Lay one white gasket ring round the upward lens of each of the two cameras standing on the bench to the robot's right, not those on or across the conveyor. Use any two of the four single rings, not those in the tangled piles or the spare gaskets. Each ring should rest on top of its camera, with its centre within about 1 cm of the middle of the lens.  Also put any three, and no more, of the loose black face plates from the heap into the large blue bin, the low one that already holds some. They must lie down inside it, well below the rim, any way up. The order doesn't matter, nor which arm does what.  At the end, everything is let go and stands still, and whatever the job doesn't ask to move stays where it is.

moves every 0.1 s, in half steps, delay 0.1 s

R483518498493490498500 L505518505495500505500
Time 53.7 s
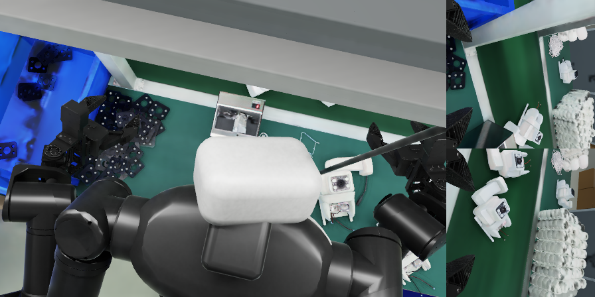C581 R606750310496560580600502504092e568738197 L441748322542558570587497451093e416709194

R466536496488480493500 L510536508492500508500
R453552493483472490493 L521540511492502510495e449504537
R446558491479470491494 L521544511490500511500e445506546
R463540493486480495495 L517532504491502506500
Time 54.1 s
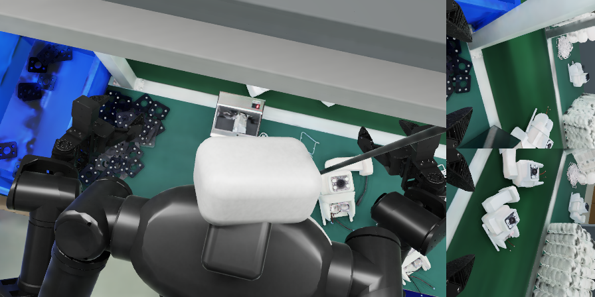C581 R598758309487568572598497521088e575735194 L442757323535566566588501452090e410711200

R464540494486480495491 L518532508491502506493
R455550492484474492493e560478494 L517546512488500511495
R464538494486480493494e549482496 L519532512494502508500e475520547
R465538492486480493491 L522532513494502508493e477520549
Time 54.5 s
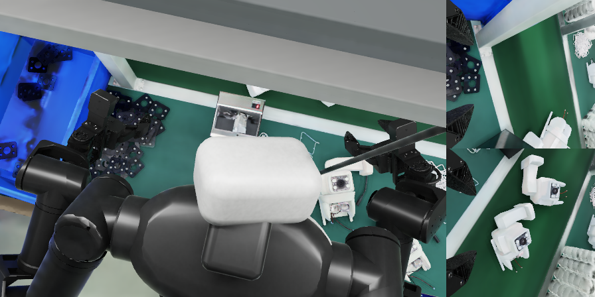C581 R591766308480575563593495535080e585732193 L445764325531572562588503452084e405715209

R453548495484474492492 L517548510489502513494
R466536494488482495494 L519532510492502508495
R466536494488480495491 L521532511493502506493
R457548494484474492493 L520546514490500511494
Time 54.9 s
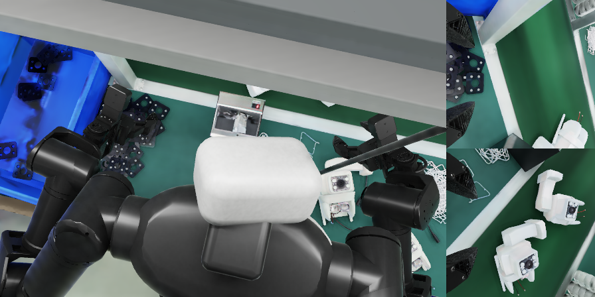C581 R584773307476581553587494549072e593730196 L447772327525578557588507452078e403720219

R466536496488480493495 L517534510492502508500
R464534496488480493492 L521532511491502506495e501524555
R457544494484476492493 L515544513490500511500e507528562
R466536496486480493495 L515534513492500508500
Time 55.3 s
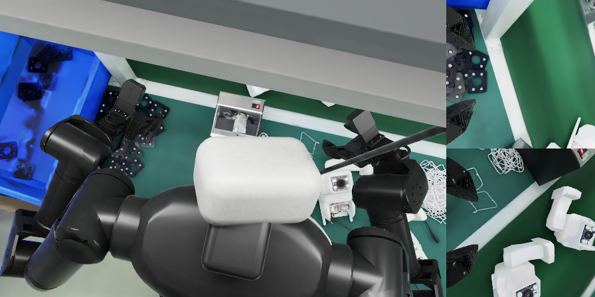C581 R577780306473587542579495561065e599728201 L449780328520583552587509452072e404725228

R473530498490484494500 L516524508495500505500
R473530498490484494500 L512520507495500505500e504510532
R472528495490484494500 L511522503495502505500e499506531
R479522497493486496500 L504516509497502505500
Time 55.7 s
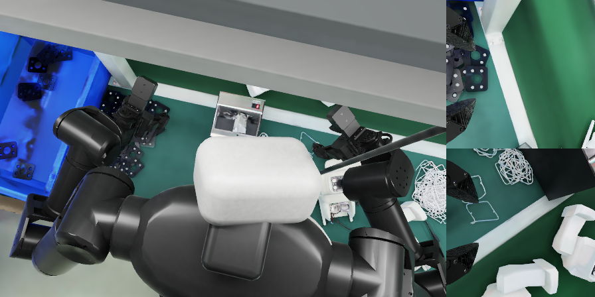C581 R571787305473591531571497570061e604727209 L451785330516586548587511452071e407729235

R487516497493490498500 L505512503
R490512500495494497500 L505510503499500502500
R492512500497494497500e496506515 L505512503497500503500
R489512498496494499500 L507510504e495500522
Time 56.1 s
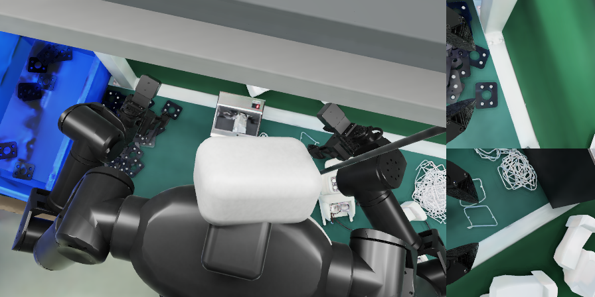C581 R568790305473593526566498575061e605727214 L452788330514588546586512451071e407730239

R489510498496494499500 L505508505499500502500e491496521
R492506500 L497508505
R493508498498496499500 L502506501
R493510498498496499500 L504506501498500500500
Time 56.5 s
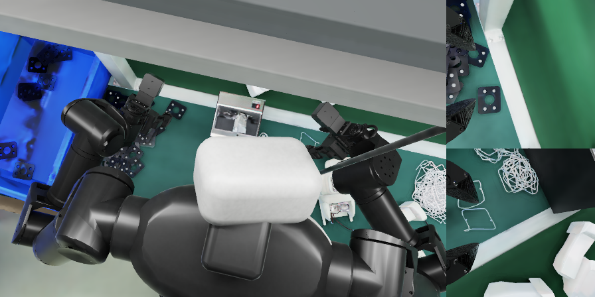C581 R566792304473593523563499577061e605727216 L453789331513588546586513451071e406730242

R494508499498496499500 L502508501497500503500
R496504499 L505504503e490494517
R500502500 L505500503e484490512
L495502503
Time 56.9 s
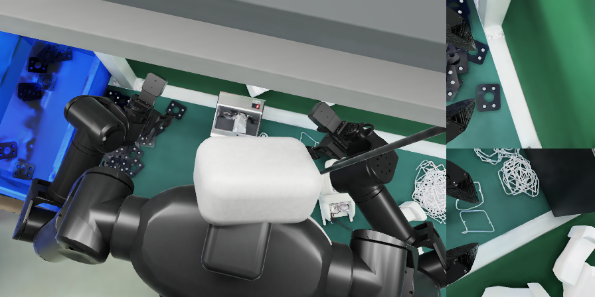C581 R565793304473594522562500579061e605727217 L453790331512589544586513451071e406730244

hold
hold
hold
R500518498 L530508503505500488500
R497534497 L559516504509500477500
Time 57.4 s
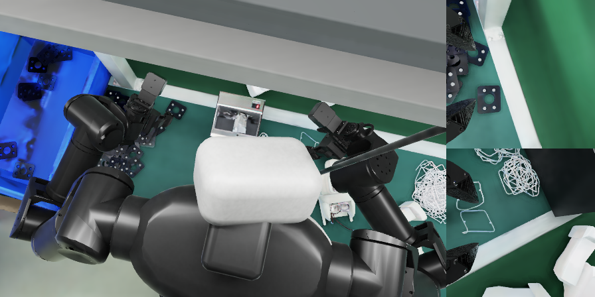C581 R565794305473594522561499579061e605728217 L455790333515587547587511452071e405729243

R497528495 L541520490503502485500
R497526497 L534524490503502487500e477480489
R498532500 L545524499507502480500e476480485
R497536495 L528548487501504487500
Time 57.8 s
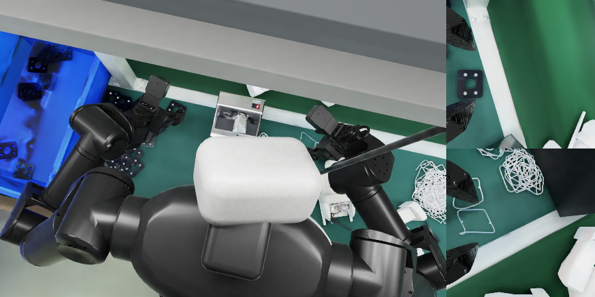C581 R565799304473594522561499579061e603729215 L464793334525582551587503452071e401727241

R499532496 L507560486
R500522498 L500552492
R500518498 L502540493
R498512500 L503524497
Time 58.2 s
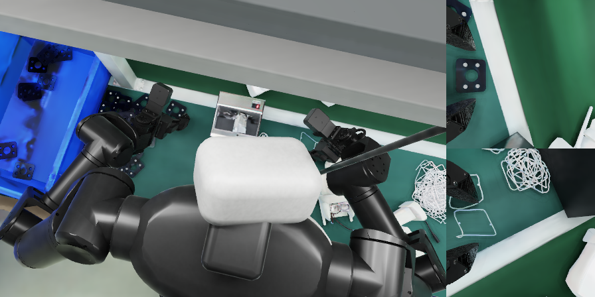C581 R565805304473594521561500579061e601730214 L466803333528581551587500451071e400725239

R498508500 L501516498
R498504500500500500472 L502508500500500500472
R498502500500500500472 L502502500500500500472
R502500501500500500477 L502500501500500500479
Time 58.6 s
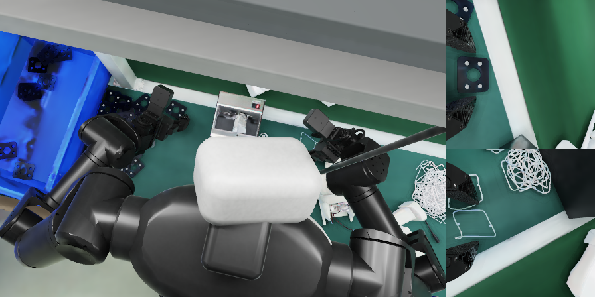C581 R564805303473594521561500579050e601730214 L466805332528582551587500450059e400726239

R503504497500502498490 L500502498498500500491
R503502495500502498490 L500502498498500500491
R503502497500500500491 L500502498500500500491
R501496514 L500484498
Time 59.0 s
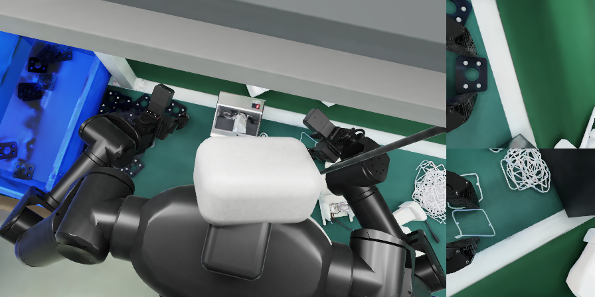C581 R564805304473594521561500579044e601730215 L466805333528582550587500450053e401726240

R501492531 L500466498
R501484537 L501442504
R496482528 L499436506
R499484521 L500444508
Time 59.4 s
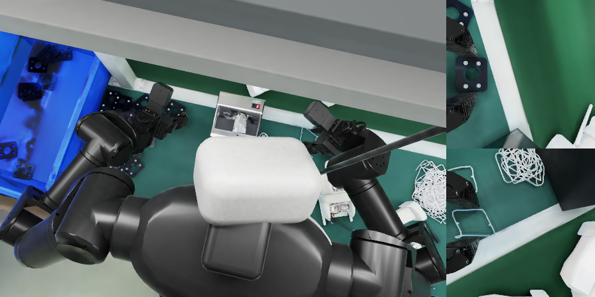C581 R565803308473594521561500579044e601730219 L466798331528582549587500450053e400725239

R498478511 L499468506
R498472507 L499486506e508506498
R497472505 L501494504e508506498
R499476504 L503494503
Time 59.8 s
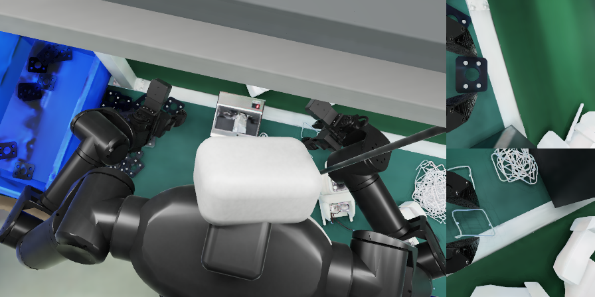C581 R565799310473594521561500579044e602730221 L466793332528582550587501450053e401726239

R499482502 L503494503
R499484502 L501494504
R498486500 L501496504
R500488502
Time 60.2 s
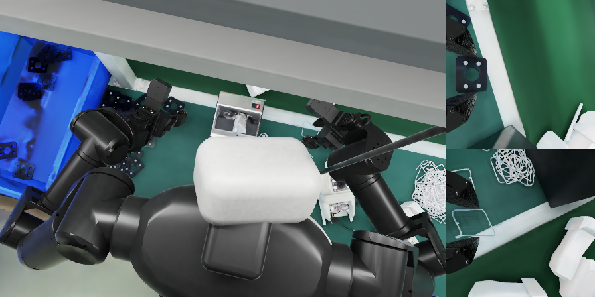C581 R565795311473594521561500579044e603729223 L466793332528582550587500450053e401726239

R499488502
R498488500
R498490500
R500496500e492506500
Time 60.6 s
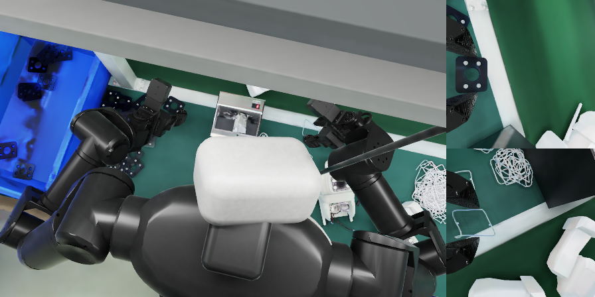C581 R565793311473594521561500579044e604729223 L466793332528582550587500450053e401726239

Re490506500
R496500499
hold
hold
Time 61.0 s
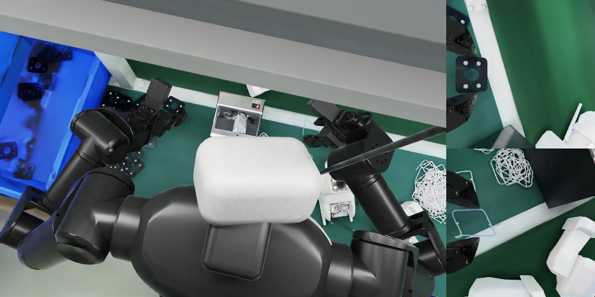C581 R565793311473594521561500579044e605728222 L466793332528582550587500450053e400725238

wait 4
R517476486500504500490 L481470497
R535452473498508500490 L464438494
R552436460500510498490 L440414498502502501490
R554434452501510498490 L429406497502504501490
R556438441500510500490 L418406500
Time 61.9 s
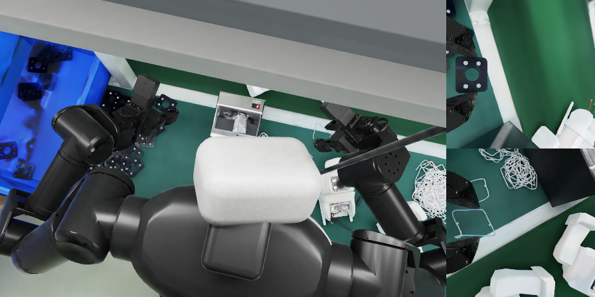C581 R573781304475594523567500575044e609724216 L458778330531582549585498448053e396720236

R557442437500512500490 L416408500503502503490e444432491
R553456440500512498490e503478427 L423424504e440422490
R542470444500508500490e491486430 L427442503501502506490
R535478448500508500490 L436450499
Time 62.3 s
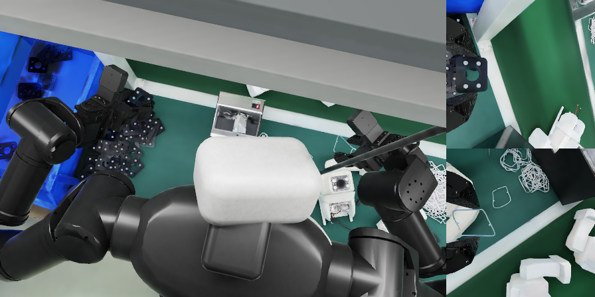C581 R582772293476594525571500570044e612719205 L446763330532581549584499447053e388710234

R524486465 L457466500
R524490463498504500490 L455468503502500501490e473442482
R529488452498506500490 L448464498e471428474
R538486443500508500490 L428462499499502504490
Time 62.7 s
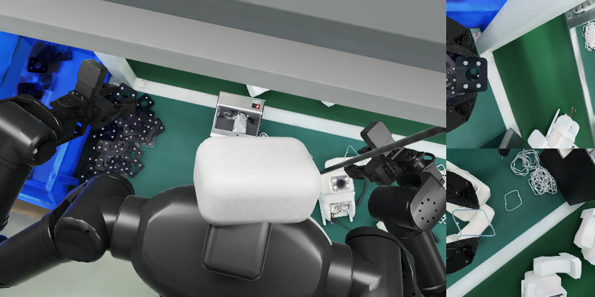C581 R588769285477594525574500567044e609716194 L438755330533581549584499445053e384702231

R523492461e469494448 L449474500
R525498459498506500490 L450476504
R529496450498508500490 L441474502500502500490
R537496440498510500490 L425470506e491452473
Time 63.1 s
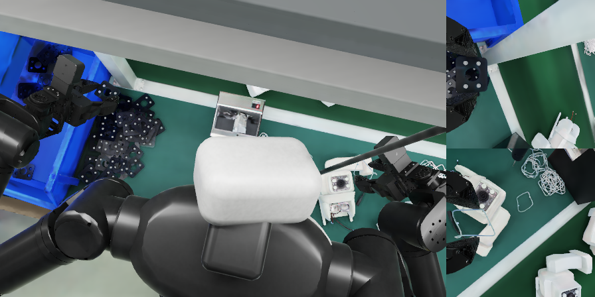C581 R593767277478594526577500564044e603714182 L427749330533581548583500444053e381694227

R525498459 L447482501e494464483
R525502459500506500490 L445492503
R529502450500506500490 L436492507498502500490
R536504438498510500490e445474445 L420492509
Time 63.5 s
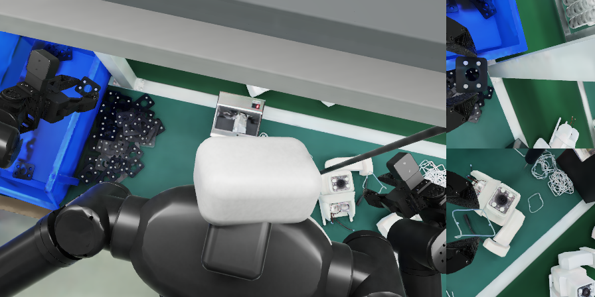C581 R599767266479594528580500560044e593711171 L414745331534581548582500443053e380687223

R524502457498506499490 L446496505
R529504458500506498490 L450508508500500500490
R531504449500506500490 L442518514
R540508437498512500490 L427526514498502500490
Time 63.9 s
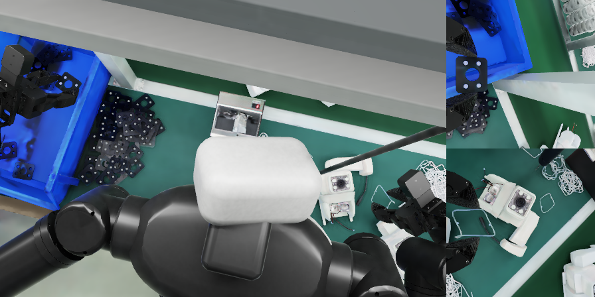C581 R604767258480594529581500558044e585708165 L404745334534580549581501442053e380683222

R527504458498508499490 L454520507
R525504459498506500490e478474477 L463534509
R529504452500506500490e473468474 L463548517
R542508434498510499490 L455560519496502499490
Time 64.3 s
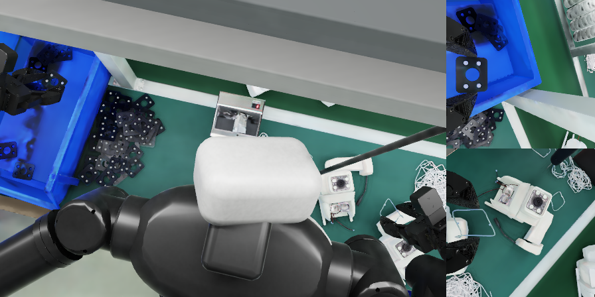C581 R610768248481594529585500553044e577704159 L393751337535580548581501441053e378682225

R526506456498506500490 L472540513
R525504461500506500490 L483546514
R525502459500506500490e486470483 L491554521
R529506452498508500490e491464482 L490558517500502500490
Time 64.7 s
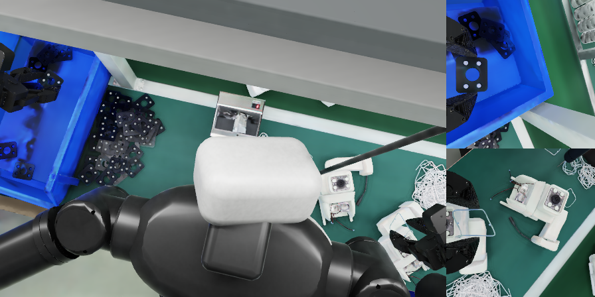C581 R615768241482594530586500550044e572701156 L389759340536581547580500440053e377683229

R525504459498504499490 L493546514
R516502473 L494530508
R512502481500504500490 L498524509
R512502483e506474490 L498524509
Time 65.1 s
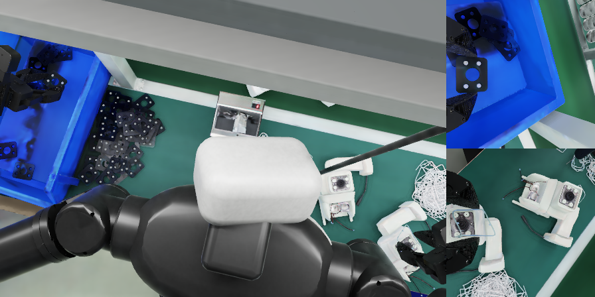C581 R619769234484594530588500548044e570696154 L388767343536580547579500439053e376684234

R514502482e508468490 L499524506
R512502481498502500490 L499518506
R507502486 L501514506
R506500490 L501512504
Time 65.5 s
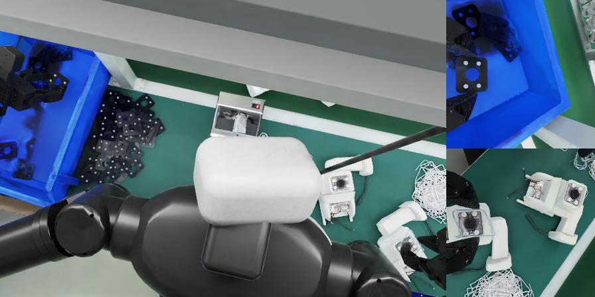C581 R621769231484594530589500546044e571692152 L388771344536581547579500439053e376685236

R506500492e509476494 L501512504
R506502492e511472493 L499512504
R505502488 L499510504
R506502490 L499510504500502500490
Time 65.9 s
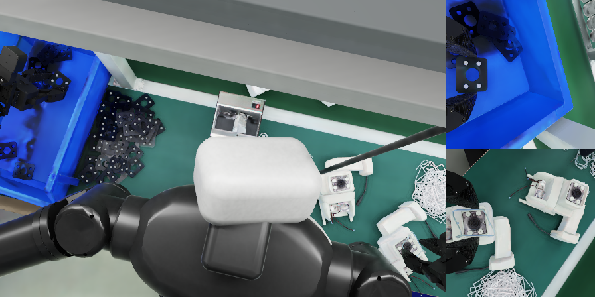C581 R622769229484594531589500546044e572689152 L389773345536581547579500439053e376686237

R503500495 L500506502
Re503488497
Re503490497
hold
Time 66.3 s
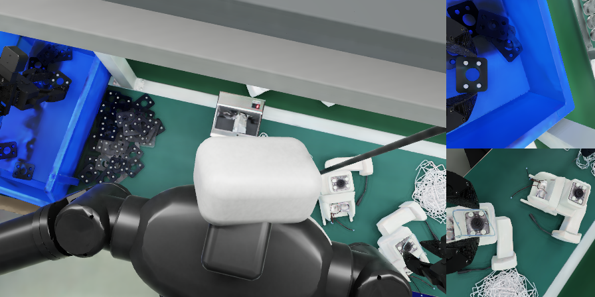C581 R622769228484594531589500545044e572688151 L389773345537580547579500438053e376686238

hold
hold
R500516502 L498508500
R500530502 L498514500
R496534501 L498514500
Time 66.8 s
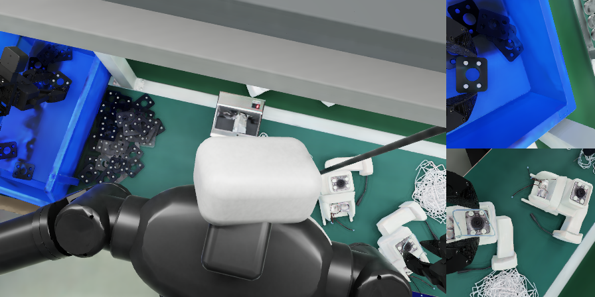C581 R623772228484594530589500546044e573688151 L389775345537581546578500438053e376686238

R496528501 L499512502
R498518500e512486497 L499510502
R498512499e514480497 L499508502
R497508495498502500516 L499504502500500500516
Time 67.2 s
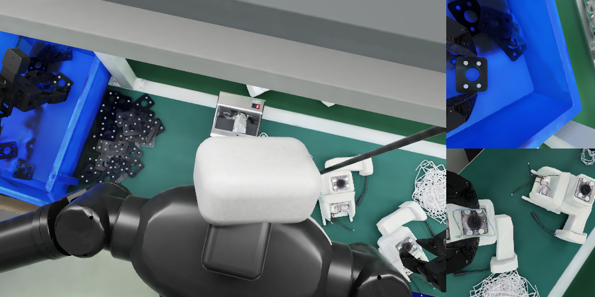C581 R623775229484594531589500546044e574688152 L389777345537581546578500438053e376687239

R497506497498502500516 L499502502500500500516
R498502499500500500513 L500500500500498500513
R498502499500500500505 L500500500500498500506
hold
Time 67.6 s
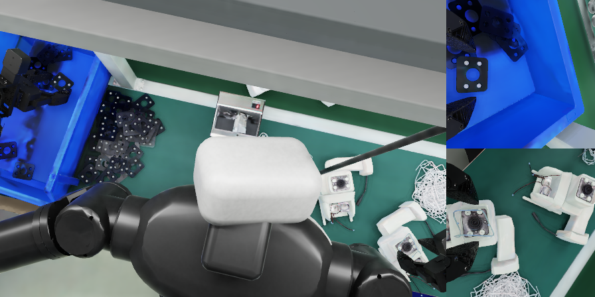C581 R622776229485594531589500546058e575687152 L388778345536581546579500438067e376687239

R499502496
hold
hold
R500484500 L500482502
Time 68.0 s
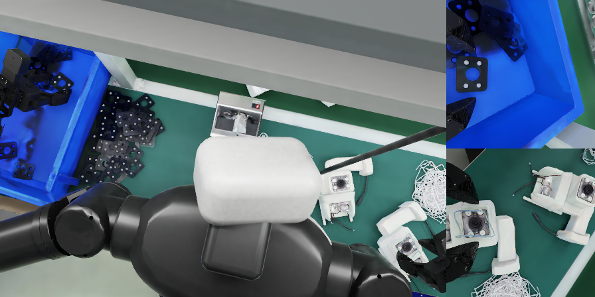C581 R622776228485594530589500545058e574686151 L388778345536581546579500438068e376686239

R498468500 L500466502
R502446500 L500446500
R502434500 L500434498
R506456501e501474494 L500456500
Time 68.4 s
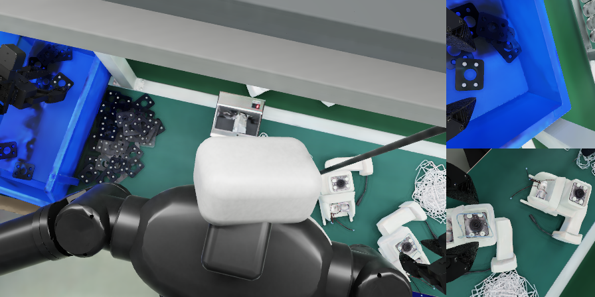C581 R622769228484594531589501545058e574685151 L388770345536581546579500439068e376685237

R504484501e505482497 L500484502
R503498497 L501502496
L501502496
L501502496
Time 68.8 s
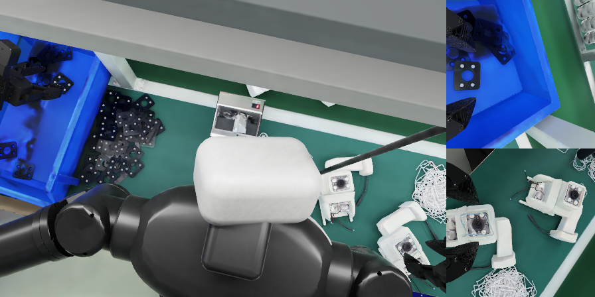C581 R622765228484594530589500545058e574682150 L388766346536580547579500439068e376684236

L499502496
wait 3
R476502520500494500500 L503474495499500502500
R454504538500488498500 L508446490499500504500
R450504541500488500500 L509442496
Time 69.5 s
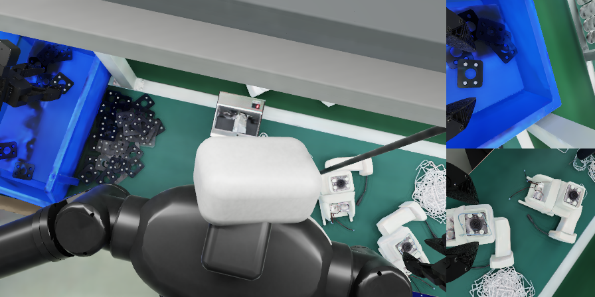C581 R620765231485594530588499547058e574682150 L389763344535582546579500439068e376683235

R450504541498490500500 L522450488501502506500
R447504546498488500500 L535452481501500506500
R437502554500484500500 L545446483501502506500
R458502537500490500500 L528464489
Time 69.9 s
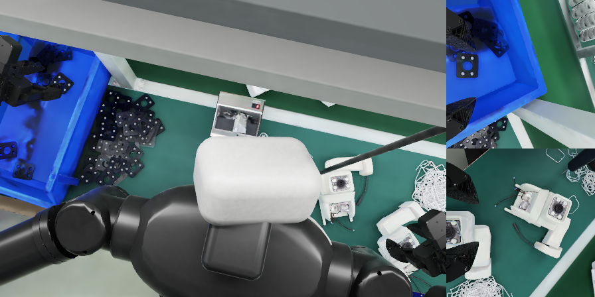C581 R610766239483595527584500554058e579682151 L394753341533583546579503439068e376682231

R458502539500488500500 L536472489503502503500
R454502548500488498500 L549476480501500504500
R441500560502484500500 L562472477501502506500
R459500541502488501500 L543478490
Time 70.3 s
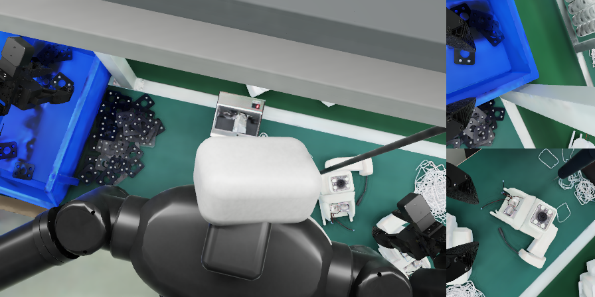C581 R600767249482595525579499561058e589685156 L404747336530584545579505439068e377682228

R460500541500490500505 L544488487501500504500
R456502548498490499505 L553496481501498504500
R441500562500482500500 L569496479501502504500
R461500542502488501500 L548498484
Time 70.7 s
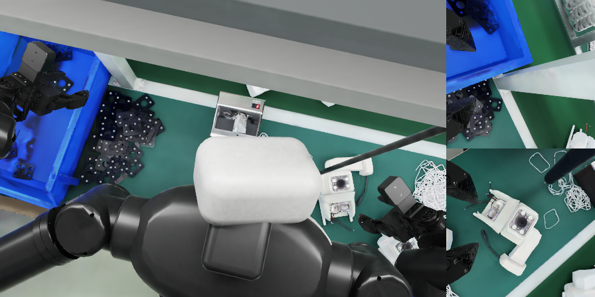C581 R594767256481596522575500566062e600688162 L412746333527585546579507439068e378684228

R461500542502488501500 L546508487501504504500
R457504550500488500500 L551522481501502506500
R447502562500484498500 L566528476501502504500
R463500544500488500500 L546518485
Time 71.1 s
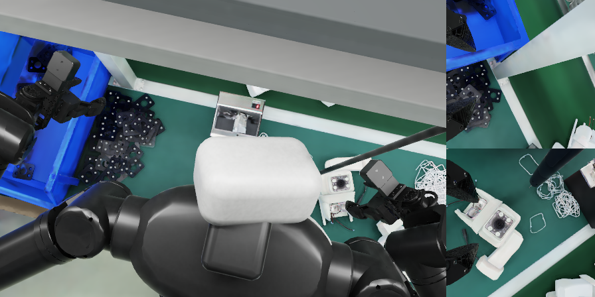C581 R585768266479596520569500572062e614694178 L423749329524586546579511439068e378688230

R464502546502488500500 L540526486500502502500e496494509
R459512551500488500500 L539540482499500504500e493488512
R455512560501484498500 L548554470495502505500
R472506544501490498500 L536538481
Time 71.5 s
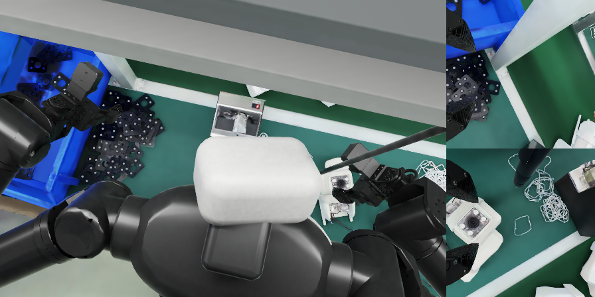C581 R578770274478596518564500577062e622699194 L429755326521586546579513439068e378689232

R469514541500490500500 L533540484499504502500
R462528546500488500500 L530550487e495494514
R459532553500486498500 L536564477499502502500e495494520
R470520536500490498500 L521548478
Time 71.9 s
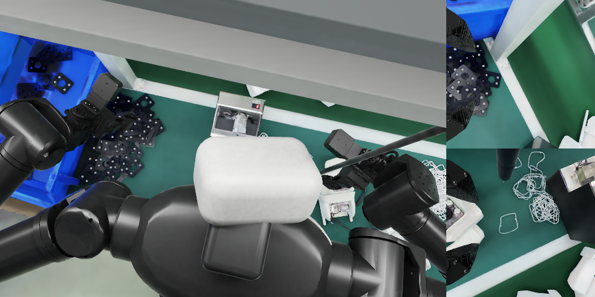C581 R571774283477596516558500582062e624704210 L435764324520586547578516439068e378690234

R472530529500490500500 L520550479495500503500
R471544526500490500500 L516554488499500506500
R472548521498490499500 L519556485
R476538518500490498500 L515548486497502503500
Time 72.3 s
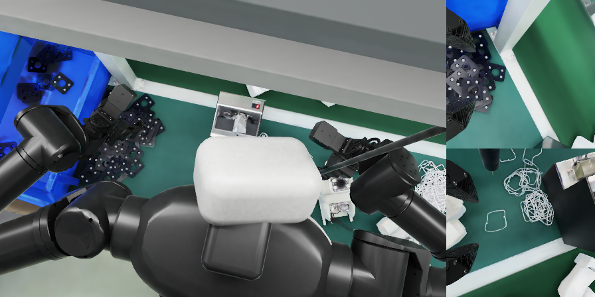C581 R566781289477596514552500586062e623708220 L439774321517587546577518439068e377690238

R484524512500494500500 L508530492
R489520505500496500500 L507522496
R491522504500496500500 L503522497
R488522503500494500500 L503522495
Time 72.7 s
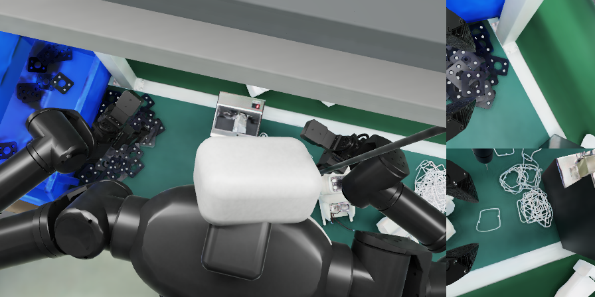C581 R563787291477597513548500588062e622710223 L440780320516588545577518438068e377691241

R493518504 L503518497499500502500
R492512502 L504514499
R494510501500498500500 L504512499
R494510501 L502510500
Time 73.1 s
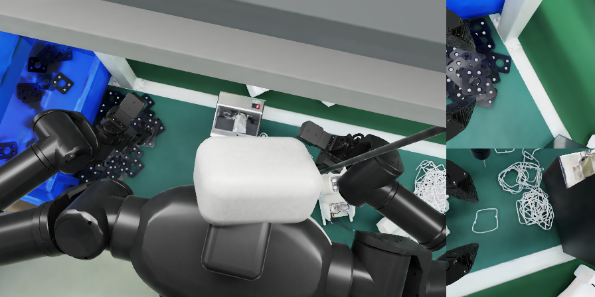C581 R562790291477597512546500589062e621711224 L441783319515588545577518438068e377692242

R495510503 L500510500
R492510502500498500500 L500508502
R494508501e501498512 L502508500
R496504501 L502504501
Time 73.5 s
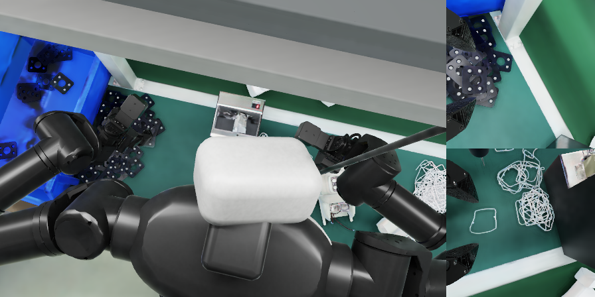C581 R561792291477597512545500589062e621712225 L441785319515588545577518438068e377692243

hold
hold
hold
hold
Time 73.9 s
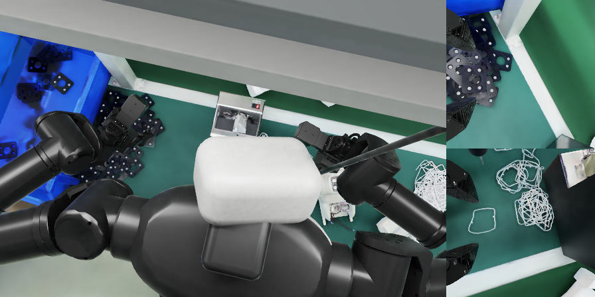C581 R561792292477597512545500589062e621711225 L441785319515588545576518438068e377692243

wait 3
R498524499500498500500 L500524500500500502500
R495546497 L498546500501498504500
R494556493 L499556494
R494552493498498500500 L501552496497500503500
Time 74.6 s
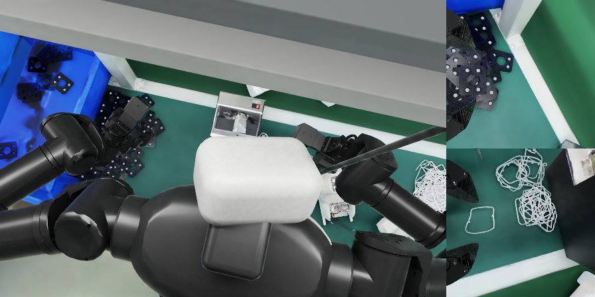C581 R561798292477597512544499590062e621712225 L441791319513588546577520439068e377693245

R497538495 L501540496
R497528495 L501528498
R496518499 L501518498
R498512499 L501512498
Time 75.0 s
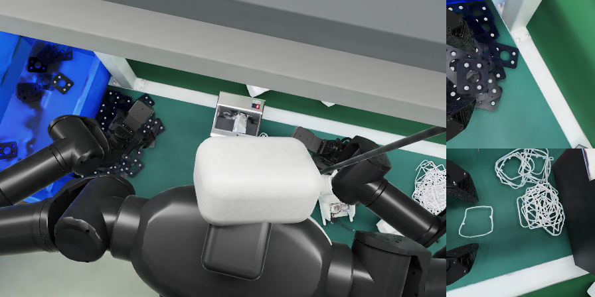C581 R560805291477597511543500590062e619714225 L441798319512589545576521439068e378696248

R498506499500500500473 L502504500500500498475
R498502499500500500473 L501502498500500498475
R498502499500500500479 L500502498500500500481
R503502497500500500491 L500500498500500500491
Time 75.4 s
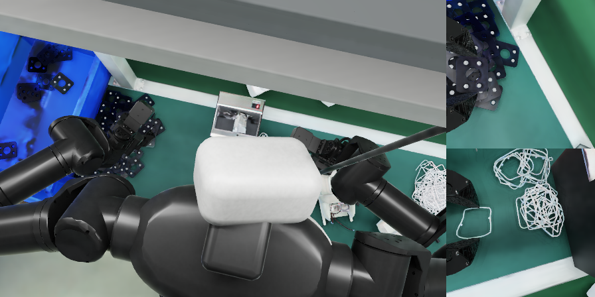C581 R560805291476597511543500590046e619715225 L441799319513588545576520439053e379697248

R501500498500500500490 L500500498500500500491
R503500497500500498490 L500500498500500500491
R501482498 L502482500
R500464498 L502464500
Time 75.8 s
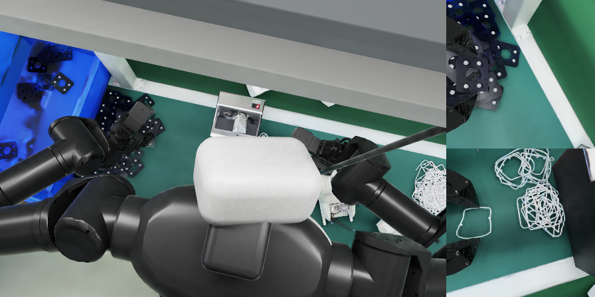C581 R560805291477597511543500590046e619714225 L441799319513589545576520439053e378696248

R497440503 L501440504
R499424506 L499424504
R498448507 L499448506
R498480507 L500480508
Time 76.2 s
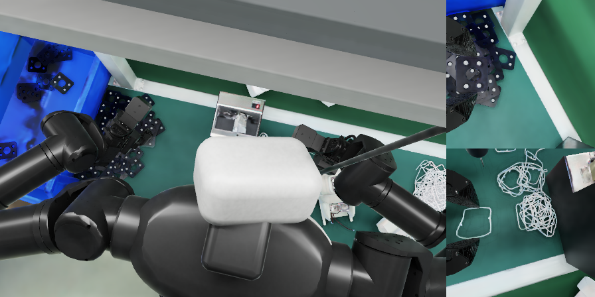C581 R560794290477597511543500590046e621712226 L441788318513589544576520438053e377693246

L498500500
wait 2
L496470499500500498490
L491440498499500496490
L493446504
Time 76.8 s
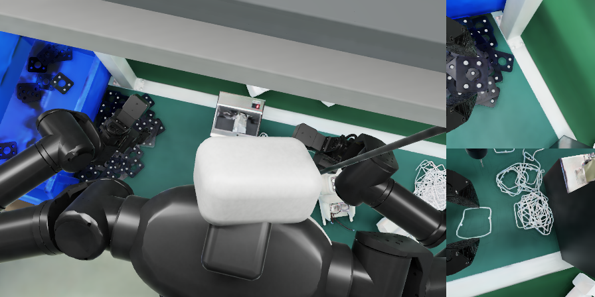C581 R560793291477597511543500590046e621711226 L440781318514589543576518438053e377691243

L487446507503500497490
L482436502501500494490
L475426506503498495490
R502488500500498500490 L467428510505498497490
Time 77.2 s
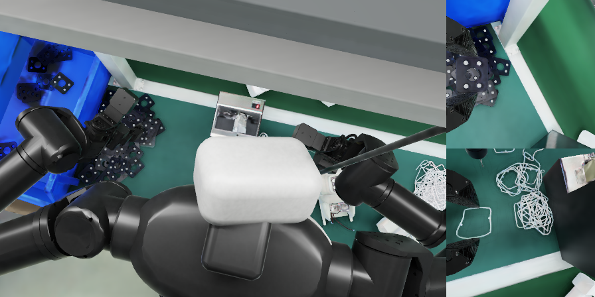C581 R560793291477597511543500590046e621711226 L438771318517588543577516438053e377689236

R502474501500494500490 L465430509503500495490
R504466507500492500490 L459432510503500495490
R503466503500492500490 L451436512
R504464501502492500490 L445442511503498497490
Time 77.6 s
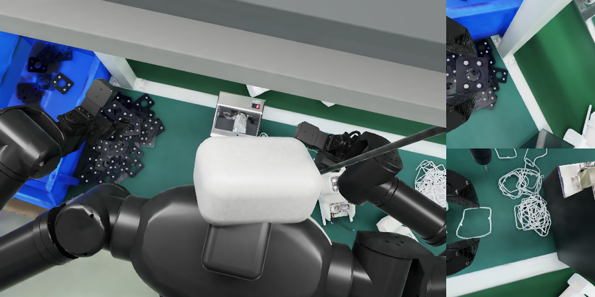C581 R561788291476597510539501592046e623708228 L432758319521587544577513438053e378686228

R506464499502490500490 L445444511e506460464
R508462498500490500490 L437454513501498498490e506456464
R510460498500490500490 L431462513501498496490
R510458498502488500490 L427468512
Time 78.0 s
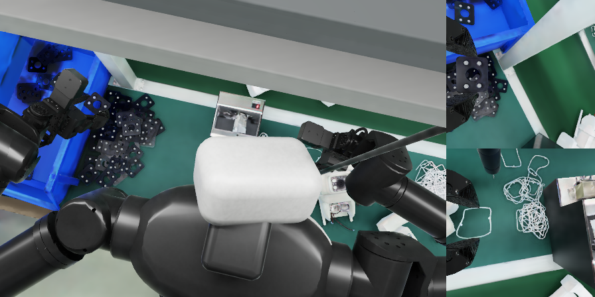C581 R562780290476597508533501594046e626703228 L421748321525586545577511437053e380679221

R517462492502488500490 L427480512501498496490
R521468487502490500490 L425488514
R525472484502492500490 L422496509499496496490
R523476476500490500490 L426510510499498494490
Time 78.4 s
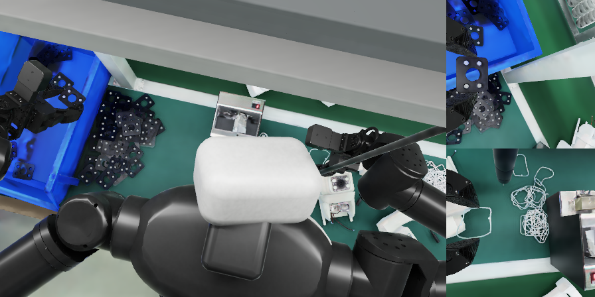C581 R565773287475597506526500597046e630694225 L407744324527585546578509438053e381674216

R527478475500490500490 L426524510499498494490
R527480475500490500490 L432534506499498494490
R531488474502490500490 L442544506499498494490
R530496470501490498490 L450556504499498494490
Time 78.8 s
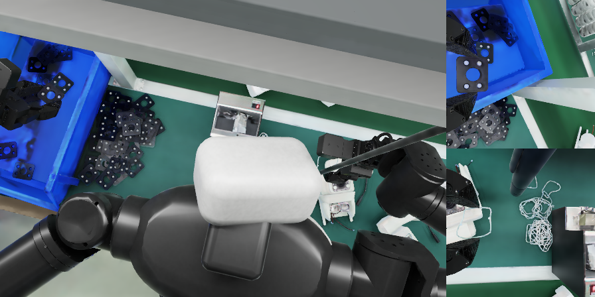C581 R570769281474596505517500599046e634680218 L392748327530583547578506438053e381673216

R533500467500492498490 L455560503499500494490
R526502471500492500490 L466564502499500494490
R527504477500494498490 L478564501499500494490
R520504479 L487558499
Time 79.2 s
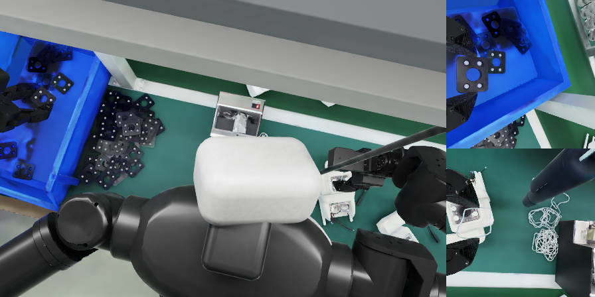C581 R575768276474597504511499599046e635668213 L385759328533582547579504438053e380676219

R515504484498496500490 L489546498499500496490
R512504489 L494530499
R512504489 L498524500
R510504489500498500490 L500522502500500498490
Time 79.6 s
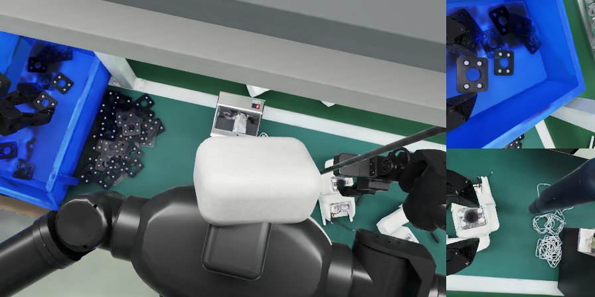C581 R578768274474597502509500600046e634663212 L383767327535582546579502438053e379678221

R510504489 L500522500
R508504492500498498490 L500518500
R507504494 L500514500
R503504495 L500512502501500498490
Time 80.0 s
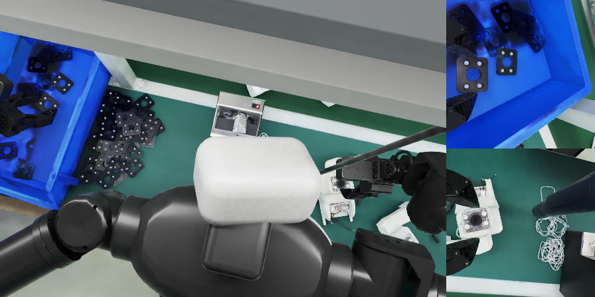C581 R579769272475597502507500600046e634660211 L383770327535581546579501438053e379680222

R502502493500498500490 L500512502e502514501
R505502495 L500512500
R505502495 L502512500
R505504497 L500510498
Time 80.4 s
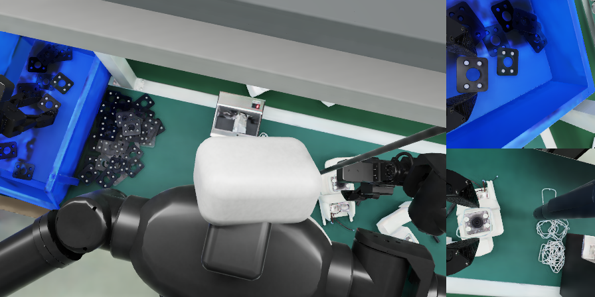C581 R580769271475597501506500600046e634658210 L383772328536581547579501438053e379681223

R503502497 L500504500
R502502500
hold
hold
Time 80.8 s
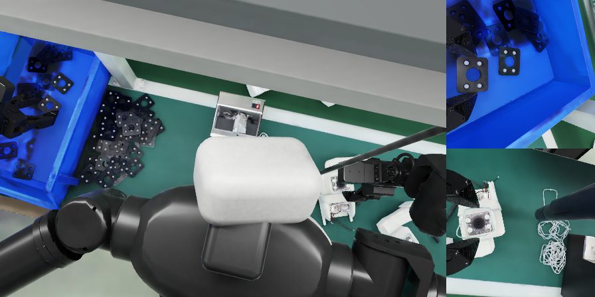C581 R580769271475597501506500600046e634658210 L383773327536581547579500438053e379682223

hold
R500518502 L502508501
R502532501 L502514501
R501534498 L500516500
R500528498 L500514500
R498518499 L500512498
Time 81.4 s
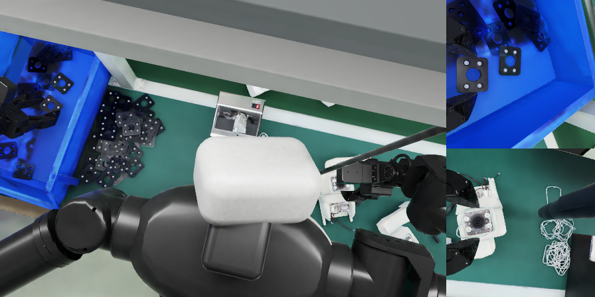C581 R581774271475597502506500600046e634662211 L383776328536581547579501438053e379682224

R500512498 L500508500
R502506500500500500516 L500504500500500500516
R500502500500498500516 L500502500500500500516
R498500500500498500513 L500502500500500500513
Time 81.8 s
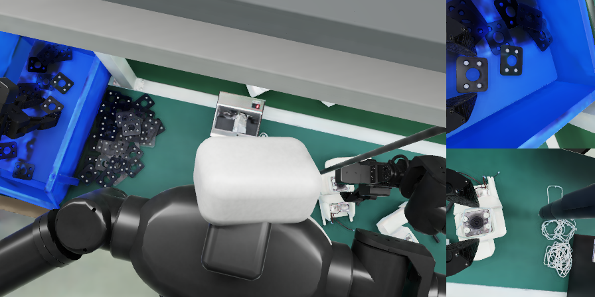C581 R581776271475597502506500600056e634664211 L383777328536581547579500438062e379683224

R498500499500500500505 L500502500500500500506
hold
hold
hold
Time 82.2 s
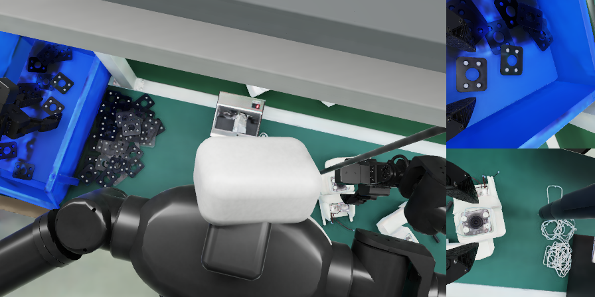C581 R581776271475597502506500600060e634663211 L383777328536581547579500438068e379683224

hold
R502476500 L500486500
R502450500 L500472500
R502416508 L500444508500494500500
R502396508 L500426516500486500500
R505432511 L511418520502484500500
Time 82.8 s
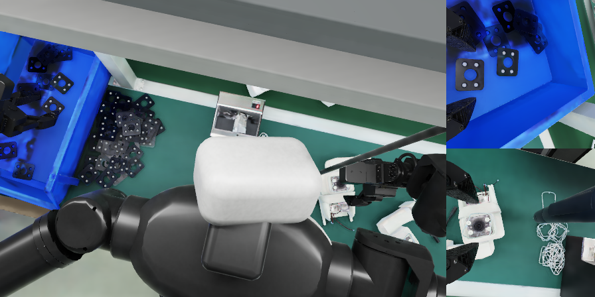C581 R580762269474597500506502600060e633654209 L383768329534581548582500443068e379681222

R505476511 L522424513502486501500
R499496502 L525428510502488501500
L538436505502488500500
L547442499502486501500
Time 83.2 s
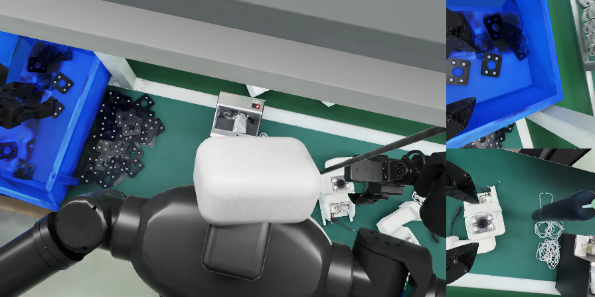C581 R581759270475597501506500600060e631649207 L388755331529581551588500452068e380680219

L555444497502486501500
L560454494504488501500
L566464490504488501500
L567470486502488500500e514552499
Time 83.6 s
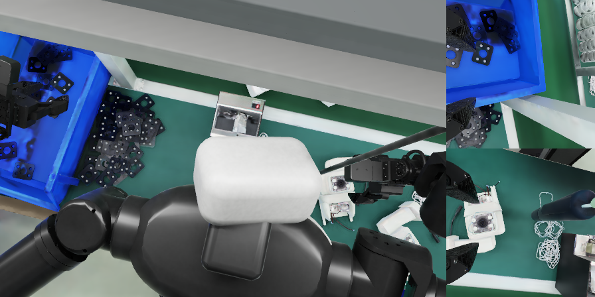C581 R581759271475597502506500600060e631649207 L400747329522581555592500462068e383684216

L568480485502488500500e515554503
Re499490506 L571490487504486499500
Re499490506 L571500480502488500500
L567514479502488500500e509510487
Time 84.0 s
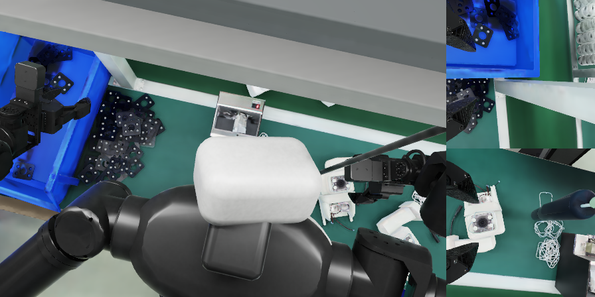C581 R581759271475597501506500600060e631648208 L413745326516580558596501472068e385692216

L565528478502486500500e512504481
L567540469498488499500
L563550470497488497500
L553558475497488497500
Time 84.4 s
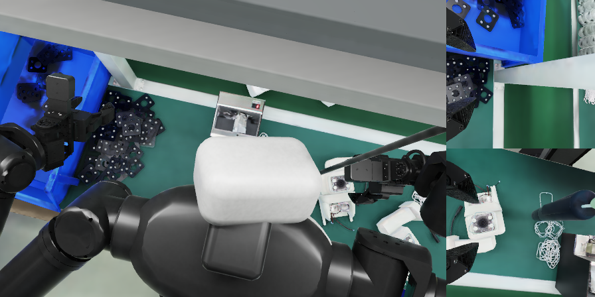C581 R581759271475597502506500600060e631648208 L424751322509579560598503482068e389696213

L552560475499488496500
L544564479499488496500
L536570481499486496500
L531572484499486496500
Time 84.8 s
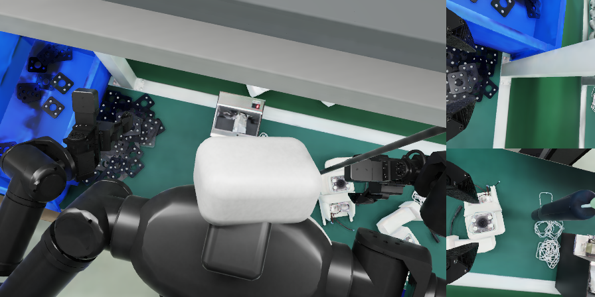C581 R581759271475597502506500600060e631648208 L430762320503579562600503491068e394702210

L523574486497486495500
L514568490497488497500
L509558494500490498500
L511546493499492496500
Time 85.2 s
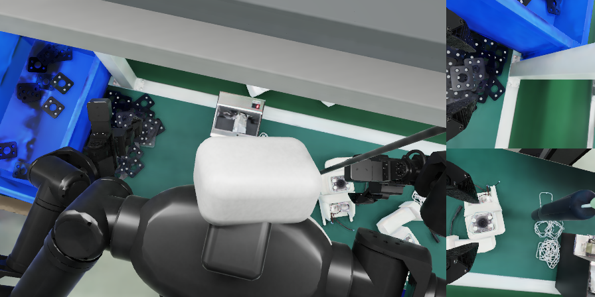C581 R581759271475597502506500600060e631648208 L432776318497578562600503501068e401708207

L508532492497494497500
L503524497
L498522500500496500500
L500522498
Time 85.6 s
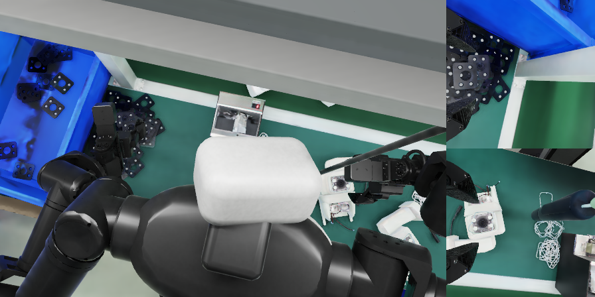C581 R581759271475597502506500600060e631648208 L432781318496579561600502504068e403710206

L501518498500496498500
L501514498
L502512500
L502510500500498498500
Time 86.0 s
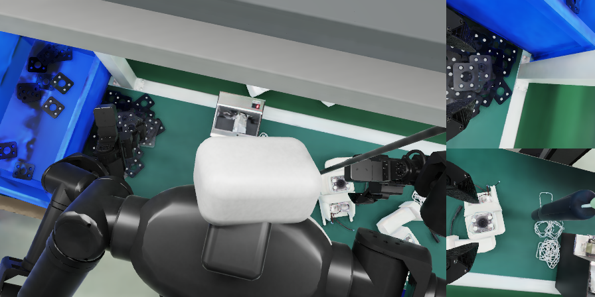C581 R581759271475597502506500600060e631648208 L432785318495579561600502506068e405711206

L500510500
L500510498500496500500
L500508498
L502504500e496498501
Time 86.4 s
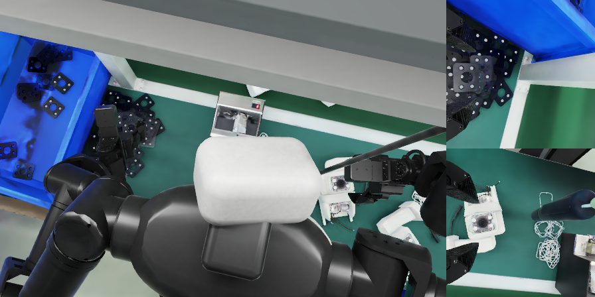C581 R581759271475597502506500600060e631648208 L432786318494579561600502508068e405712206

Re499492506 L500502500e492496502
Re499492506
L501504496
L501502496
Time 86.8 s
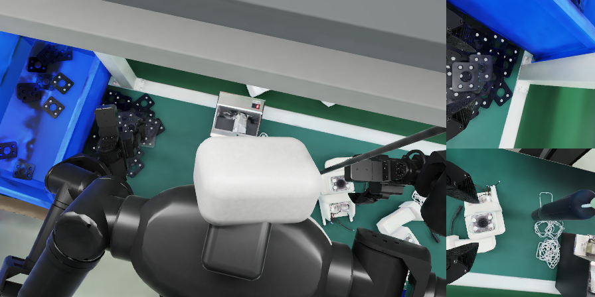C581 R581759271475597502506500600060e631647209 L432787318494579561600501509068e405712206

hold
hold
hold
hold
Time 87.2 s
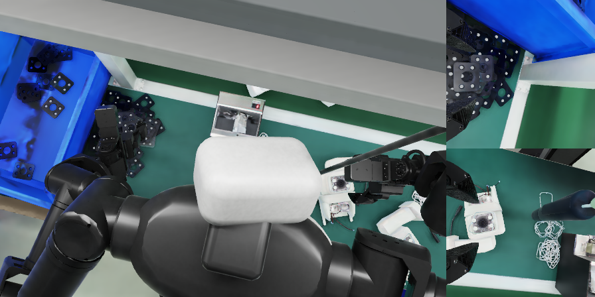C581 R581759271475597502506500600060e631647209 L432787318493579561600502509068e405712206

hold
L502522500
L504544499500500498500
L507554496
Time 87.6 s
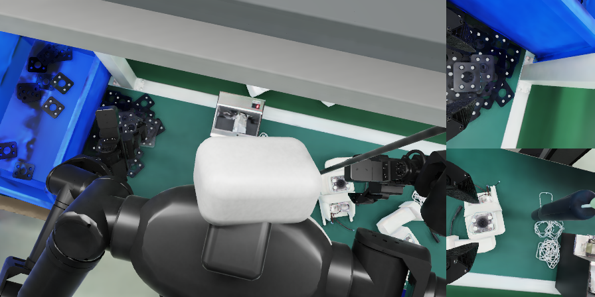C581 R581759271475597502506500600060e631647209 L432790318494579561600502509068e405712206

L505548497
L506538499
L502528500
L501516504
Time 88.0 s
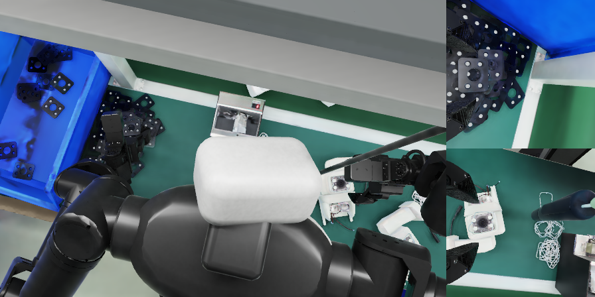C581 R581759271475597502506500600060e631647209 L433798317494579561600501509068e406714207

L500510502
L501502504500500498475
L501500504500500498475
L498498507502500500481
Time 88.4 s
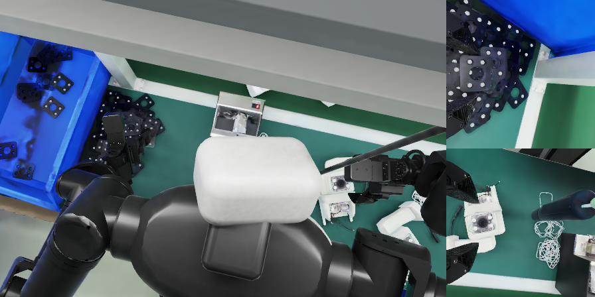C581 R581759271475597502506500600060e631647209 L433800317495580560600500508058e407714207

L492502502500500502491
L494502501500500502491
L496502499500500500491
L498484499
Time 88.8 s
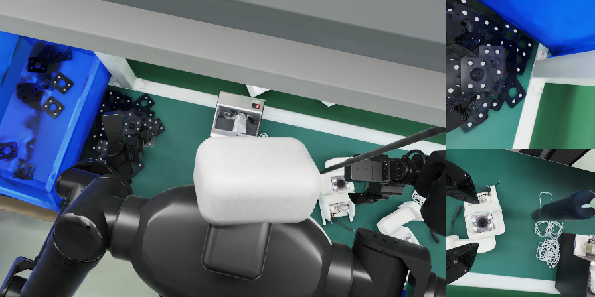C581 R581759271475597502506500600060e631647209 L433800317495579561600500508053e406714207

L498466499
L501438504
L501420506
L500444508
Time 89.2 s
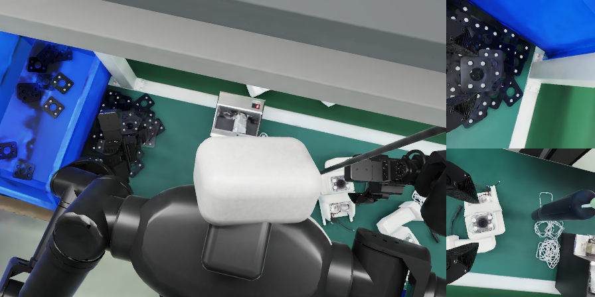C581 R581759271475597502506500600060e631647209 L433792316495580559600500509053e406713206

L498478509
L500496502
L502496501
L502496501
L504496501
L502496501
hold
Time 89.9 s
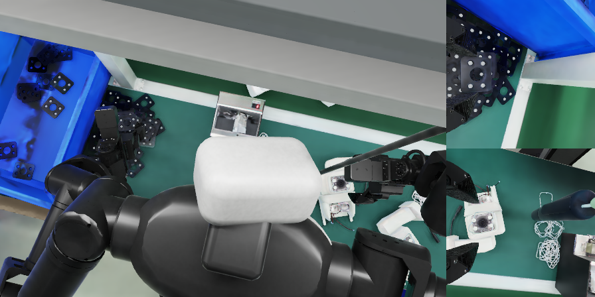C581 R581759271475597502506500600060e631647209 L433788317495579560600500508053e405711205

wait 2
L501466494500504500490
L499432488500510500490
L487404489501512504490
L479392489501514504490
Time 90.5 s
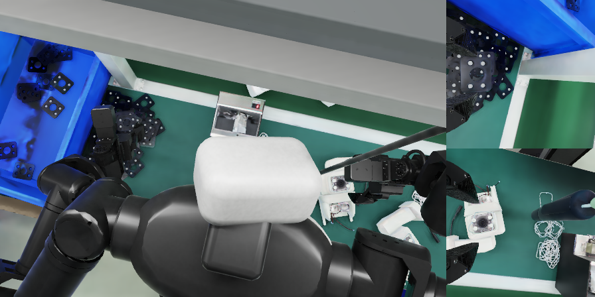C581 R581759271475597502506500600060e631647209 L433779315499580560600499504053e402707204

L466388494503514503490
L454392497501514506490
L435400502501514506490
L419406507503514505490
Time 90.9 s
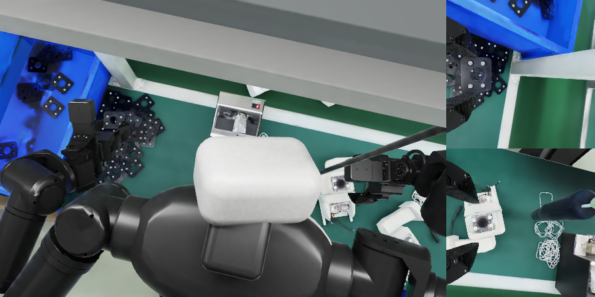C581 R581759271475597502506500600060e631647209 L429758313506580559600497493053e396694202

L410432510502508508490
L412456511501506506490
L422466509500508502490
L420480509501506504490
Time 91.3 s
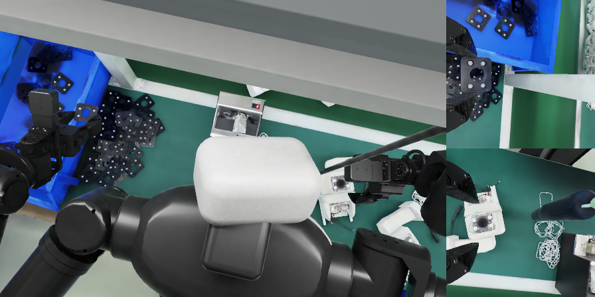C581 R581759271475597502506500600060e631647209 L413745314511580559598499483053e393684201

L418494512501506504490
L422502511498506500490
L454502505
L456512505500504500490
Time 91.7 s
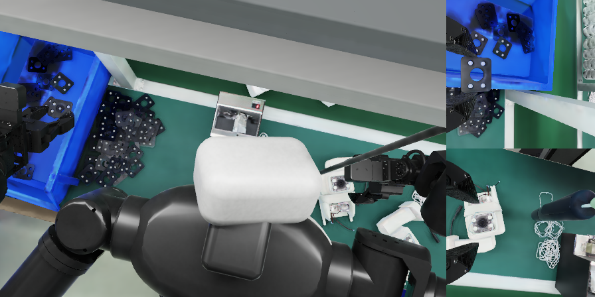C581 R581759271475597502506500600060e631647209 L400744316513580558598500479053e392682201

L444524507500508500490
L431536503498508500490
L463524499
L468536494496504499490
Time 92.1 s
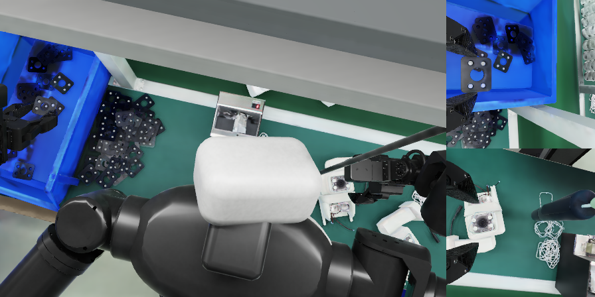C581 R581759271475597502506500600060e631647209 L389748318515580558596501473053e390679203

L459546500498508499490
L447560494498506499490
L469540493
L483546488498504499490
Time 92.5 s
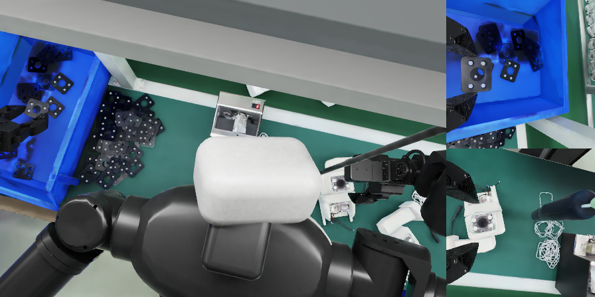C581 R581759271475597502506500600060e631647209 L382755318518580557595501469053e389679204

L481558488498508499490
L476576479495508497490
L488574478498508499490
L500572475498508499490
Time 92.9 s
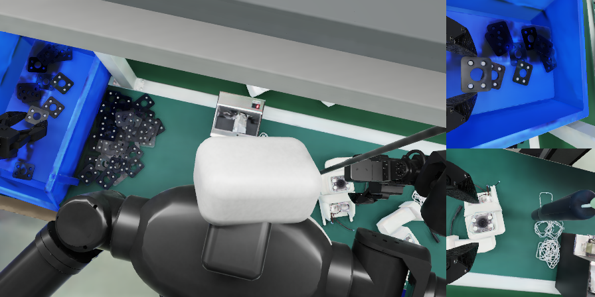C581 R581759271475597502506500600060e631647209 L377768316521580555593501462053e388681206

L506554482
L502538491e504524501
L502522500e504520501
L502516500
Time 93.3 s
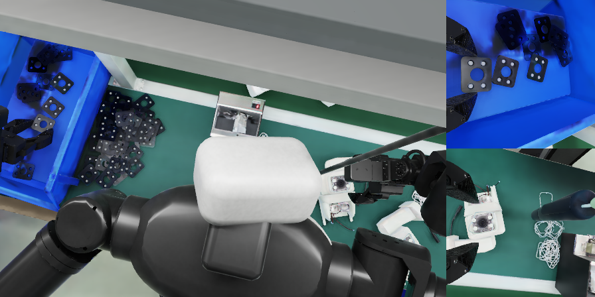C581 R581759271475597502506500600060e631647209 L378775313523581554592500460053e388683207

L500508498500498500516
L498504500500498500516
L500502500500500500513
L500502500500500500506
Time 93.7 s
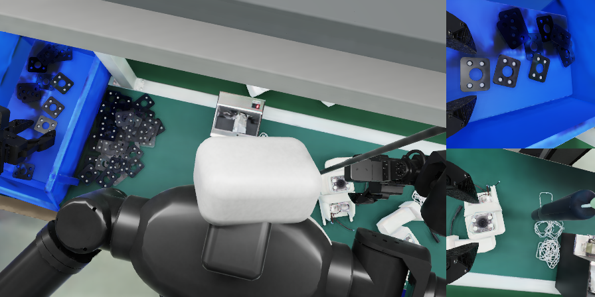C581 R581759271475597502506500600060e631647209 L378777313523581554592500461064e388684207

hold
hold
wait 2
L500478500
L500452500
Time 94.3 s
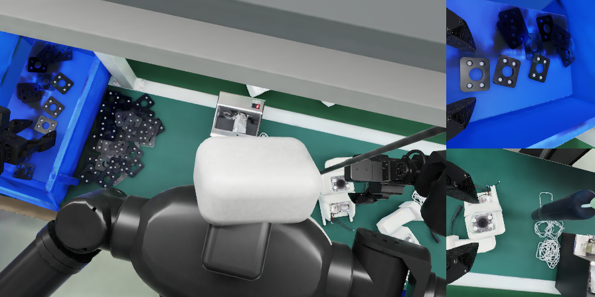C581 R581759271475597502506500600060e631647209 L378776313523581554592500461068e388683206

L499412502
L498388500
L494376501
L494376501
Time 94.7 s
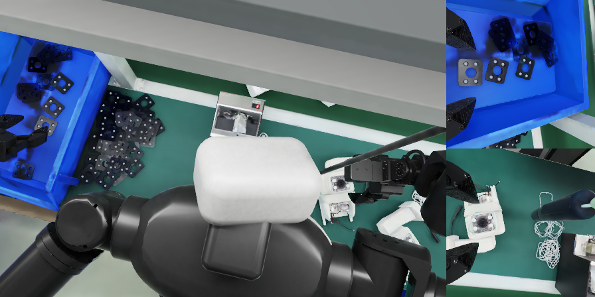C581 R581759271475597502506500600060e631647209 L379756313524581554592499461068e389677204

L494424501
L495472503
hold
hold
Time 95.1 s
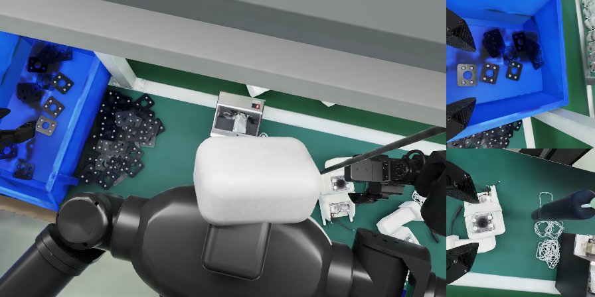C581 R581759271475597502506500600060e631647209 L378747314523581554592500461068e390673202

hold
hold
hold
hold
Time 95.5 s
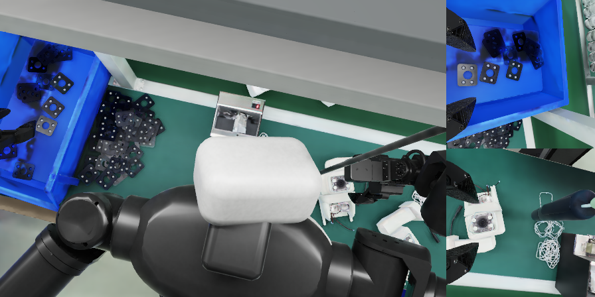C581 R581759271475597502506500600060e631647209 L378747313523581554592500461068e390673202

hold
hold
hold
hold
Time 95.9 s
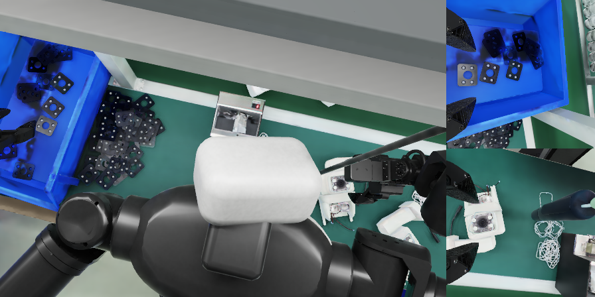C581 R581759271475597502506500600060e631647209 L378747313523581554592500461068e390673202

hold
hold
hold
hold
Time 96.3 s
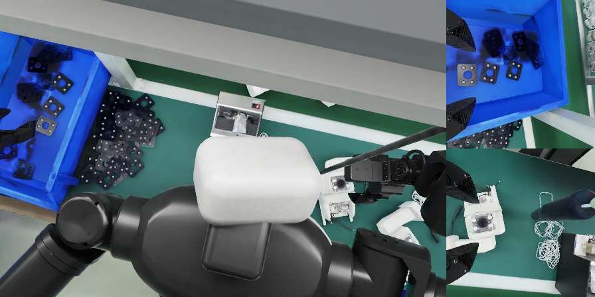C581 R581759271475597502506500600060e631647209 L378747313523581554592500461068e390673202

done
